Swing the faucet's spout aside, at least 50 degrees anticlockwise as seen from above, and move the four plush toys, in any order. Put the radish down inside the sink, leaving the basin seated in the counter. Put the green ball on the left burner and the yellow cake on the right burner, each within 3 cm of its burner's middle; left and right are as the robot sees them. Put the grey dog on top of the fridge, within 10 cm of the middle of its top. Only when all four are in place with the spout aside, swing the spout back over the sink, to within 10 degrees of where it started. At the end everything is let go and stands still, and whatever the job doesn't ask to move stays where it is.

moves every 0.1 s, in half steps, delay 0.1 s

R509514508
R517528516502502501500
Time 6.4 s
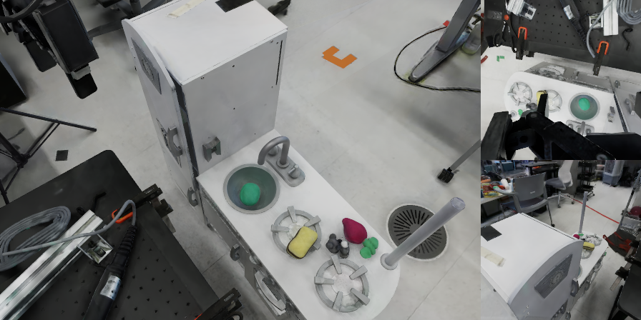C558 R452581324509598481426520565087e381500237

R536558533507506502500
R555584547509508504500
R571612561510512506492
R580630571512516507492
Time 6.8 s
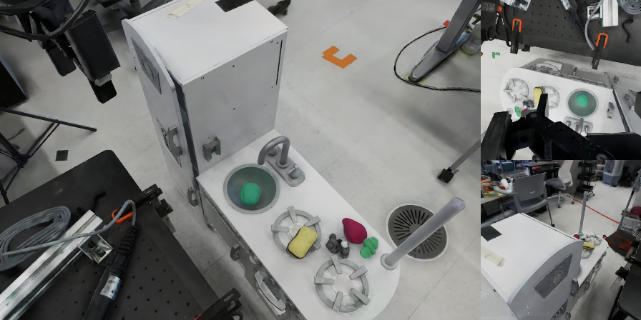C558 R457590329508598484427517566086e387498243

R586640577512516507489
R587644579512516507500
R589644581512516507492
R592640582510516507500
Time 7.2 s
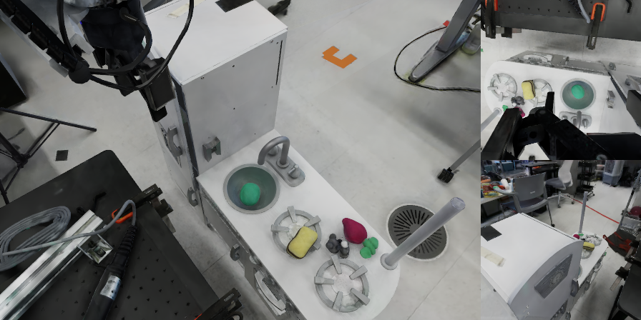C558 R469611339504600491431509572075e402495257

R595638585510516506493
R598638589512516505500
R598640591512516505492
R598642589512514507500
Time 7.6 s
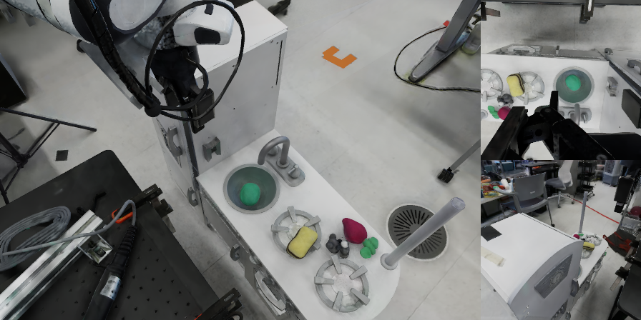C558 R480630350500600497436502577067e423498272

R600644588512514507492
R602646589512514505500
R602646589512516505493
R600646590511516503500
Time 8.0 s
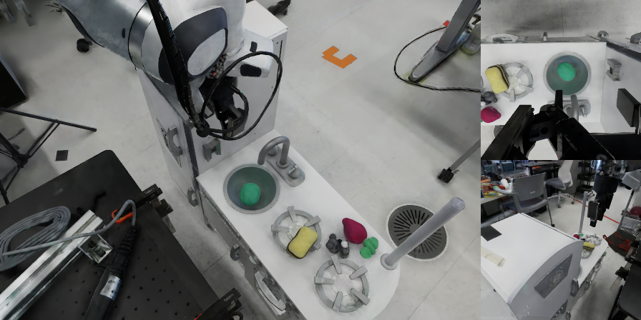C558 R493650361496600504441495581058e443510285

R600646590511516503493
R600648588513514502500
R594642583513514502493
R589638579513514502500
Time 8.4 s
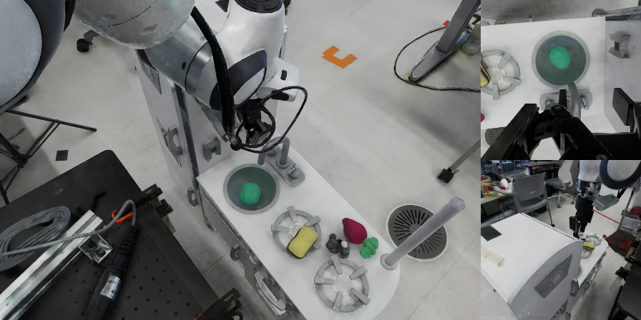C558 R505670372494599510447488584051e458527295

R577622567511512503495
R567610560511510503500
R552590545509508502500
R539574537509508502500
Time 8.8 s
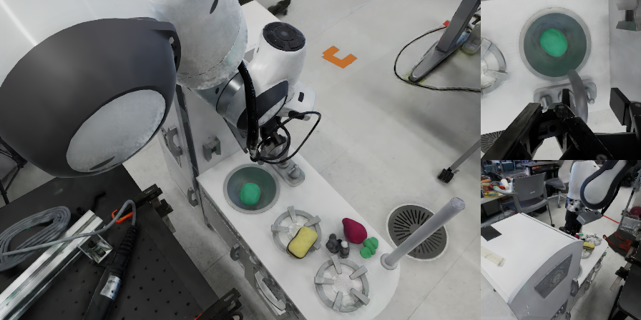C558 R513687380493599514452484586046e467543301

R526546526506504500500
R518524518506502500500
R512508513
R507500510
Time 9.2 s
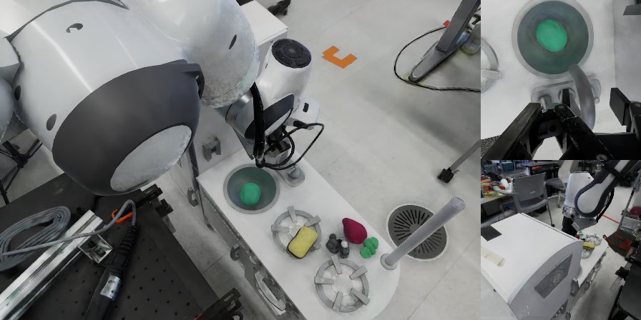C558 R516693382493598516454483587046e469551302

R505498509
R504500507
R503500503
hold
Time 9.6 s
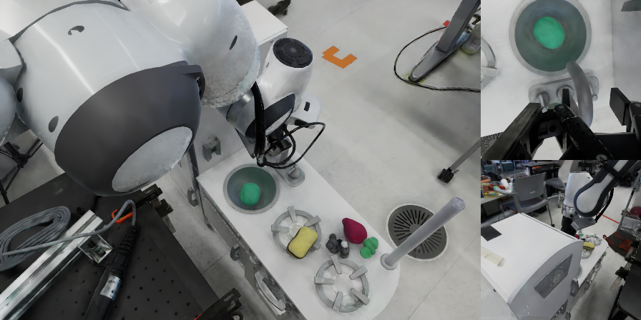C558 R516693383493598517454481587046e469551302

hold
hold
hold
hold
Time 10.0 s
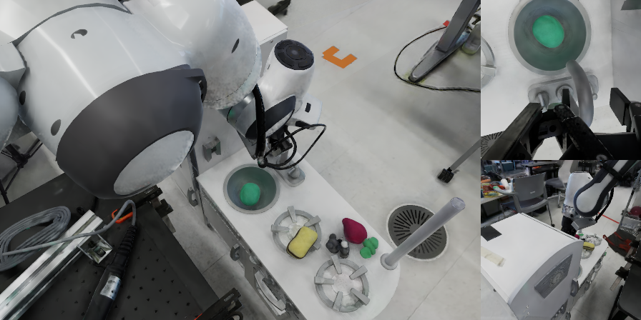C558 R517693383493598518453481586046e470553302

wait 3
R499522504499498498500
R500546508499494498500
R499570513499492498500
R501588516499490498500
R506586513501486496500
R515576508500484494500
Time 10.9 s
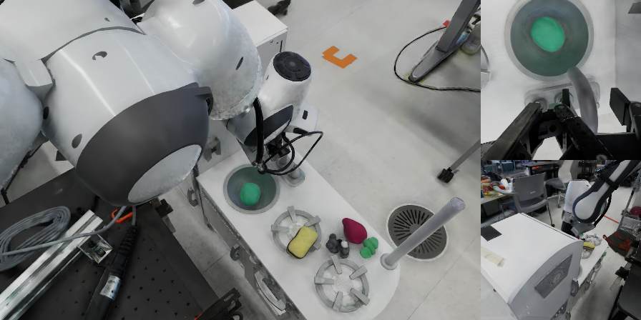C558 R515703384491598518450480584046e471559303

R528550490501468489500
R541528476501454487500
R551510467502438485500
R555502466504428484500
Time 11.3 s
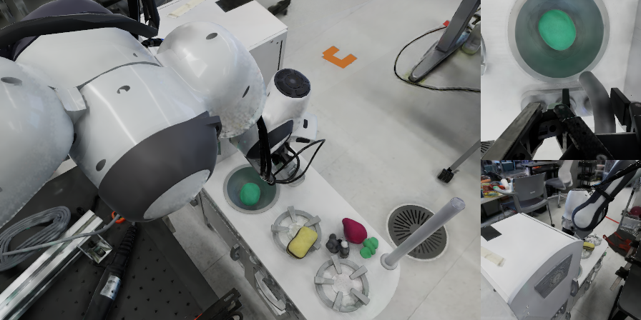C558 R519710382493598518434481573046e473566302

R554500470504420484500
R551502473502418485500
R550504479502416485500
R550504486500416485500
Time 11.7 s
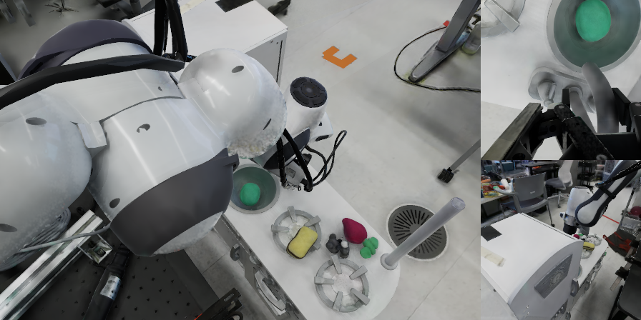C558 R527709378494598520409486540046e477569297

R550506492500414485500
R551506498500414485500
R549506503500422485500
R547508505499430488500
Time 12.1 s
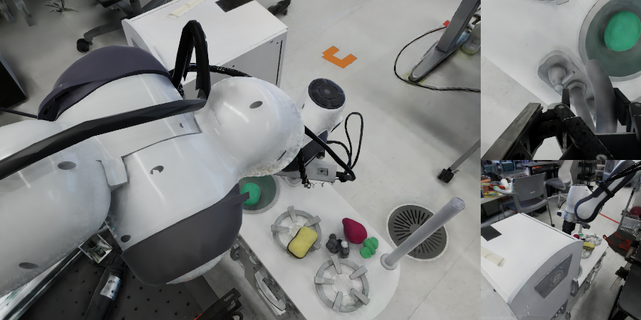C558 R534708378493598520400493499046e480574293

R539510506499442488500
R535510507497450490500
R528510504497456490500
R524508504496460493500
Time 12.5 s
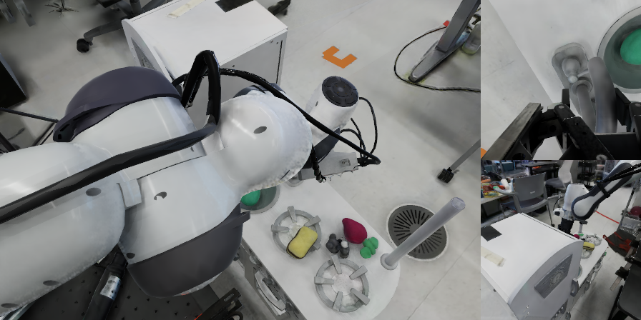C558 R539709380493598520404499472046e480579292

R516508499496472495500
R511508495495484497500
R508506491493492498500
R504506491493494498500
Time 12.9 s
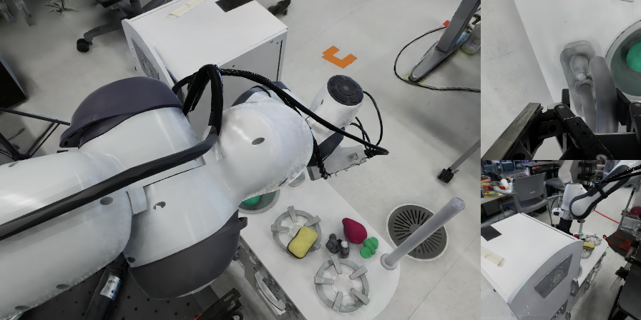C558 R541709381493597521407501463046e479583292

R504504491493496498500
R501502489494496500500
R500502492494498500500
R500502494
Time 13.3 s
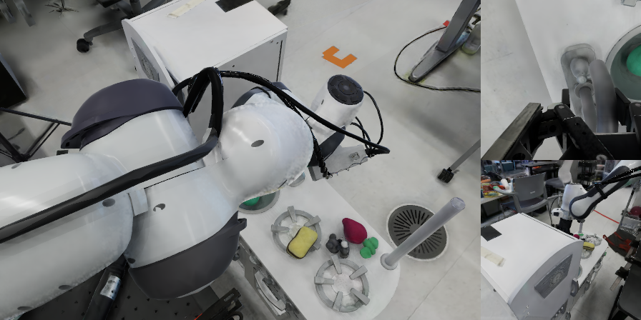C558 R541710380493598519408501460046e479583293

hold
hold
hold
hold
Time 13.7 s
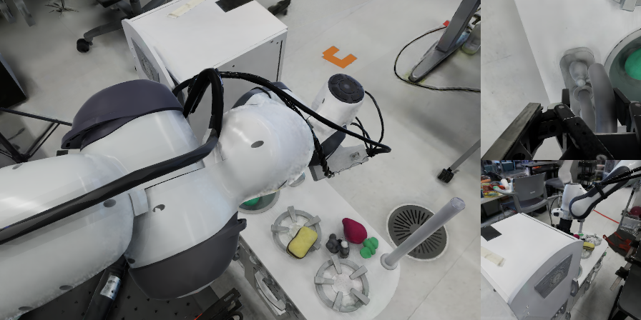C558 R541710379493598518408501460046e479583293

hold
hold
hold
hold
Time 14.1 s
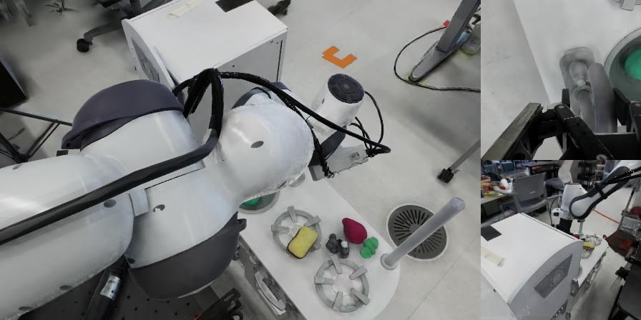C558 R541710379493598518408500461046e479583292

R502494477
R505488451
R504486418496516501500
R500482392494534502500
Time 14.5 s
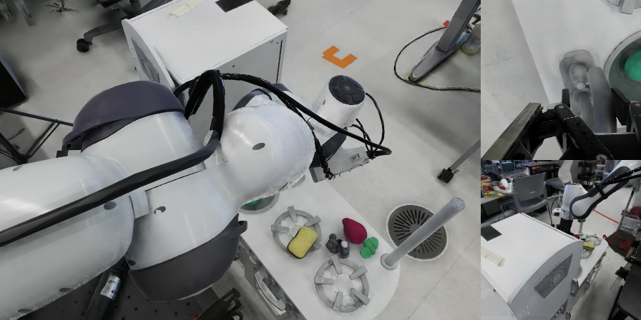C558 R542710376492598517407499463046e480582291

R496480376490554501509
R486480369487568499509
R479480367485576500513
R473478366486580502505
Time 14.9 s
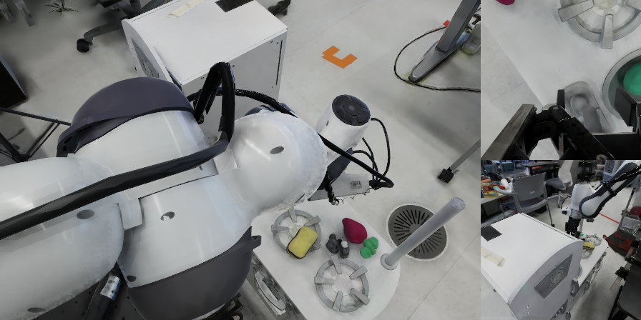C558 R544711360497599513400498492056e483574286

R473476366486582502511
R474474366486584502506
R476478372485582500511
R476480378485580500507
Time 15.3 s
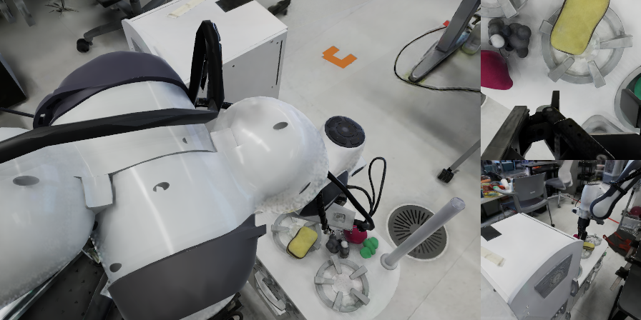C558 R542711342499600506406497533067e483564284

R479492404489568499508
R483502426492558500500
R487500454496538499500
R490496474499522498500
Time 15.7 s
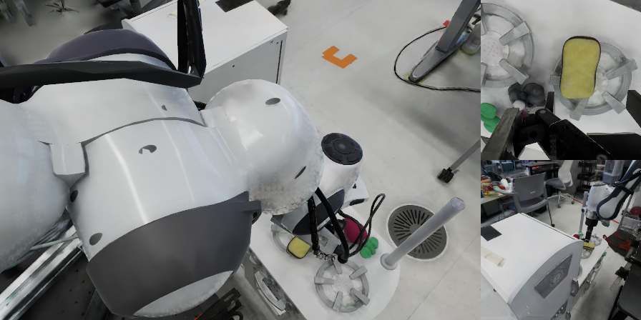C558 R540713331498600500420499560075e481560286

R494490485501512496500
R497488488501508498500
R497488488501506498500
R497488488
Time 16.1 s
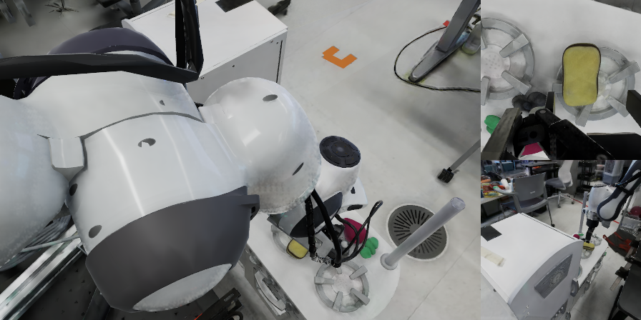C558 R540713330499600499422499563075e481560286

R497488488
R495488491
R496492495
R498496499
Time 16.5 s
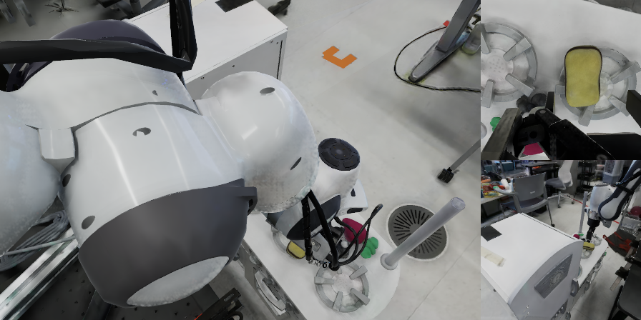C558 R539712329500600500424500564075e481558287

hold
hold
R501504502
R502504501
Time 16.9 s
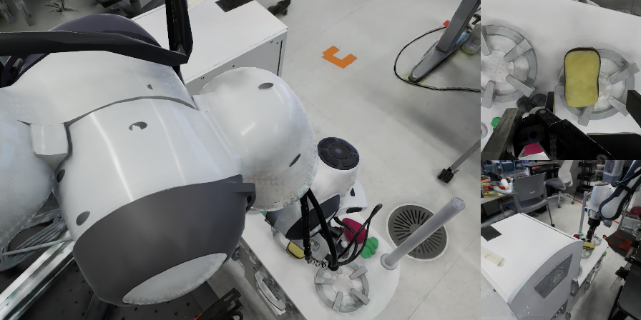C558 R539711329500600500423500564075e480557287

R502504501
R502504501
R502504501
R502504501
R502504501
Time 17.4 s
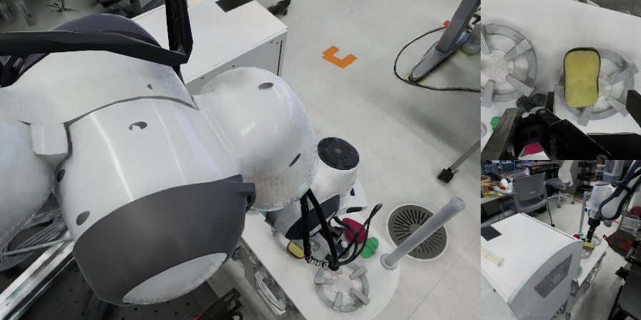C558 R539712329500600500423500564075e480557287

R502504501
R502504501
R502504501
R502504501
R502504501
R502502501
R502502501
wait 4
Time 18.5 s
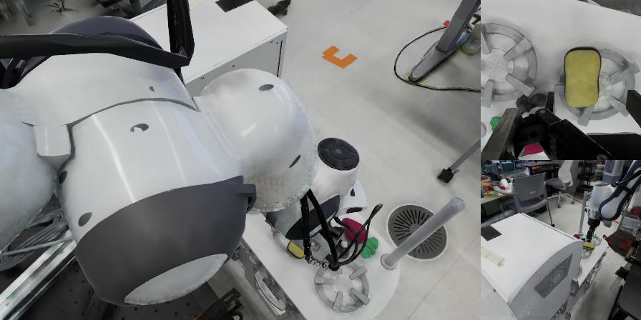C558 R539712329500600500423500564075e481559287

hold
R499524498500498500500
R498548499500496500500
R497566497
R499578498500496500500
R502578499
R507574502
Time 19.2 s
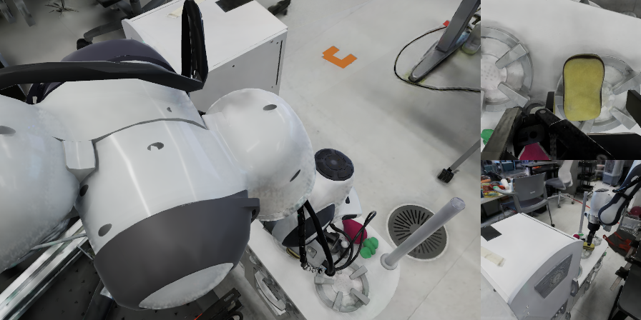C558 R538722328499600500422499563075e482565287

R509560504
R509546504
R509530504
R509518504
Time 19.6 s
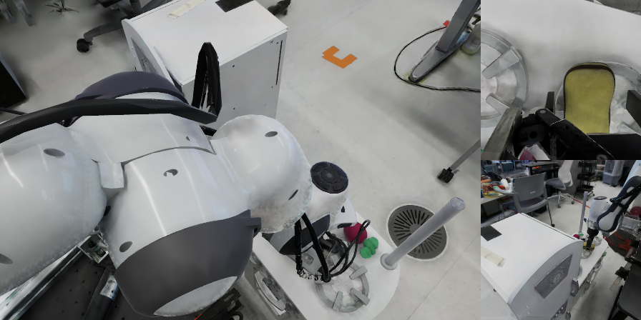C558 R538730328499600500422499562075e482573287

R507510502499498496493
R505504503499498498493
R502500501498498499491
hold
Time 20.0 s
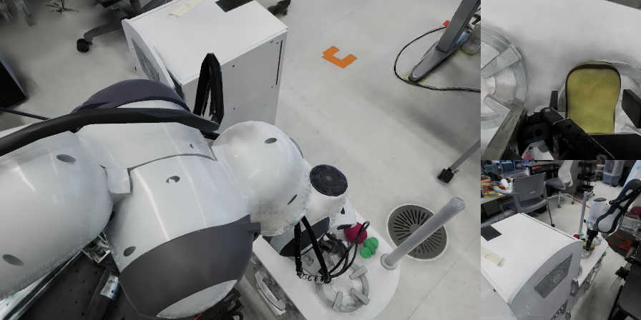C558 R539731329499600501422499562067e482575288

R502498499498498499460
R500498500498498499460
R499498498498498499460
R499498498498498499460
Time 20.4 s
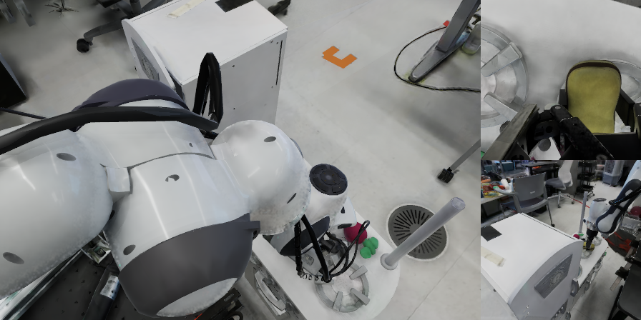C558 R539731329500600500421499562042e482575288

R499498498498500501460
R499498498500500500460
R499498498500500500460
hold
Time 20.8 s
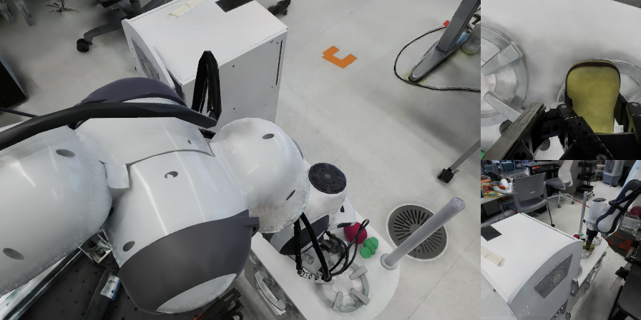C558 R539731329500600500421500561041e482575288

hold
hold
hold
hold
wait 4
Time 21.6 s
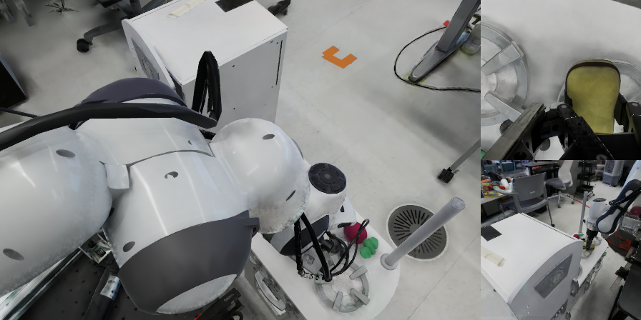C558 R539731328500600500421500561041e482575288

hold
hold
hold
R498474501500502500490
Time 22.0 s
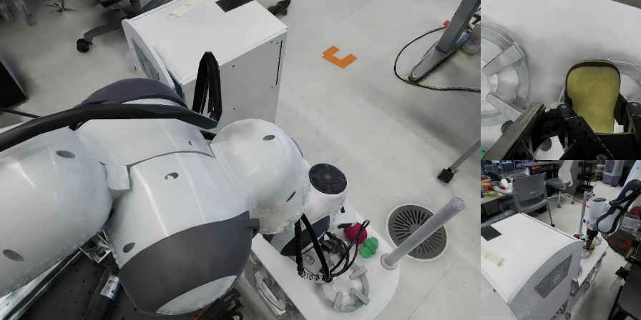C558 R539731328500600500421500561041e482574288

R498448501
R516420475500508500490
R533398449501512502490
R560412417501516502490
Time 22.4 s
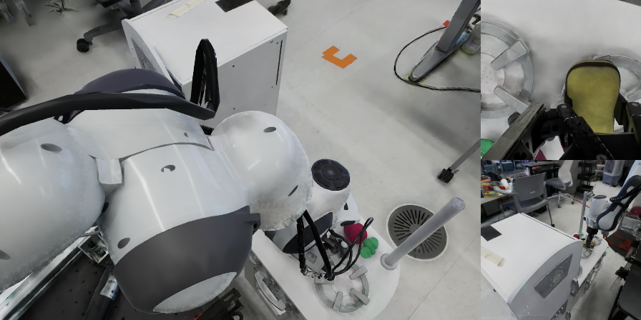C558 R542724327502600500423501563041e483570286

R578436395499518504490
R582478400500516506490
R580512417500514508490
R569544449502510508490
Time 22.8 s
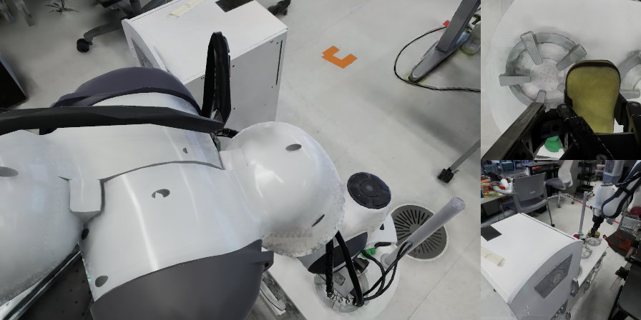C558 R556715310503600499430503571041e485565278

R559566475504508505490
R537578498504504505490
R522582510504502505490
R511572518
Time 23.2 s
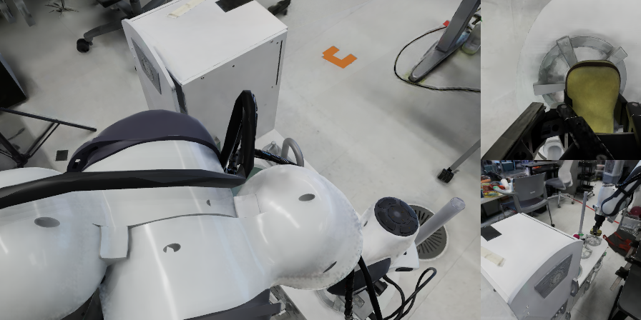C558 R562721304502600498433502575041e487572274

R509560518
R509542516
R508526514
R506516515
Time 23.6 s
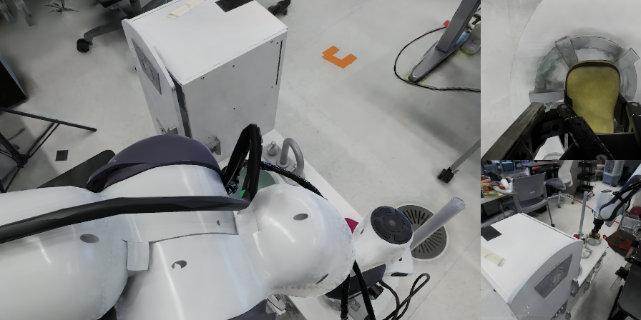C558 R563729305502600499434502575041e487580274

R502510514502496506490
R500510515502496506490
R499508513
R500508508
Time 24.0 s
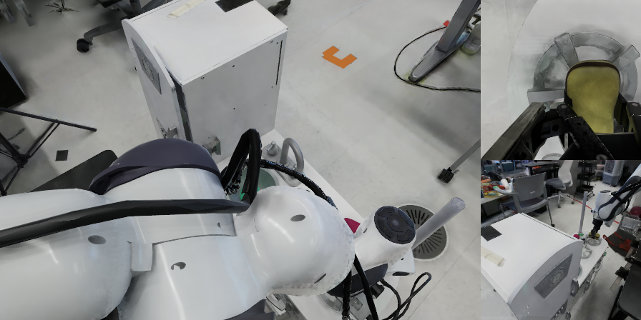C558 R563729306500600500434500575041e486582275

R501506502
R501504498
R501500496
R501498496
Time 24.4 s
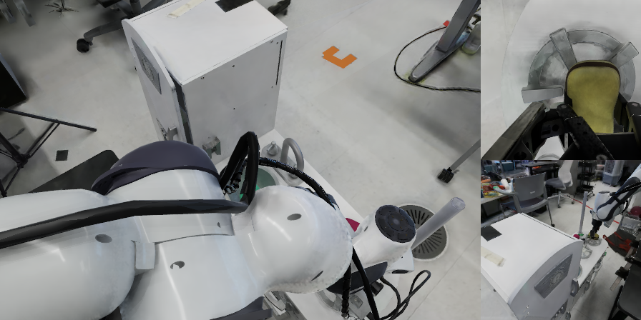C558 R563730307500600500433500574041e486584275

R501496496
R499496496
R499496496
R499498496
R499498496
R499498496
R498498499
R498496499
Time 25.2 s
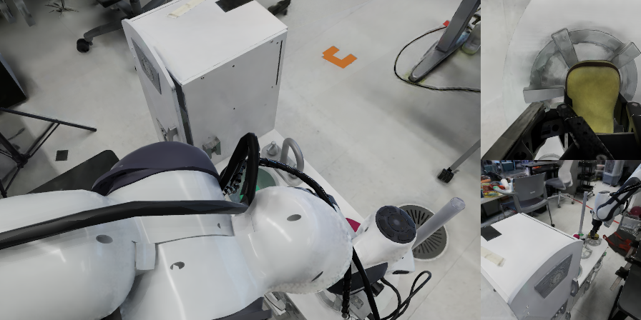C558 R563730306500600500433500574041e486584275

hold
hold
hold
hold
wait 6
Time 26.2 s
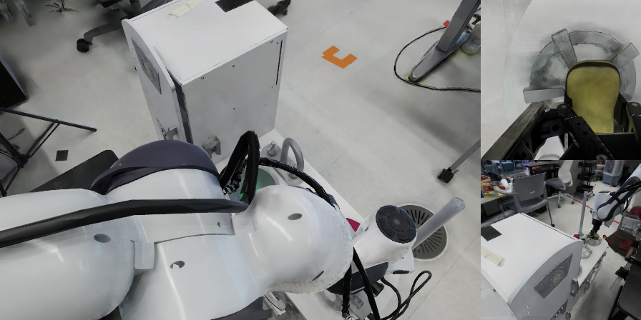C558 R563730306499600500433500574041e486583275

hold
hold
hold
R502500499499500498525
R502500499499500498525
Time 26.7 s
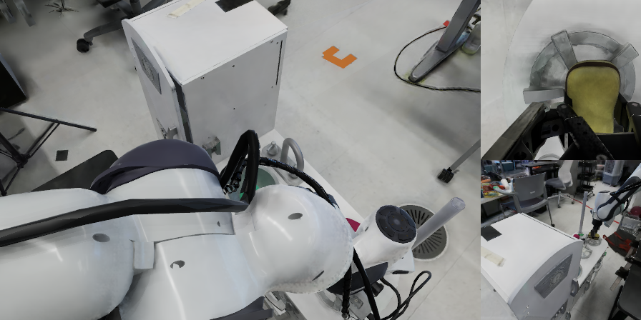C558 R563730306499600500433500574041e486583275

R502498501501500498525
R502498501501500498518
R502474501501500498508
R502452501
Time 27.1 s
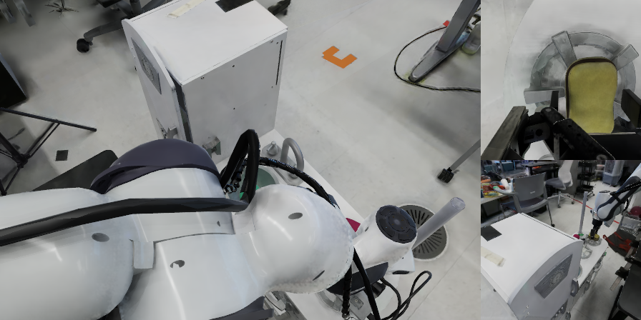C558 R563729306499600500433500574066e486581275

R501436516501504498500
R500428531503506495500
R495440572504512493511
R492454610507514490511
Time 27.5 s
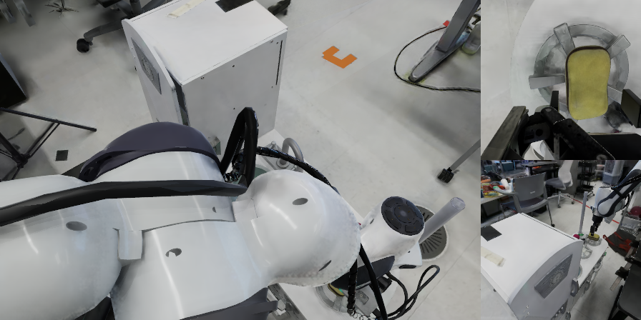C558 R565720309502600500434501575068e486575277

R490472627507516490514
R491486629507516490505
R496508597506514490507
R506524565504512491500
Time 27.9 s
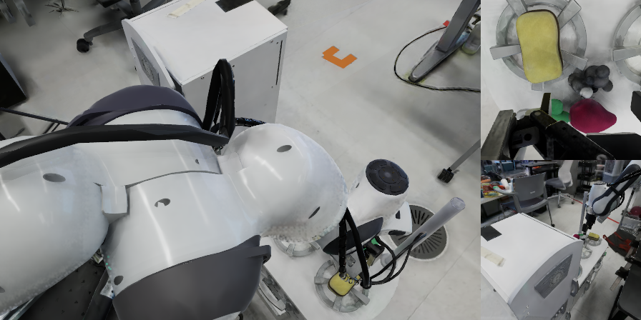C558 R562716328506600504439501579082e484572283

R516528533502508493500
R519528515502506493500
R521524509503506495500
R519520509503504495500
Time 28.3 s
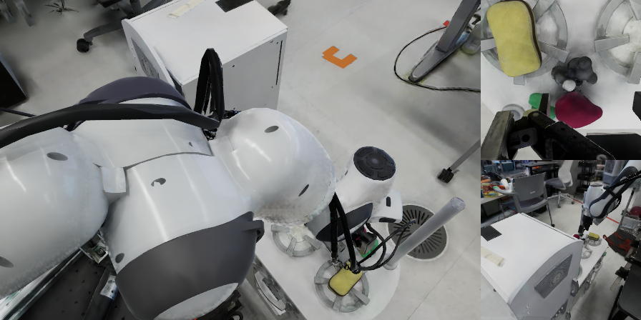C558 R561717330507600503441502581085e483573286

R518516512503504495500
R516516512503504495500
R514514513
R511512509
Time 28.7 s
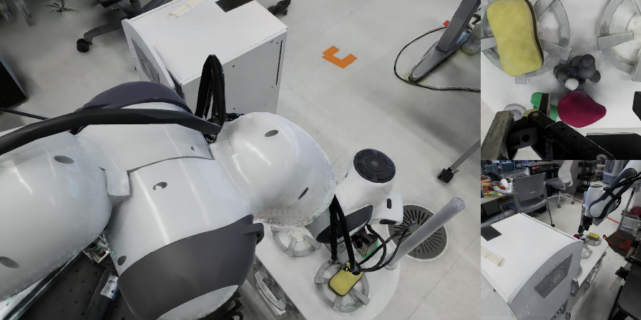C558 R563718331508600504442501581085e483575287

R508506506
R505502503
hold
R499496498
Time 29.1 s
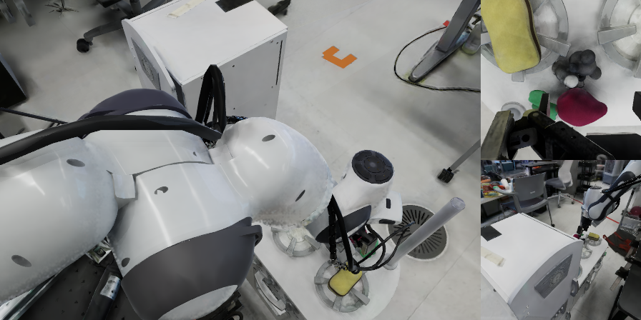C558 R564720332510599505442502582085e482577287

R497496497
R497496497
R495496497
R496496499
R496496499
R496496499
R496496499
R496496499
R496496499
R496496499
R496496499
R498498499
hold
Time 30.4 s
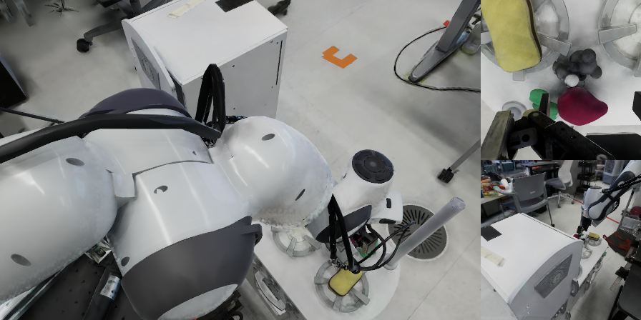C558 R564719332510599504442502582085e482577287

hold
hold
hold
R498508494497474503500
R499516488493450506500
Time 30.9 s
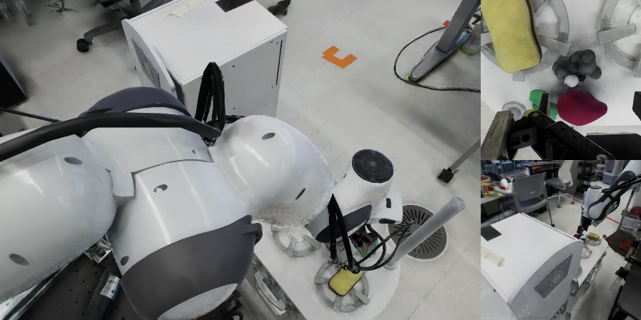C558 R564719332510599504441502581085e482577287

R498526486490434509494
R502534485491430511494
R509546487494448508495
R514558492497468505500
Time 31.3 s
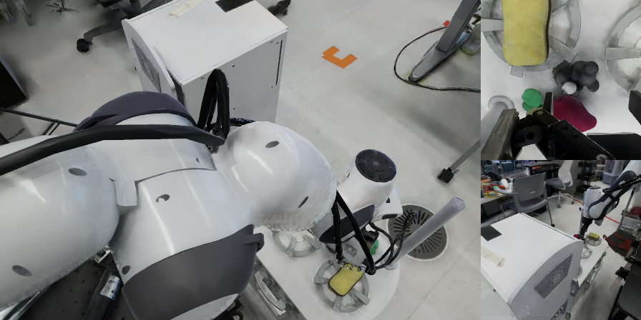C558 R561721330504600501420502560079e483579286

R515568496499482502500
R516572499500488500500
R517572501500492500500
R519570501500492500500
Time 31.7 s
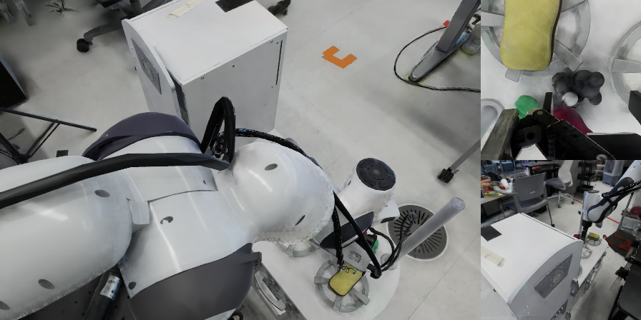C558 R561728329503600501417502556079e482587285

R519562501500494500500
R519552501499494498500
R518542499
R516532499499494498500
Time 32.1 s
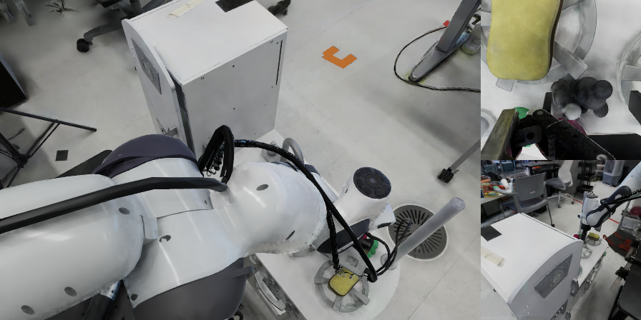C558 R562735330503600502417502556079e481595285

R514524498500494500500
R512518499500494500500
R512514497498494501494
R509510495498494501494
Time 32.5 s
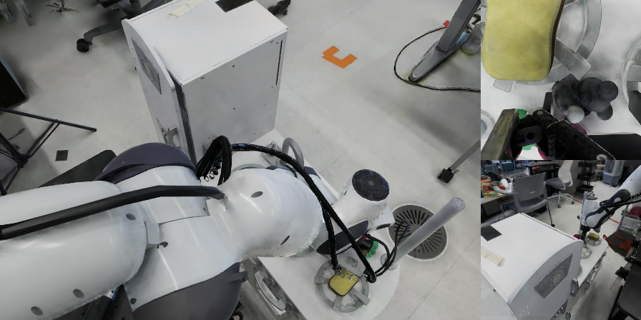C558 R563736330504600502417502556078e480598285

R509510495498494501460
R507510494498494501460
R507512494498494501460
R505512495499494502460
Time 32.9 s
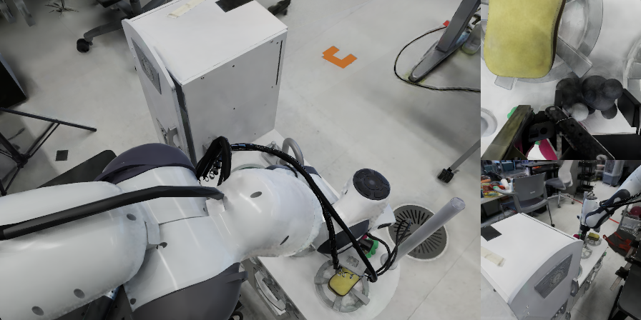C558 R563736330504600502417502556050e480598285

R505512495499494502460
R505512495498494501460
R509510495500496500460
R511508495
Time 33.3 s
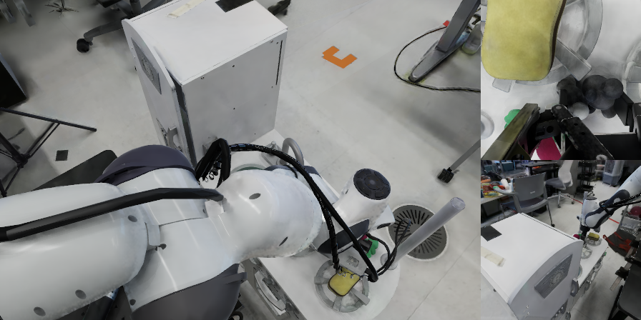C558 R562737330502600501416502554050e480599285

R509506495
R509506495
R507506496
R507506496
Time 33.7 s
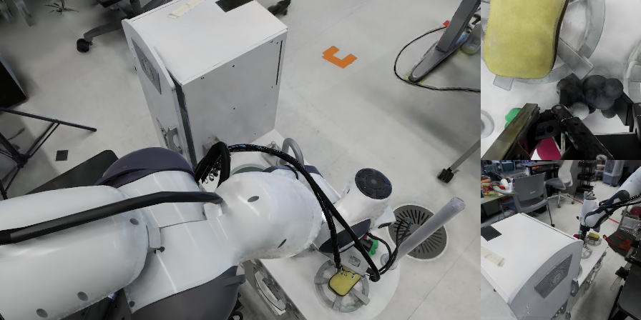C558 R563737330502600501416501554050e479600284

R507506496
R507506496
R507506496
R507506494
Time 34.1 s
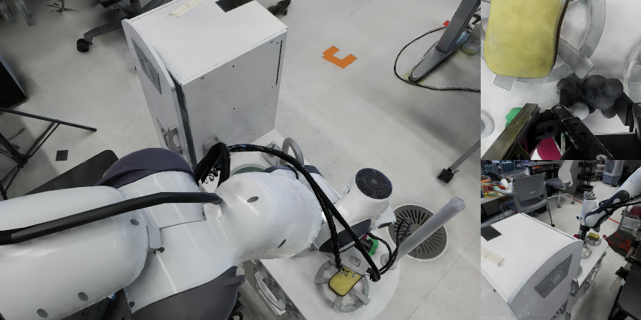C558 R563737330502600501416501554050e480599284

R507506494
R505506495
R505506495
R505486495
R505468495
R502444493
R500420494
R500410494
R496408493
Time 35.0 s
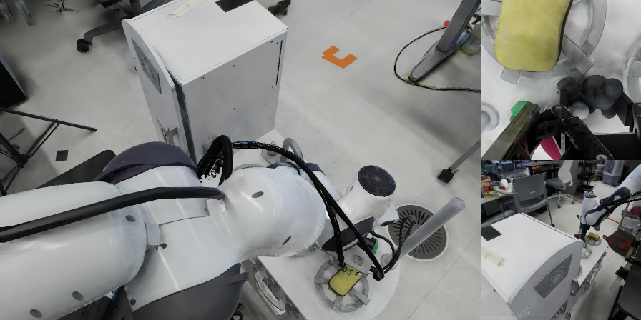C558 R564731330502600501415502553050e481595284

R491430492
R487452491
R488470493
R492480494
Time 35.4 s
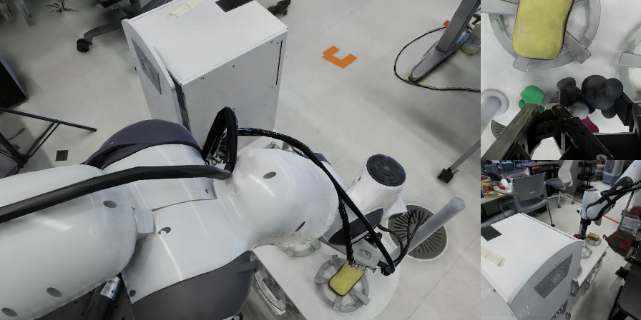C558 R564725330501600500415501552050e483586284

R496484495503504495490
R499482496503504495490
R496484495
R490490493
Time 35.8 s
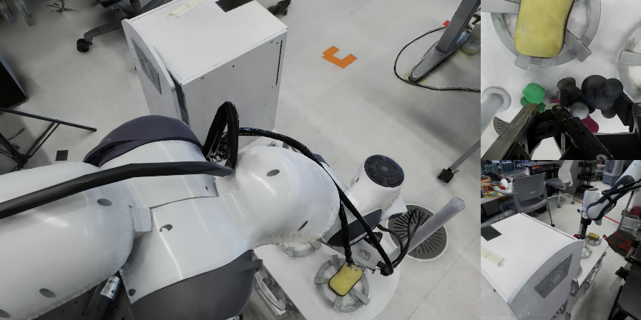C558 R565723329504600502415502553049e483584284

R486498496
R487504498
R492508500
R498508501
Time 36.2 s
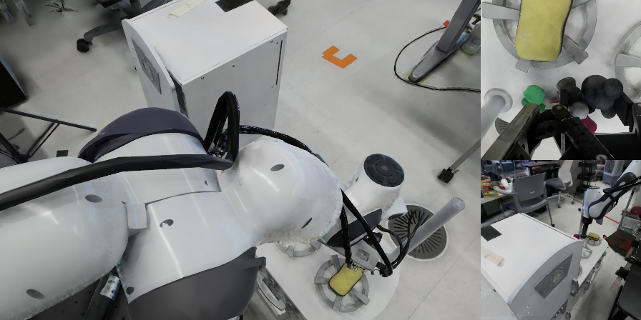C558 R563722329503600502416502554049e484581283

R502504501
R507502502
R507502502
R507502502
R507502502
R505502503
R504504501
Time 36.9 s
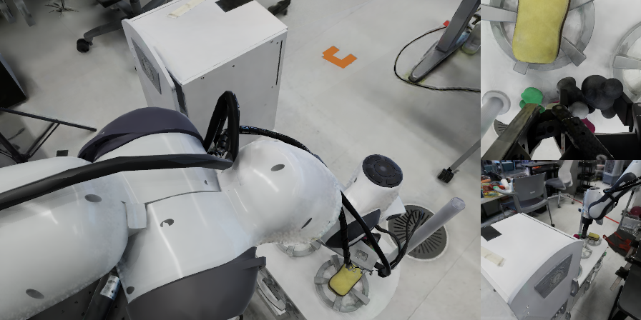C558 R563722329503600502416502554049e484581283

R502504501
R502506501
R501506502
R500506500
R500504500
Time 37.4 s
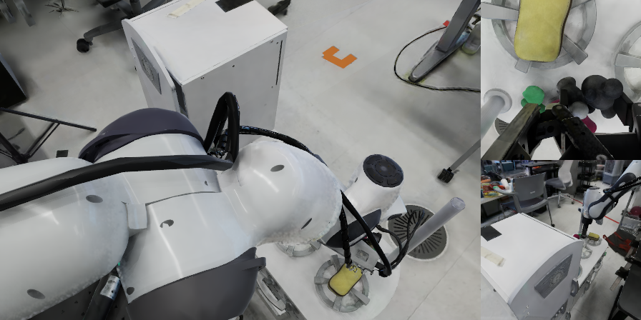C558 R563722329503600502416502554049e484581283

hold
hold
hold
hold
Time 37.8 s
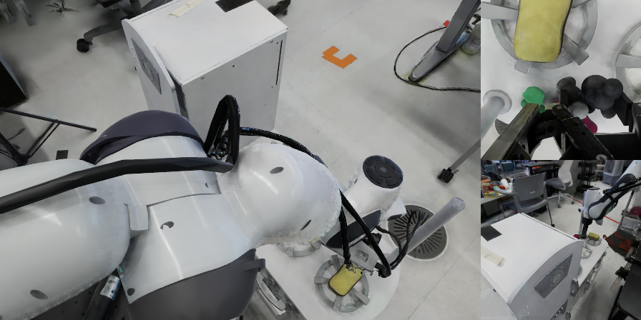C558 R563723329504600502416502554049e484581283

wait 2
R496470501
R495442504
R479396521498498501490
R457356533499496502490
R433330548497496503490
R413320554495496504490
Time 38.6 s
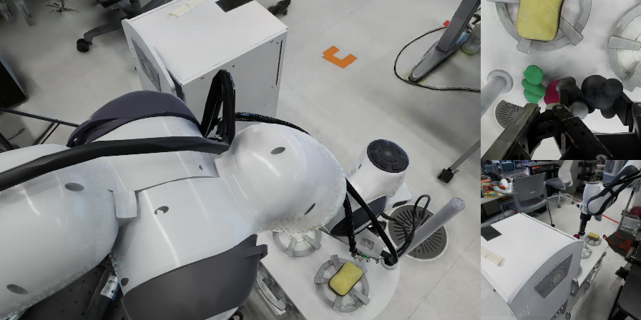C558 R564709336505600504415502552049e483571285

R397320554493496506490
R389326550493496506490
R389332548493498506490
R390336546493498504490
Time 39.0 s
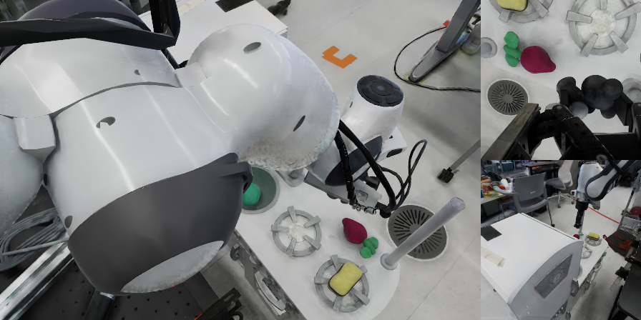C558 R553685350505600504413502549049e477550288

R391342548495498504490
R390346552495500504490
R388354559495500504490
R388360565
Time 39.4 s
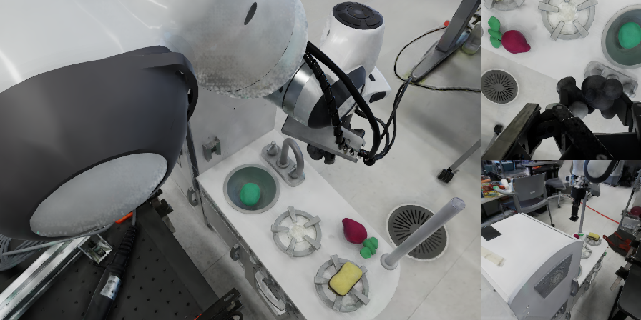C558 R541663363504600503411502546049e468534290

R385368572497500503490
R385374578497500503490
R382386583497500505490
R384394589497500505490
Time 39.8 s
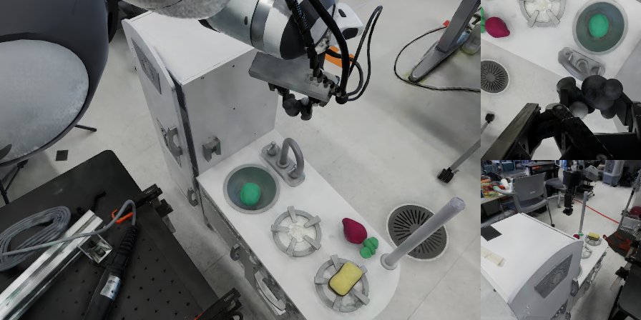C558 R526644378505600502410503543049e458525293

R384404597
R386412605499500504490
R387424613
R386432618499500504490
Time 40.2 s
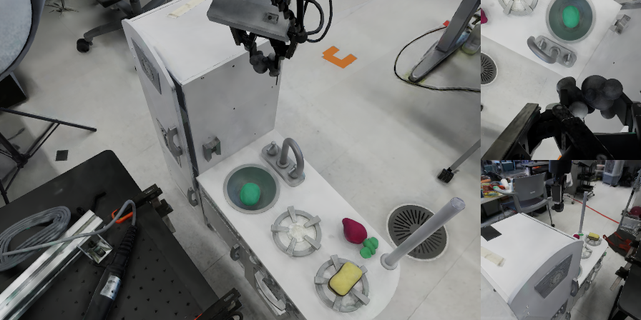C558 R509631395505600502409503541049e451521297

R387444621
R388456627499500504490
R400482624
R409506619499500504490
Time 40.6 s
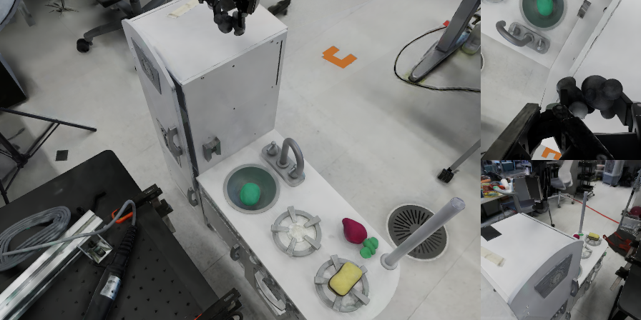C558 R491622414505600503408503539049e445524305

R435538593
R458562570497500503490
R482570540
R500566521
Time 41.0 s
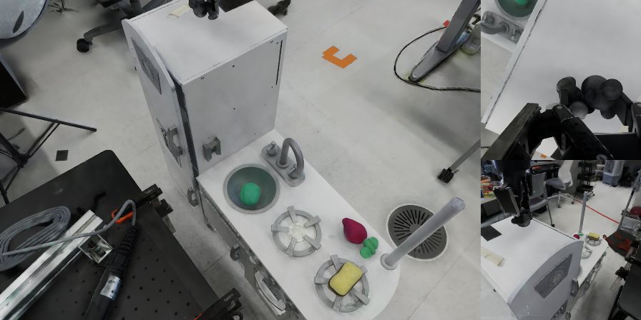C558 R481627425503600503407502538049e443530312

R509554510
R510544506
R508536506
R505532509
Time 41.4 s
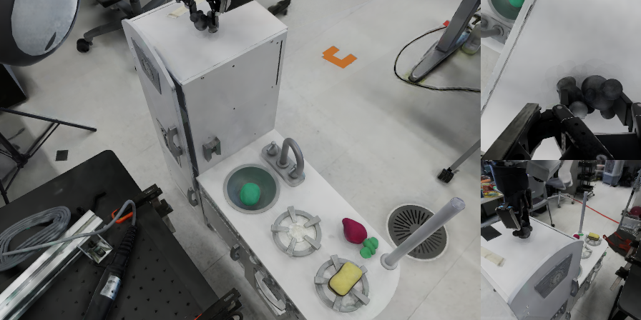C558 R481637426501600500407501538048e445536316

R505522509
R505512509
R505504509
R505500509
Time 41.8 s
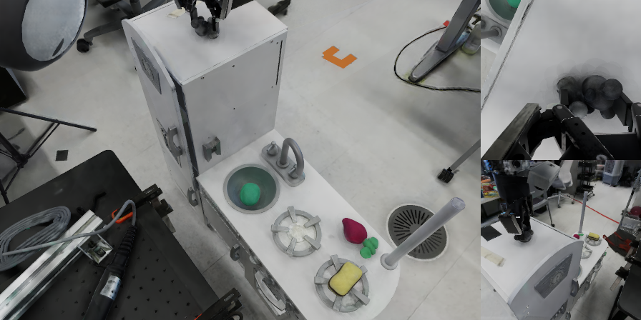C558 R481639426501600500407501538048e445537316

R505500509
R502502506
R501502504
hold
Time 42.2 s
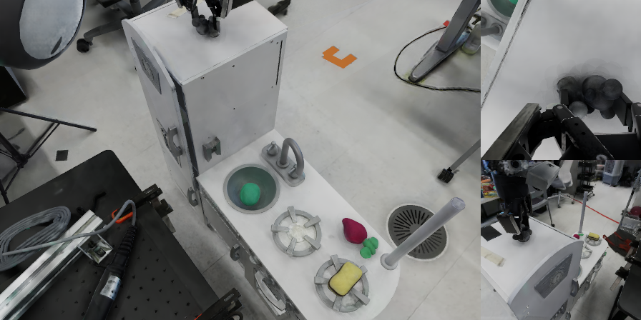C558 R481639427503600501408502539048e445538317

hold
hold
hold
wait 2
R498500499500498500530
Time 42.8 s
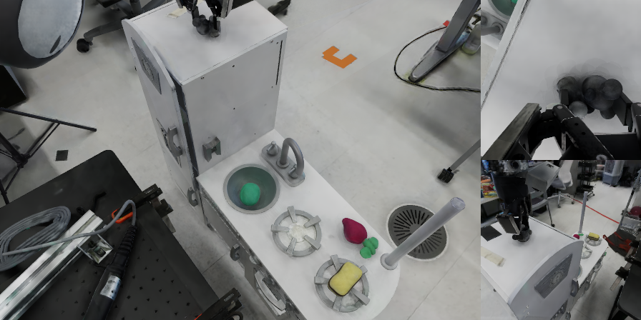C558 R482639427503600501408502539048e444538317

R498498499500498500530
R498498499500498500530
R498496499500498500522
R498470499500498500513
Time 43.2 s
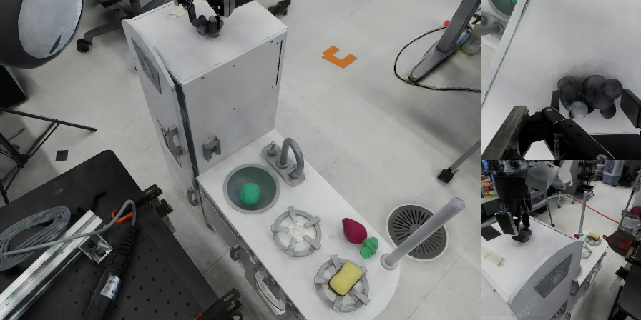C558 R482639427503600502408502539075e444537317

R497444497
R507410479501500502500
R516386460
R541398411
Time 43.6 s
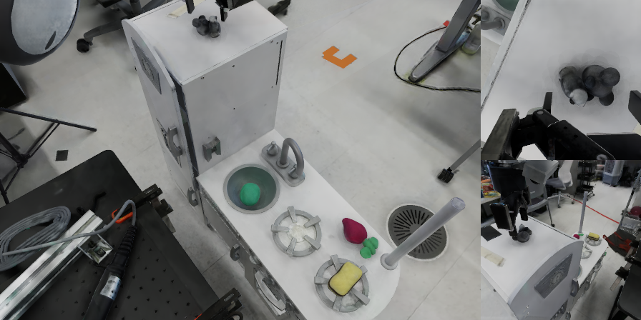C558 R484631428505600504408503540078e444534314

R562422372496498507500
R579464338496496509500
R583494325496496509500
R578528328500496508500
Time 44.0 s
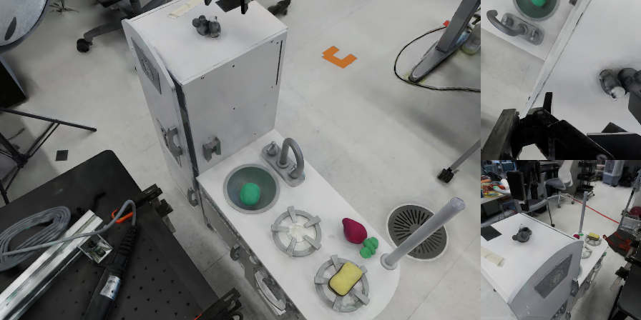C558 R499623412504600503409503541078e447525305

R568550337502496508500
R548582355502496508500
R536606371502496508500
R518630395504496505500
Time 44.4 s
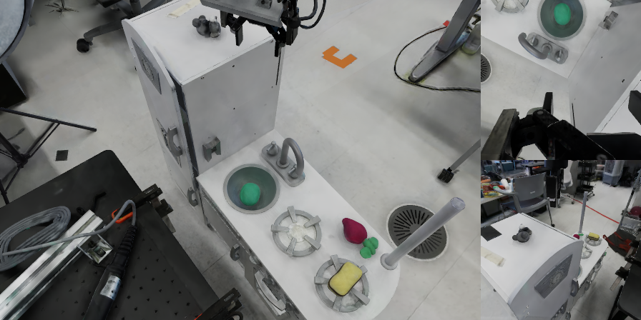C558 R512634390502600503409501542078e452521296

R508646417504496505500
R496660441504496505500
R492670457504496505500
R487674470503496503500
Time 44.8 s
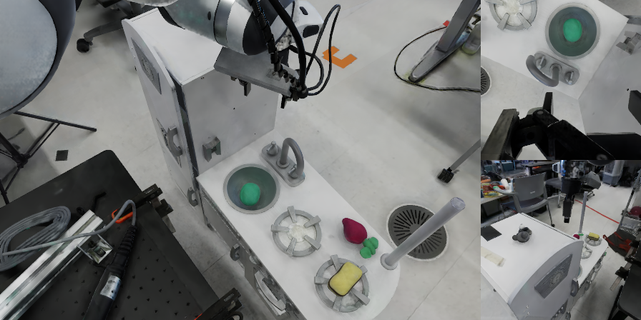C558 R513658378500600504409498542078e458526296

R488678479503496503500
R487678485502494501500
R487680491
R489680499502496499500
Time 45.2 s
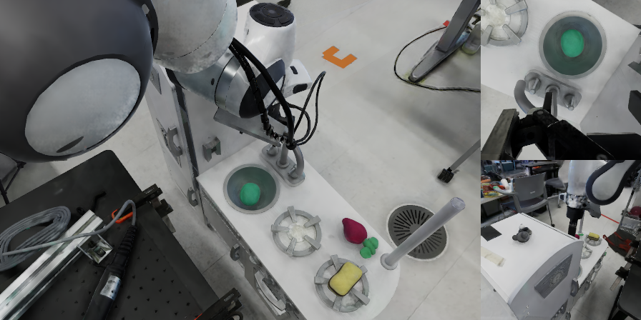C558 R510685374498600505410496542078e464540301

R492680502
R495674505502498499500
R498668507
R502648508502498499500
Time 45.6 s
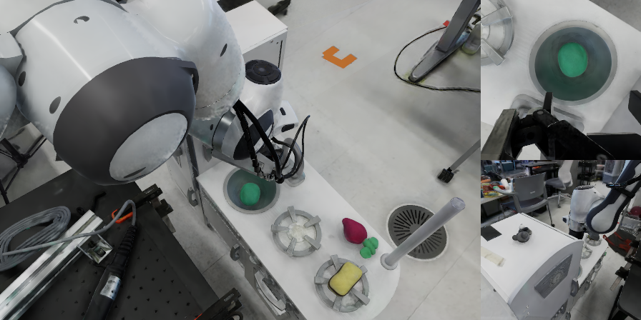C558 R507710372497600506410495542078e468557306

R505632509
R510606512
R512586513
R512552513
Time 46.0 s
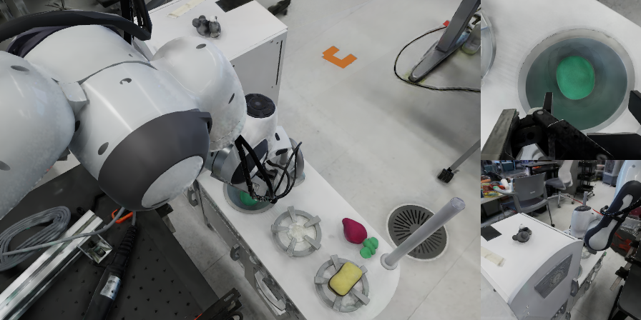C558 R506728371496600506410494543078e469572308

R512528513
R512510511
R510502507
R507500504
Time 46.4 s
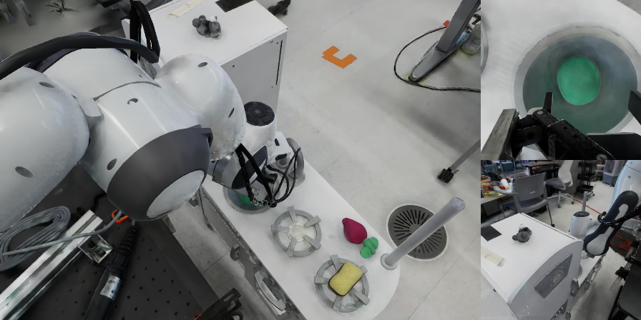C558 R507731372497600507410494543078e469577308

R505502503
R502502499
R502504499
hold
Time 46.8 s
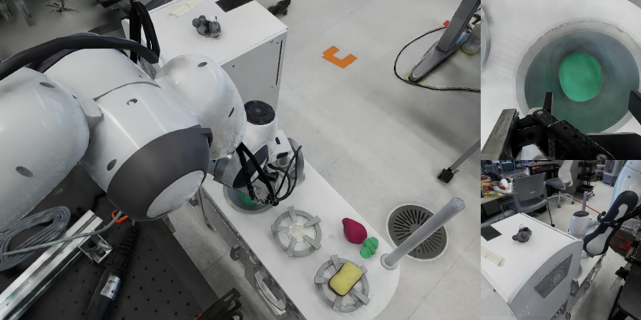C558 R507731373497600507409495542078e469578308

hold
hold
hold
hold
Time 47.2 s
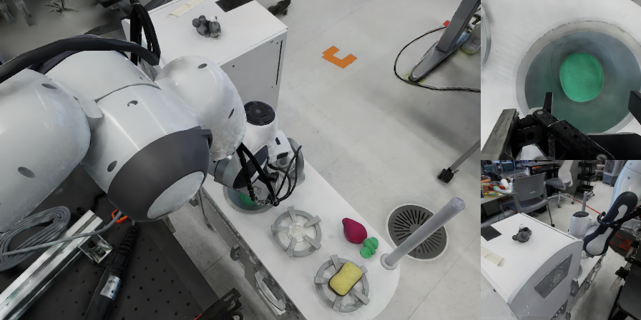C558 R508732373498600507409495541078e469579309

hold
R498524499501494502500
R496550499501486502500
R496570501502484499500
R497582505502488501500
R498584509502492501500
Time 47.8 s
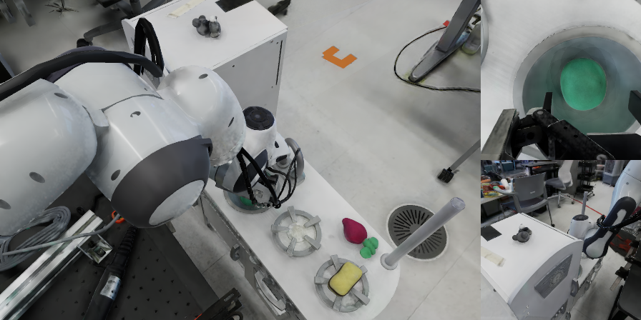C558 R507739372497600506406495535078e468585308

R500580515
R501564516
R501550518
R502534516502502501494
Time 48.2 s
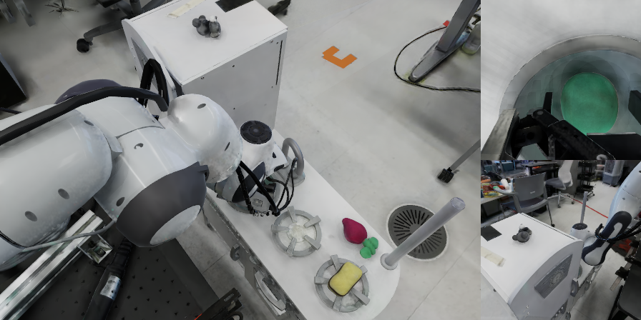C558 R506749372497600506406495532078e466595308

R502522516502502501494
R501512512502502501491
R501506510
R498504507503502503493
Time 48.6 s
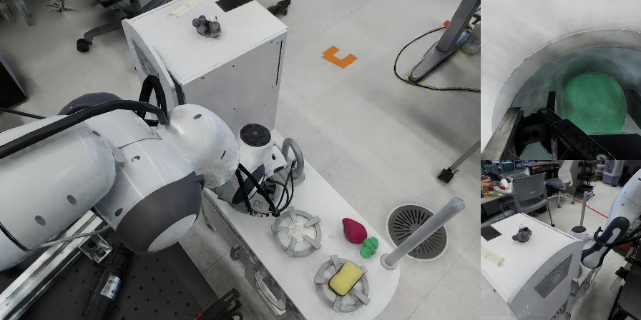C558 R508751373498600506405496532068e465600307

R492504502
R490504503501502504460
R488506501501502504460e497502503
R490506501501502504460
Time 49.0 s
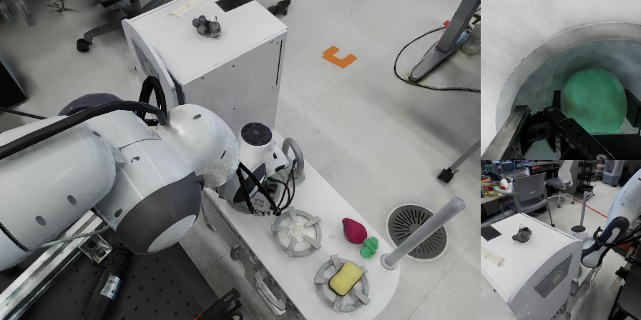C558 R508751373498600506405496532052e465600307

R492504500501502504460
R494504500501504504460
R496502501501504504460
R496502501501502502460
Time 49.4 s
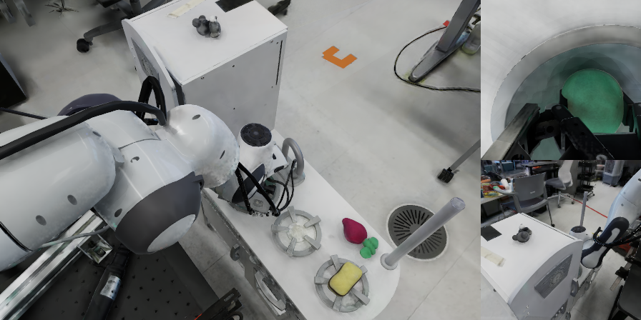C558 R507751373497600507406495533050e465600308

hold
hold
hold
hold
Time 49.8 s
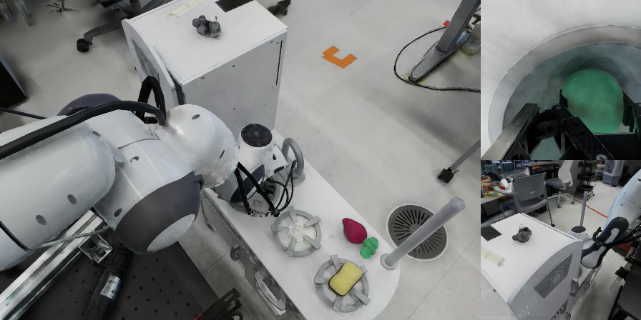C558 R507752374497600507406495533050e465600308

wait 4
R501474498500506500490
R503446497500514500490
R522412475500536500490
R540382451500558500490
R563372422499574498490
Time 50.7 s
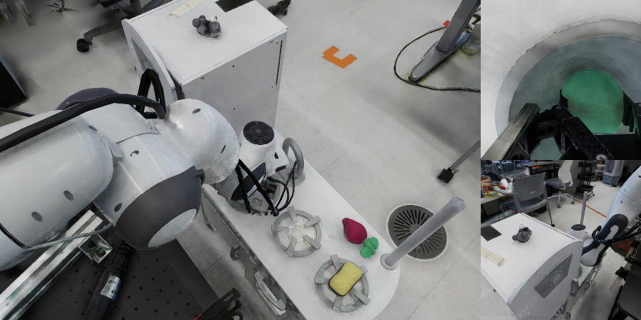C558 R510746373497600508411494545050e466594308

R571370399500582500490
R577384383500584500490
R577396374501586502490
R573414377500582500490
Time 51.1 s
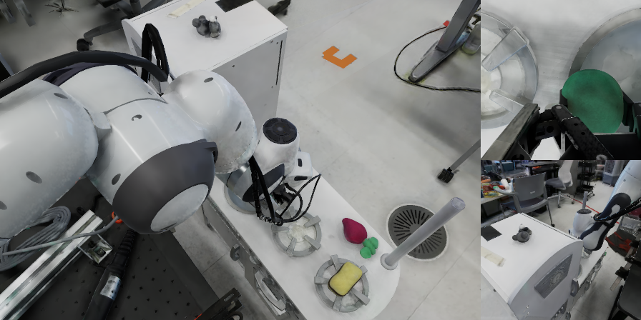C558 R524732360501600507435495576050e471580305

R569430385502580499490
R558456403502572499490
R549478417502564499490
R528504446501550498490
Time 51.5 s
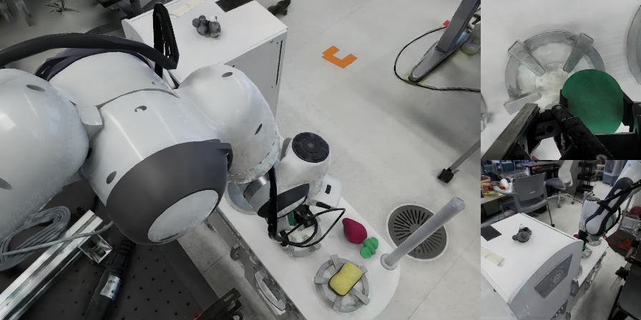C558 R535726346502600506463495593050e475573301

R512524470501538498490
R501532487501524498490
R499536498503516497490
R505526503503510495490
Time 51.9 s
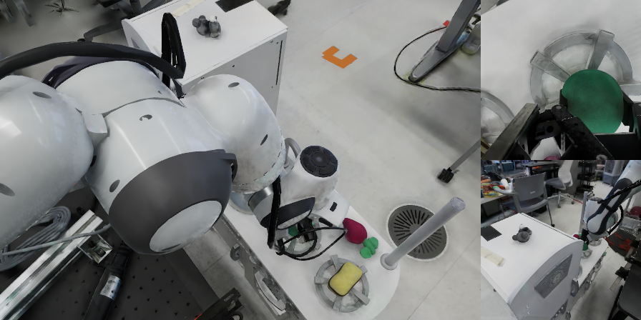C558 R537729340502600505479495598050e476574299

R509514504502508493490
R510504506502506493490
R510498506503506495490
R509496504503506495490
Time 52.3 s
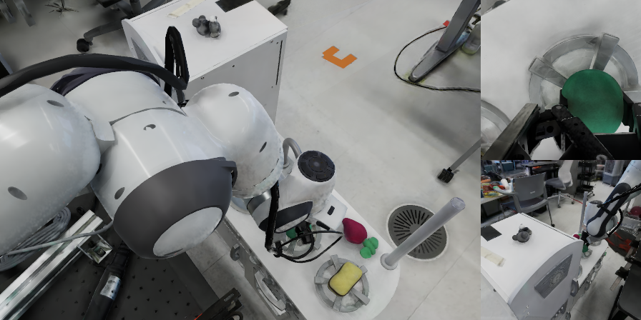C558 R537732340502600505479495598050e476577299

R509496502503506495490
R506498500501506496490
hold
hold
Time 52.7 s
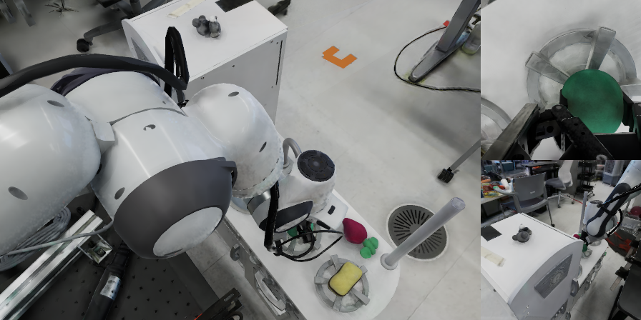C558 R538731341504600506482495598050e476577299

R497500497
R497500497
R497500497
R497498497
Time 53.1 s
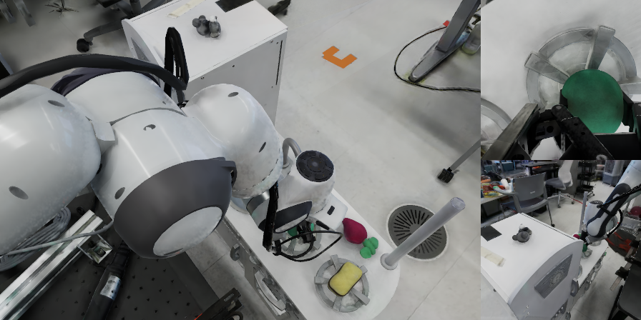C558 R538731341505600506483495598050e476577300

R497498497
R497498497
hold
hold
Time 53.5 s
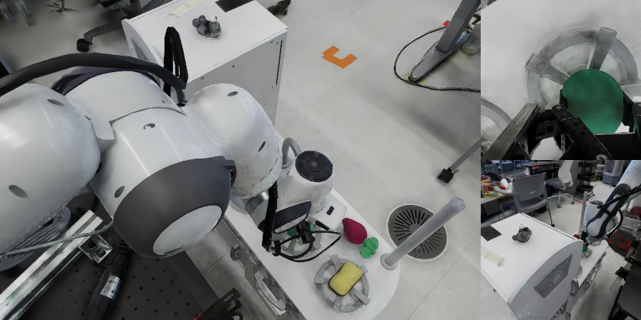C558 R538732341505600506482495598050e476577300

hold
hold
hold
hold
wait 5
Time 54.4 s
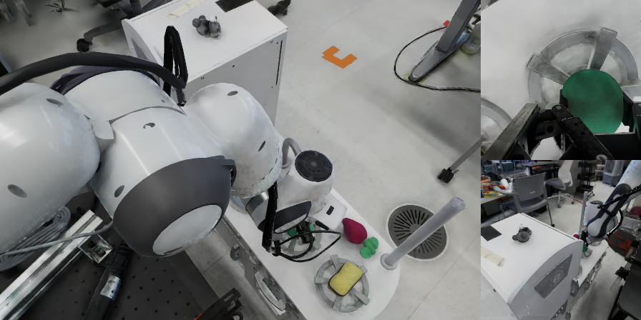C558 R538731341505600506482495598050e476577300

hold
hold
hold
R500500500500500500523
R500500500500500500523
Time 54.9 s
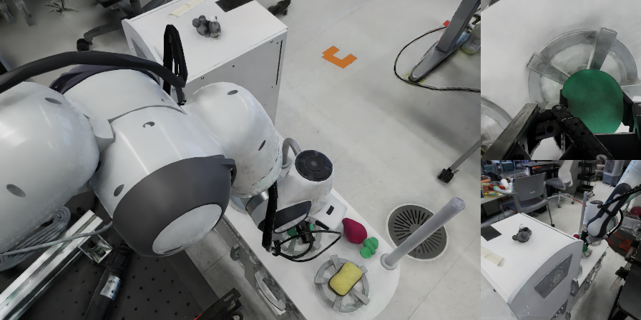C558 R538731340505600506482495598050e476577300

R500498500500500500523
R500496500500500500515
R499476498500500500506
R497454497
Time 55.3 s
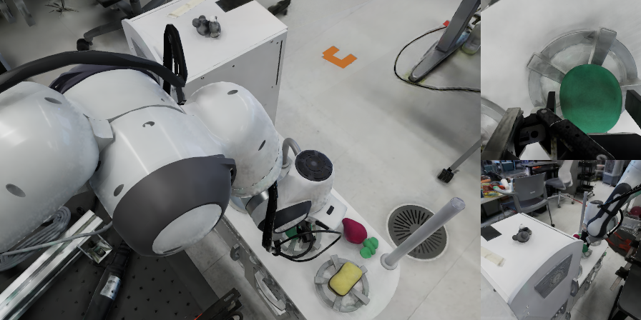C558 R538731340505600506482495598072e476575300

R507440496506516498500
R517430493510532497500
R540440489515552496500
R558454486519566495500
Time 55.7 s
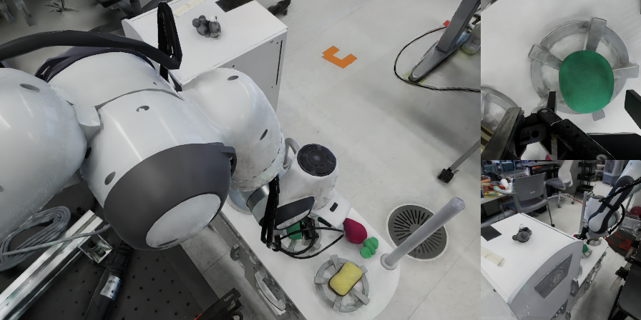C558 R541722340508599508494493600072e476570299

R573470486523574493506
R582482487523578493506
R585490492524580491507
R593494499524580491500
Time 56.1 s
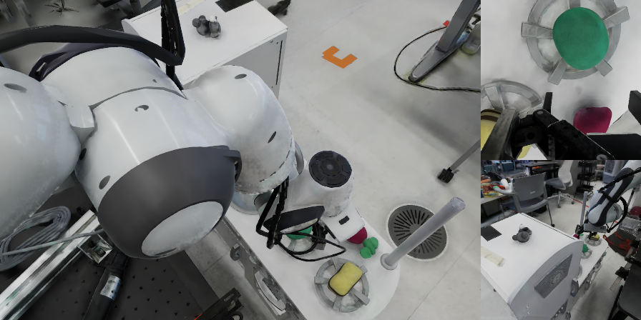C558 R553716336516598513531482593078e477568296

R598500501524580491500
R601508503524578489500
R585528505522570490500
R569544508518560489500
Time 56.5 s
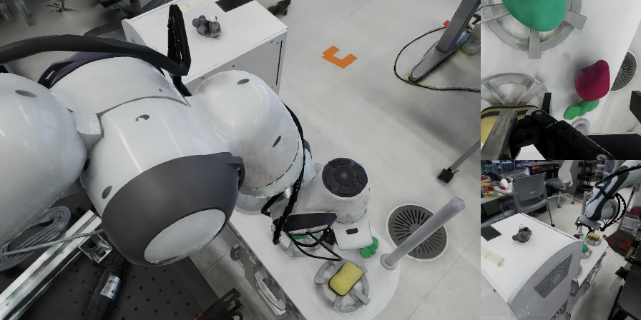C558 R566713334526595515564471572081e478571296

R544546515512540492500
R528540517509522493500
R518530518507510494500
R515520515505506496500
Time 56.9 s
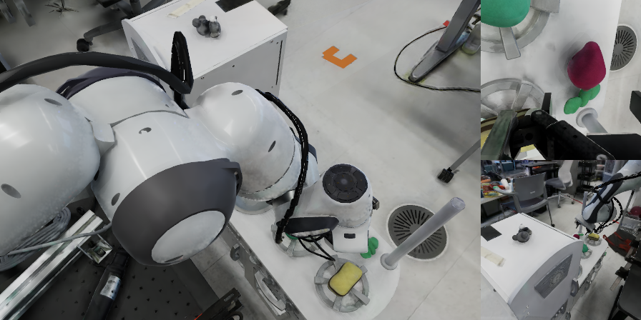C558 R570717334531594515573467560081e477577298

R512516513503504497500
R510514512
R507514510
R505510509
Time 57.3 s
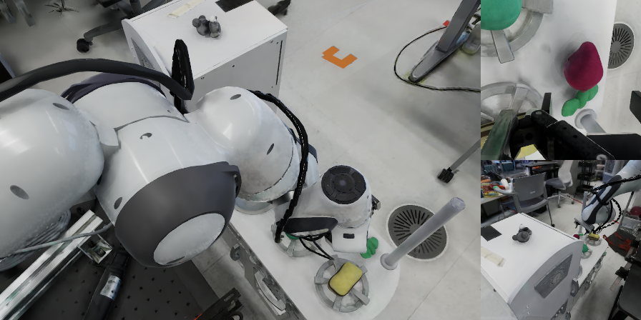C558 R571718335532594515574466558081e477579298

R504506505
hold
hold
R499496498
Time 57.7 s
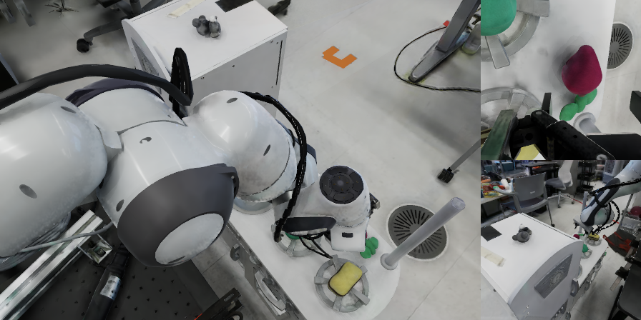C558 R571719336533593515574465558081e476582299

R497498497
R495498497
R496498499
R496498499
R496498499
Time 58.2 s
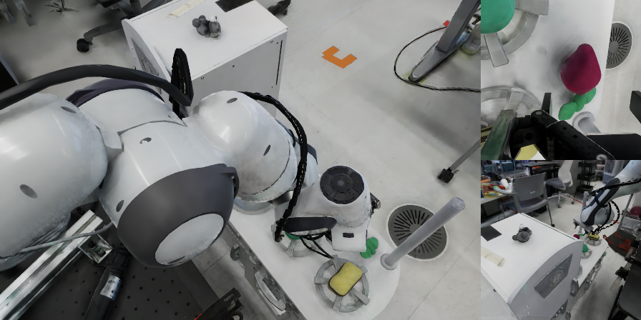C558 R572719336533593515573465558081e476582299

R496498499
R496498499
R496498499
R496498499
R496498499
R496498499
R496498499
R496498499
R498496501
hold
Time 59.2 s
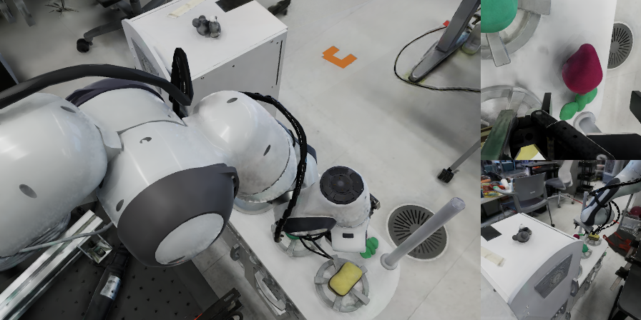C558 R571719335532593515573465558081e476581299

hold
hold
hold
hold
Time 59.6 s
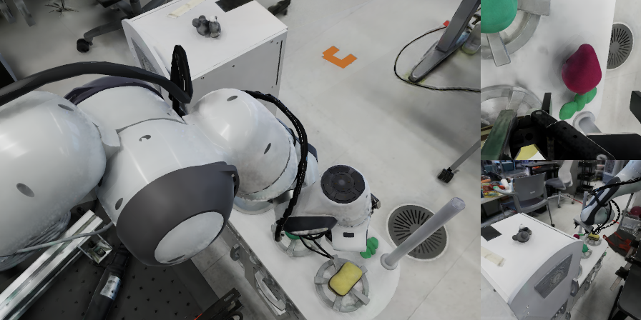C558 R571719335532594515574465558081e476582299

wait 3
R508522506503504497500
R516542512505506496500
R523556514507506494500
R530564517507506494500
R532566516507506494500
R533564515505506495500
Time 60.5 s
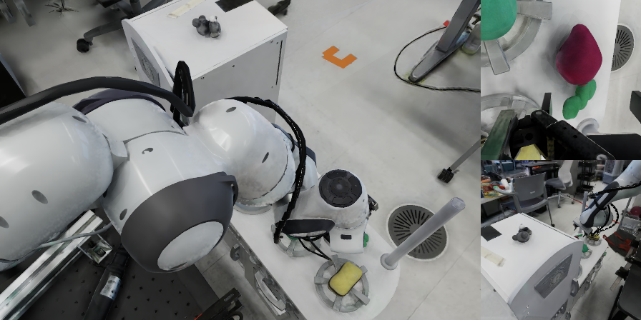C558 R572724337532593516574464557081e475588298

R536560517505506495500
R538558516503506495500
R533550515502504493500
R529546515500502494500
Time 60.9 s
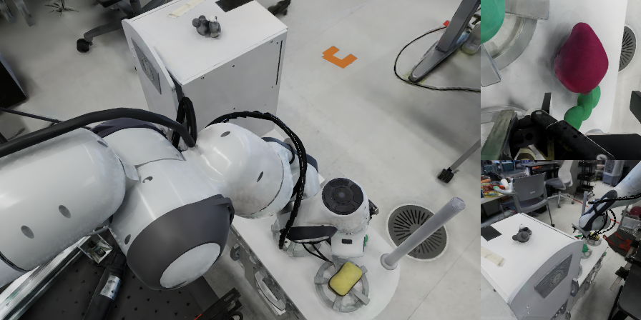C558 R575731337532593517575464555081e474598296

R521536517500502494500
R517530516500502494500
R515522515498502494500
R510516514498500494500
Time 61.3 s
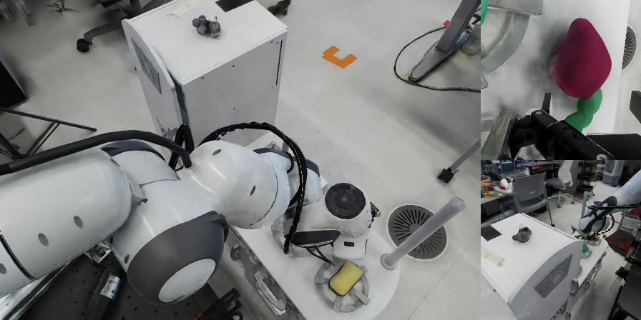C558 R577734338532593518575463555081e472605294

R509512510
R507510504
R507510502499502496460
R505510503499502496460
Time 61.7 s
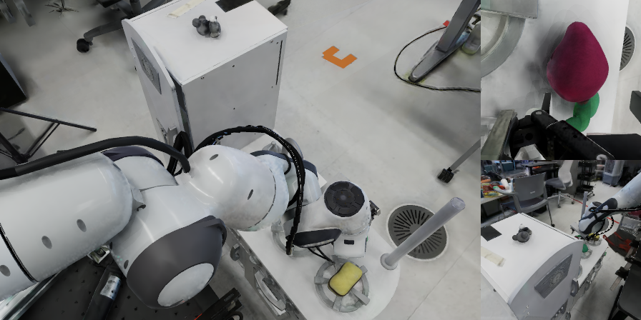C558 R577735339533593518575463555078e472607294

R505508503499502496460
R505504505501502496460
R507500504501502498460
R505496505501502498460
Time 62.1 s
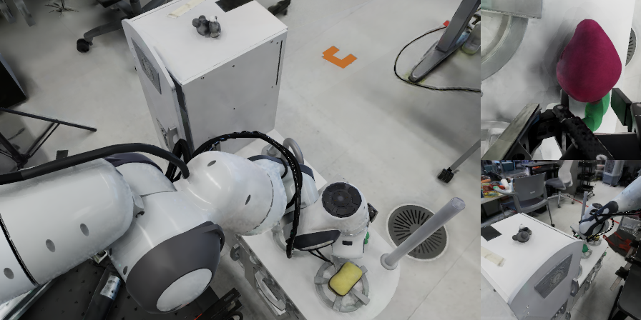C558 R577736339534592517575462555038e471609293

R505494503499502498463
R502496499500500500473
R495502497500500500481
R491506496499500502483
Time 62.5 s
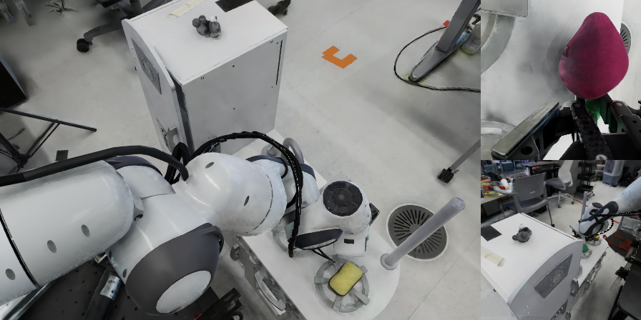C558 R579735340535592518574461554017e471610293

R491506496499500502483
R491506496499500502483
R491506496
R491508496
R491508496
R491508496
R491508496
R491508496
R491508496
R491508496
R491508496
R491508496
R490508494
R490508494
R481488493
R474470489
R467448485
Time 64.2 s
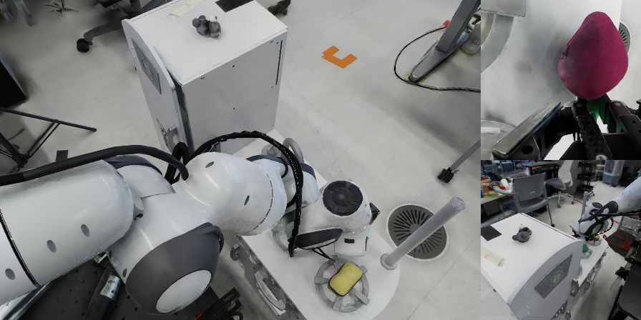C558 R579734339536591517574460554014e472607293

R458432483499498504486
R454424484499498504491
R454418486499498504492
R462432490499498504492
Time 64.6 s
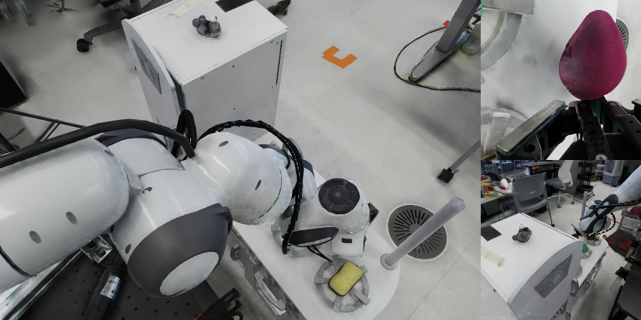C558 R576728337536592517575461553008e474597296

R469448492501496504492
R476464494
R482474497
R489478497
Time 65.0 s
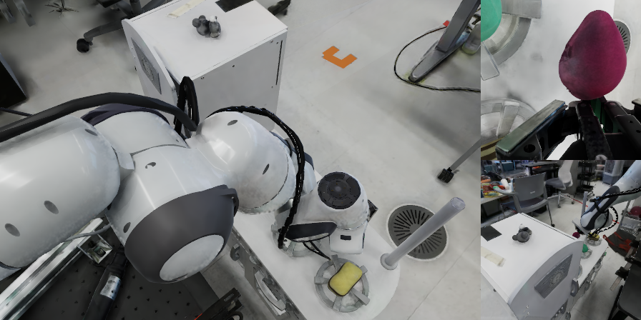C558 R573724337534593516575463554008e476588297

R494478500
R494480500
R494486500
R495492497
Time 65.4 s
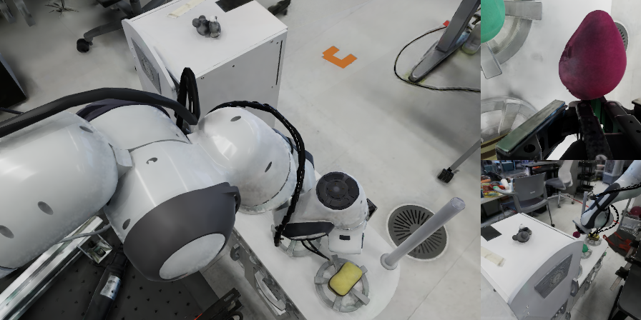C558 R572721337535592518575461554008e477586297

R497500497
R499504496
R501506498
R502504501
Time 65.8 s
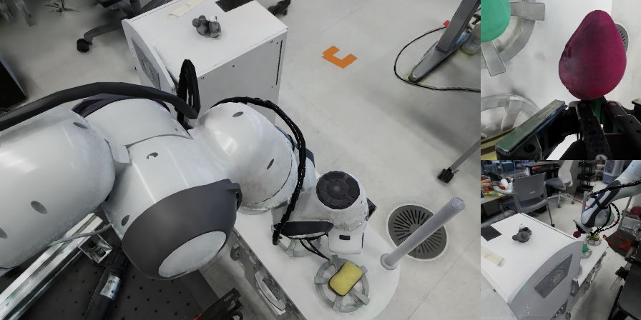C558 R572721336534592518575462555008e477584297

R505504503
R505502503
R505502503
R505502503
R505502503
R505502503
R505504503
R502504501
R502504501
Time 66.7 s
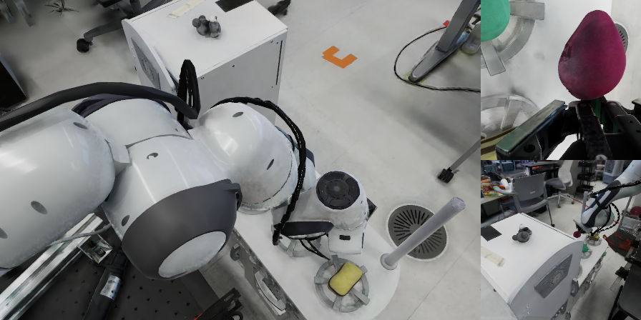C558 R572721337534592518574462555009e477584297

R502506499
R502504499
hold
hold
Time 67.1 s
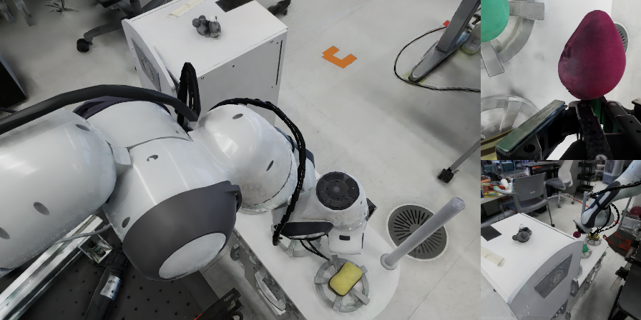C558 R572722337535592518574462555009e477585297

hold
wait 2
R494472502498484499492
R488446503497468497492
R459420516497444497492
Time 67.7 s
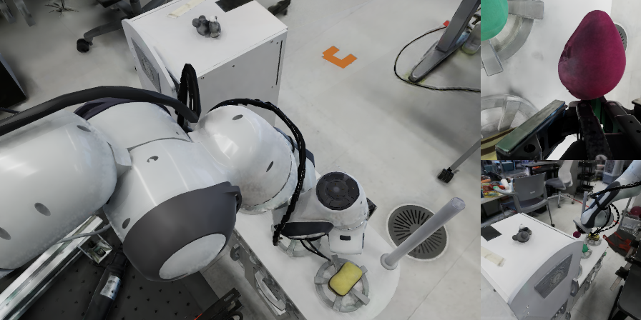C558 R573720337535592519571461558008e478583295

R424402524495428497492
R386404532494416500492
R360414540494410500492
R340434545493408498492
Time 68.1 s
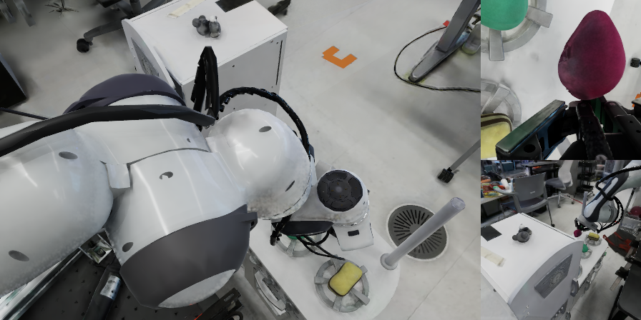C558 R565711343529591530545460580008e482573288

R334452545493408496492
R337474548492408494492
R344488552492408494492
R357506561492408494492
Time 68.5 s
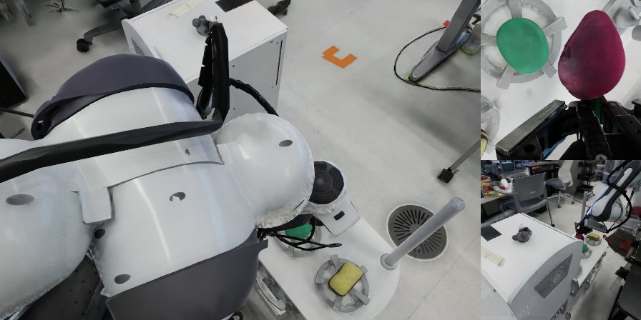C558 R546708351518591537510461592008e484565282

R369520566494408493492
R383540571493408496492
R397556575493408496492
R412574579494408493492
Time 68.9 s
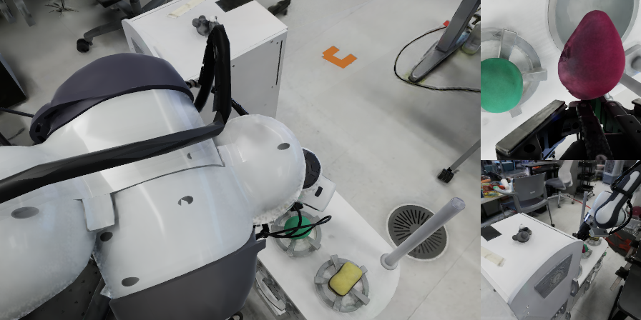C558 R525712363501592539463464586008e484568283

R424586584494408493492
R436596581494412493492
R445602576496414493492
R463598558496426493492
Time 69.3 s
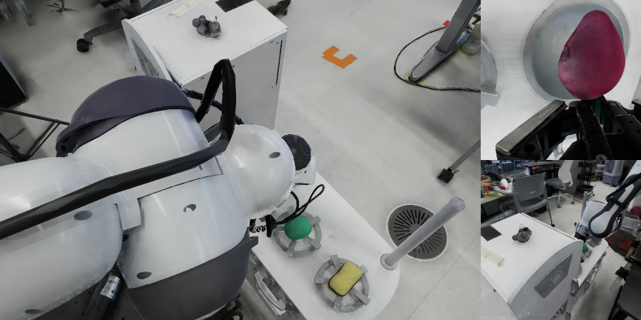C558 R513724374487593534429467562008e482579287

R477594544496434493492
R493580525496454495492
R504566513496468495492
R508554506497480497492
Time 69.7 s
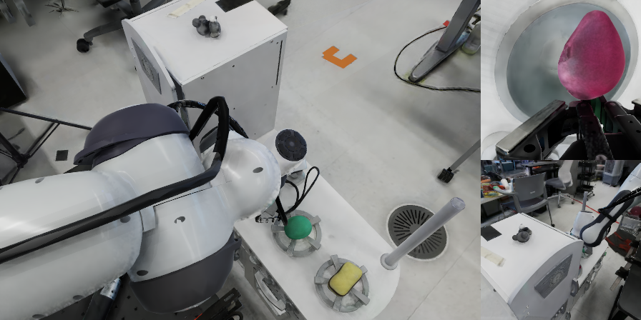C558 R509736379481593530415469542008e478592291

R507548502497486497492
R503540503498490499492
R501536504498492499492e475536522
R499524504498492499492e479522522
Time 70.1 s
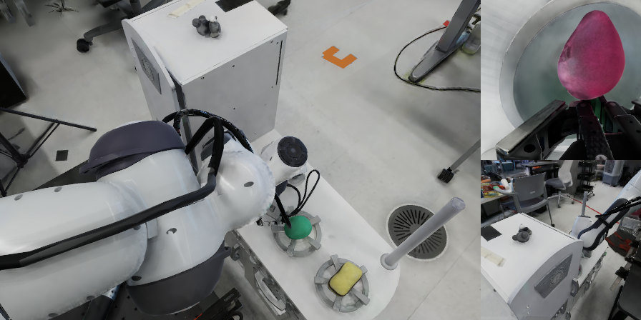C558 R510742379481594530413470540008e476599292

R497514505498492499492
R499506502496494499492
R498502501496494499492
R499500498496494499492
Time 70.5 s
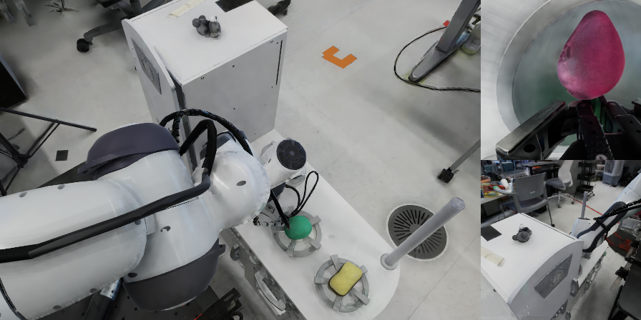C558 R510744380481593530413470539008e474602294

R497500497496494501492
R497500497496496501492
R497500497
hold
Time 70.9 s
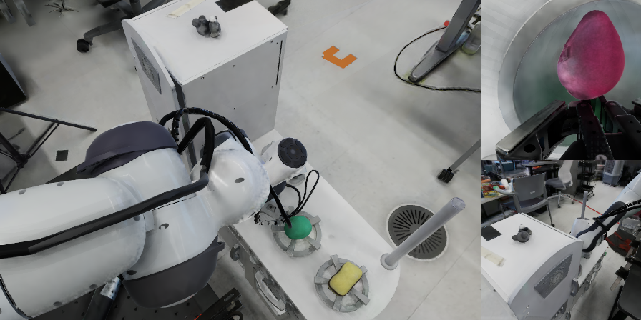C558 R510744380480594529412470538008e474602294

hold
hold
hold
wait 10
R498498499500500500540
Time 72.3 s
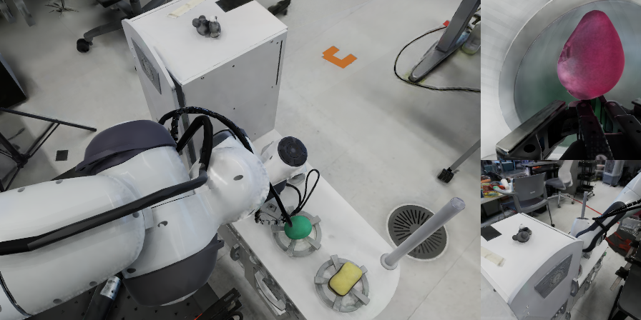C558 R510744380480594528412470538008e474602295

R498496499500500500540
R498496499500500500538
R498496501500500500529
R504474493500500500519
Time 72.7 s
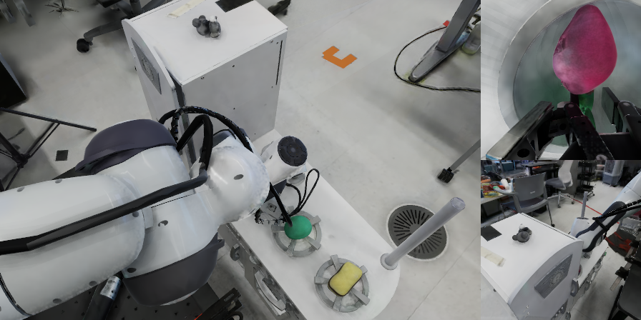C558 R510743380480594528412470537039e474600295

R508452485500500500510
R500424479501492496500e529404494
R490404478500484494500e531378493
R453382482501470487500
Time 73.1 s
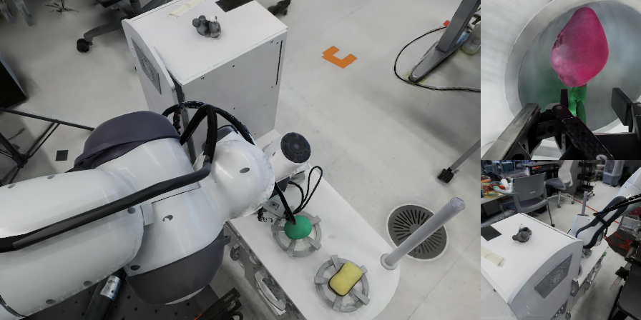C558 R511737378480594527411471535049e476592294

R420364487501460483500
R422352489503454481500
R440346486500452479500
R503346482502450477500
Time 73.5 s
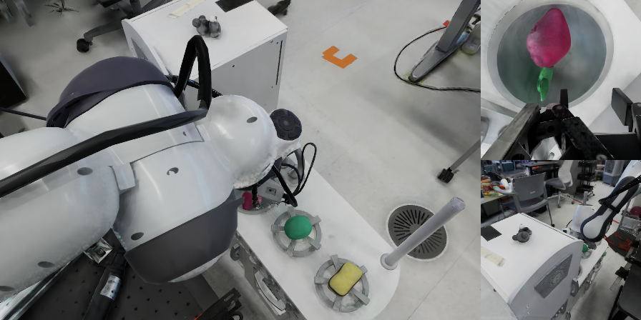C558 R502718378480595524404476517049e478572294

R560348483501448475500
R608364484503446474500
R632380488502444477500
R636404497503446481500
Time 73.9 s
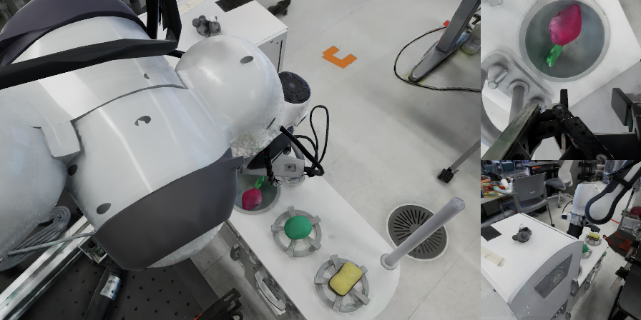C558 R515697375487597519401488492049e478557290

R639426506505448482500
R626462518506454484500
R615492524506460484500
R581528529505468488500
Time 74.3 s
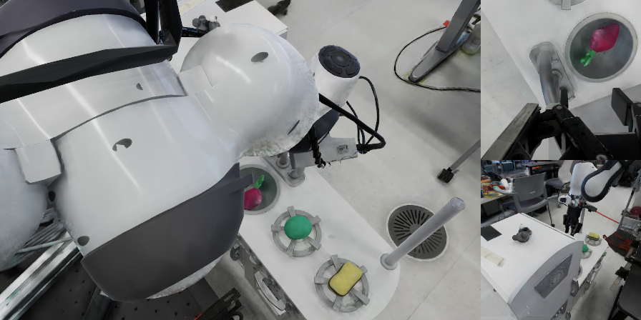C558 R533686371490598516405495470049e480555286

R555556532506474490500
R532554532506482492500
R522542533507488494500
R519524532505494495500
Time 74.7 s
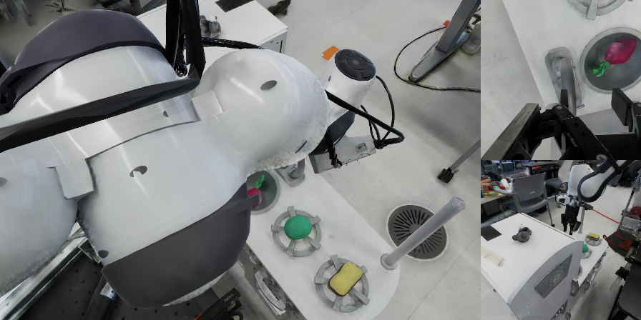C558 R537692371491598516408497461049e481560286

R519510532505496495500
R519504530505496495500
R518504528505496495500
R515508523505498496500
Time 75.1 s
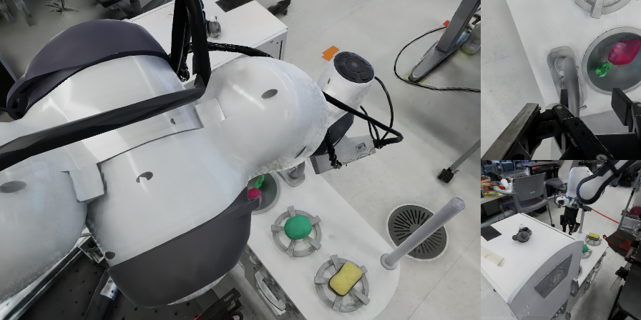C558 R538692373492598516409499459049e481563287

R511508516
R509506508
R505502503
hold
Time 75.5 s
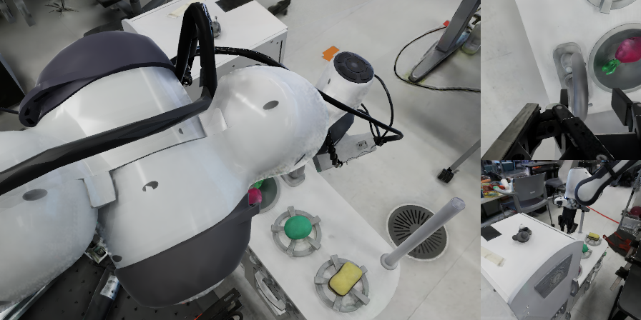C558 R540694375493598518409500459049e482565287

R499496498
R498496499
R497496497
R497496497
R499496496
R497496497
R497498497
R497498497
R497498497
R497498497
R498496499
R498496499
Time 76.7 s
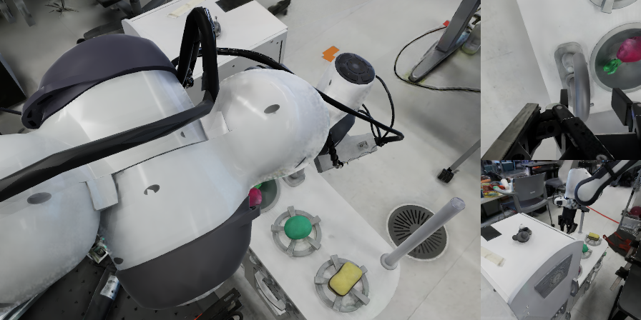C558 R540694375492598518409500459049e482566287

R500496500
hold
hold
hold
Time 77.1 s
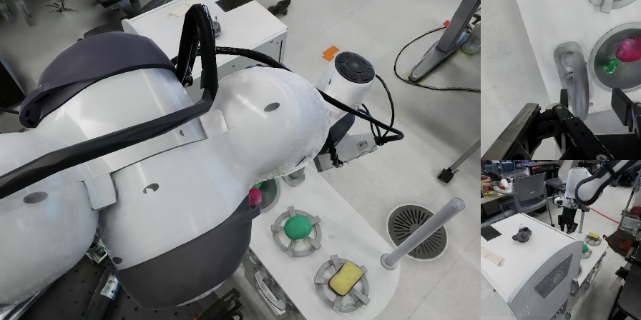C558 R540693375492598518409500459049e482565287

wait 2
R499524504
R496548509
R496574516500502500500
R498594521
R496596522499508498500
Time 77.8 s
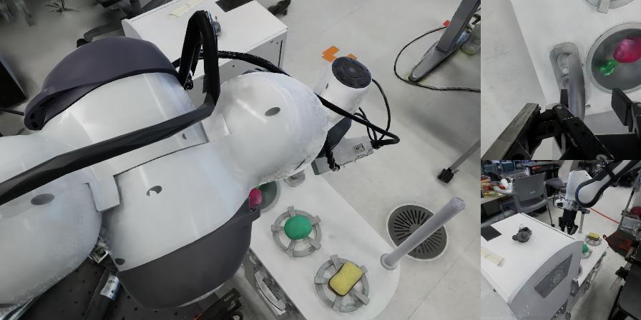C558 R537698375491598518409499459049e482568288

R492588523499514498500
R479564514496530501500
R469540507495546504500
R460522505494564508500
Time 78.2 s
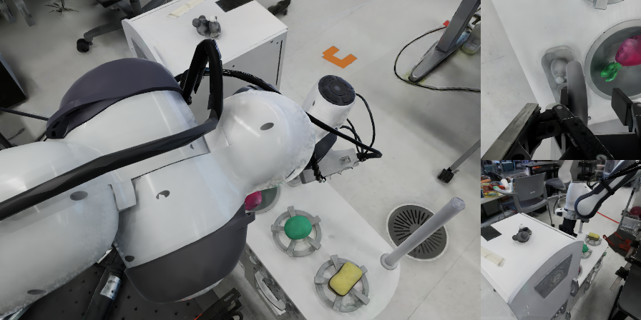C558 R534708376492598518405498468049e481574291

R452510505493576512500
R448502506492584515500
R446496509490588515500
R448492515488590516500
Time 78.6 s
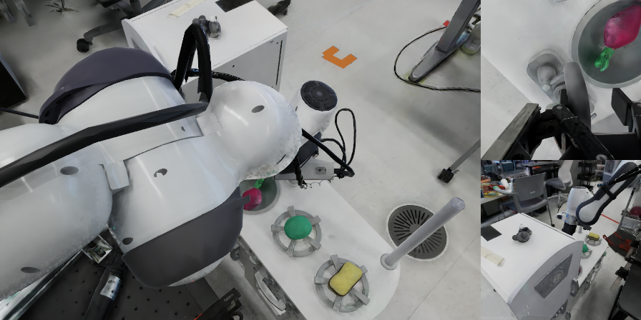C558 R527710378492598520401491506049e479572294

R449492519488590516500
R453494524490588515500
R456496527490586515500
R463498529491578513500
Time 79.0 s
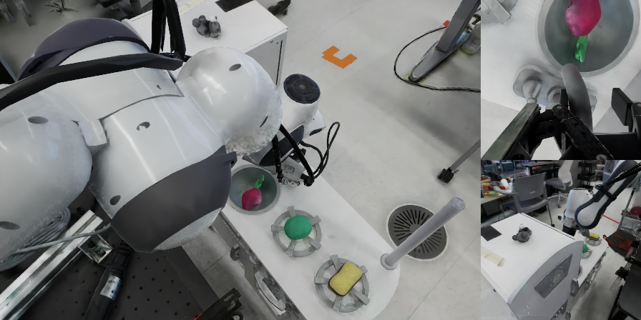C558 R520710382492598519413484547049e475568300

R469498530491570511500
R477498527492560509500
R482500524492554509500
R488500518495538505500
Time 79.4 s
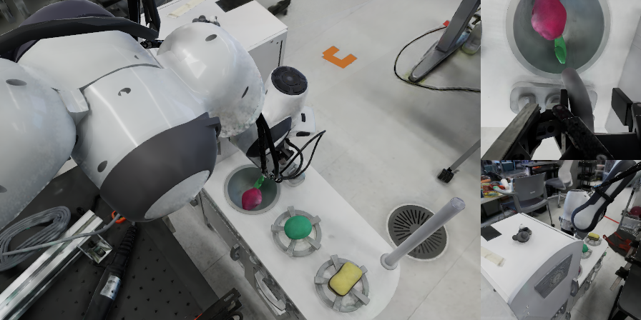C558 R516709386493598518433481572049e471567305

R493500512497524503500
R496502509499514502500
R498502507499508502500
R498502507498506501500
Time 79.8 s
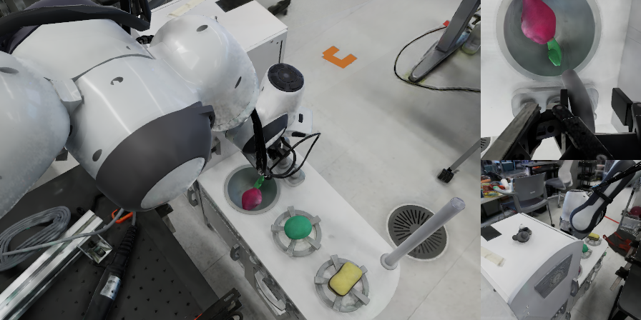C558 R515709386493598518439481577049e470566306

R496502507498506501500
R496502507
R496502507
R500500506
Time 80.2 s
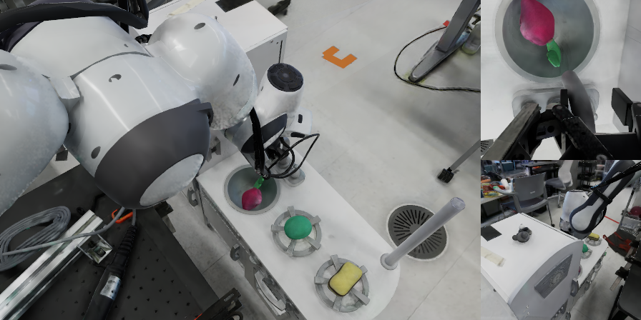C558 R515709387493598518441481578049e470566307

hold
hold
hold
hold
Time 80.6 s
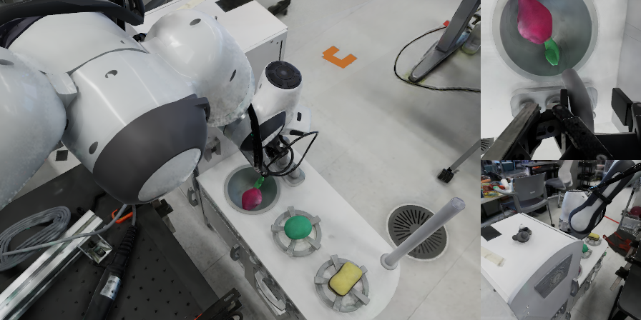C558 R515709387494598518441482579049e469566308

R498502499
R498502499
R498502499
R498502499
R498502499
R498502499
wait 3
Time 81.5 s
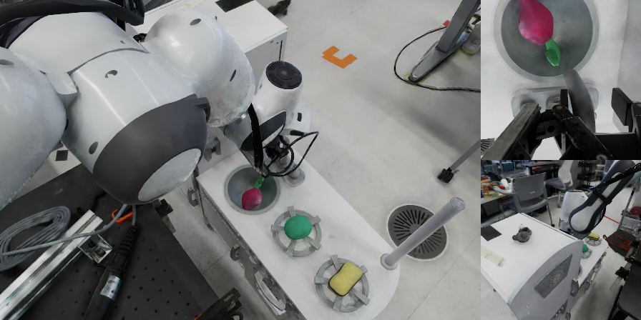C558 R515709387493598517441482579049e469565307

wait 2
R487492483
R473484464
R462452440501500502517
R456416425502500499517
R460388424502498499526
R464370423501498498516
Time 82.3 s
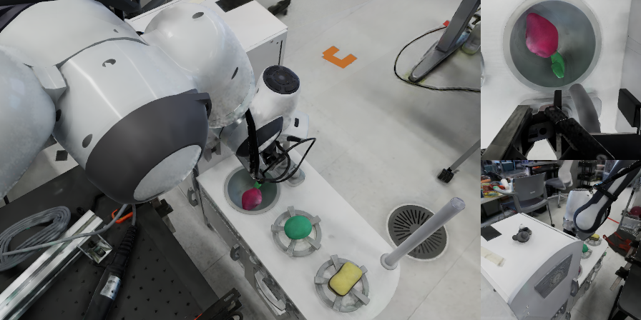C558 R511705380492598517442482580068e469558304

R466376431501496498516
R467390436503496497507
R469414449503496497510
R473432456503496497500
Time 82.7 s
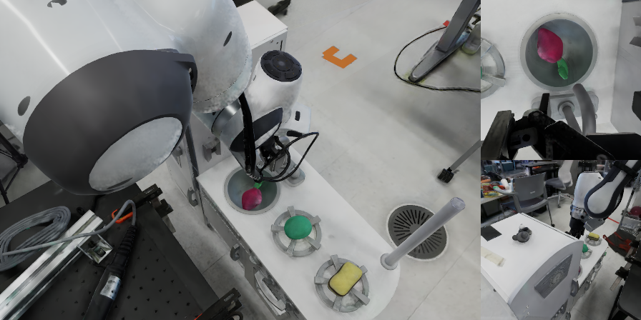C558 R509690372491598516442482580084e468543298

R479456471503496497500
R484472482505496496500
R487482491505496496500
R491486496505498496500
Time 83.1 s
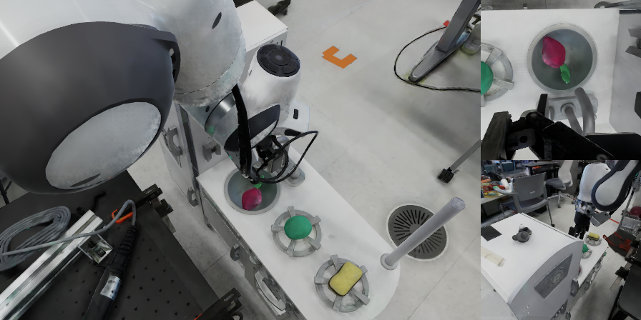C558 R507686369491598515442482580088e467537296

R493488498505498495500
R496486499505498495500
R496488499505498496500
R498490499
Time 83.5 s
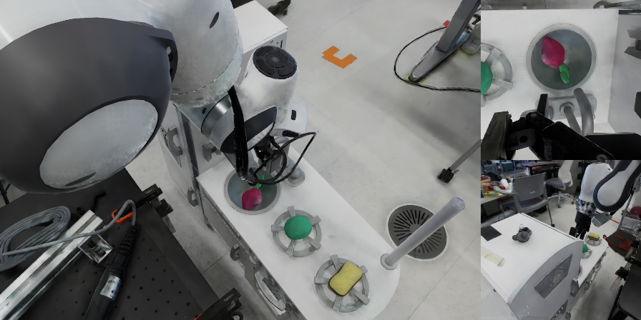C558 R507685369492598517441482579088e466536295

R499492498
hold
hold
hold
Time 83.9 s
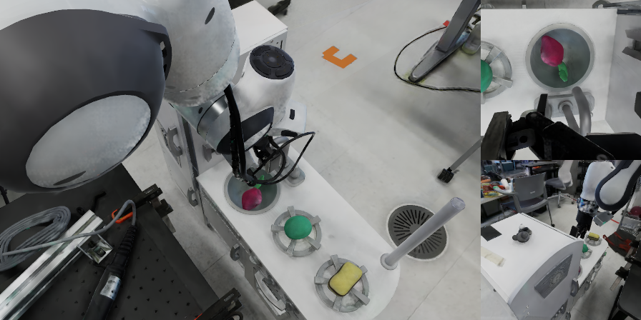C558 R506684368493598518441481579088e466535295

R501504502
R501504504
R501504504
R501504502
R501504502
R501504502
R501504502
R501504502
R501504502
R501504502
R501504502
R503502503
R503502503
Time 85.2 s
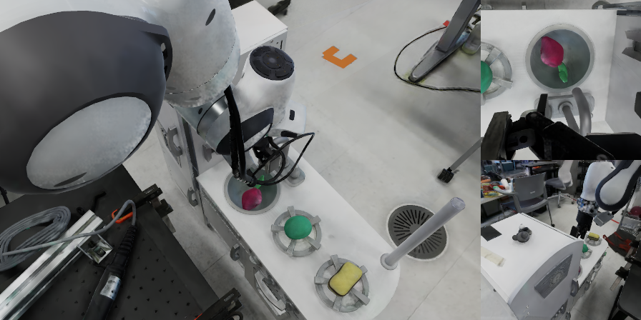C558 R506684368493598518441481579088e466535294

R503500503
R503500503
hold
hold
hold
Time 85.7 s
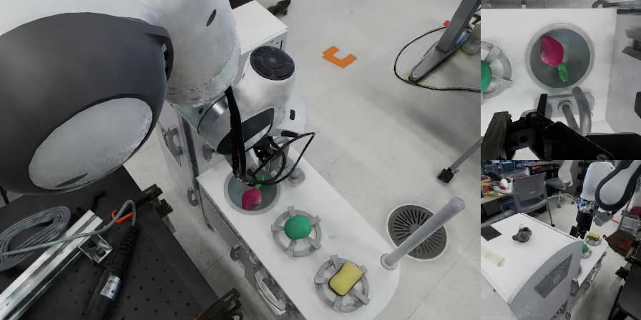C558 R506684368493598518441481579088e466535295

hold
hold
hold
hold
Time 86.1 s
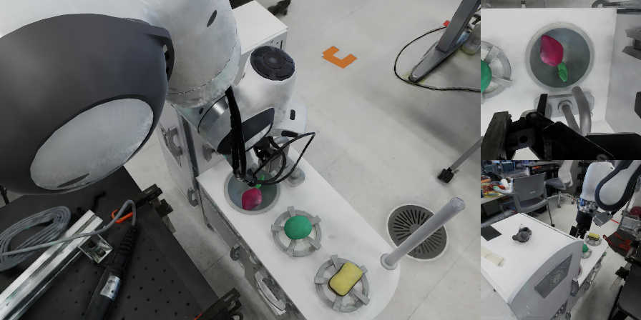C558 R507684369493598518441481579088e466535295

hold
hold
hold
hold
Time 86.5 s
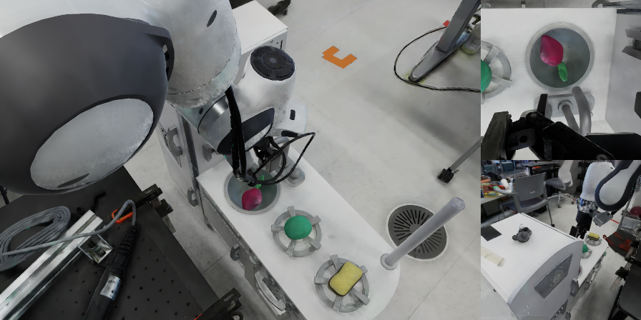C558 R507684369493598518441481579088e466535295

hold
hold
hold
hold
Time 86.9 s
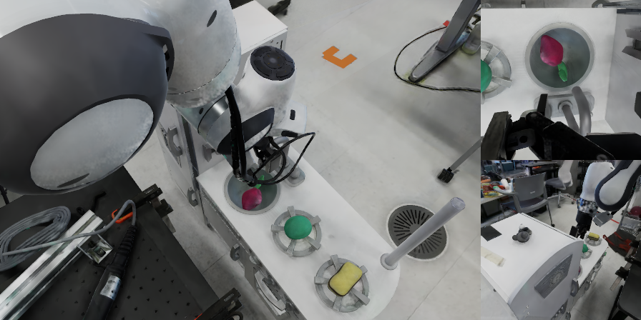C558 R507684369493598518441481579088e466535295

done
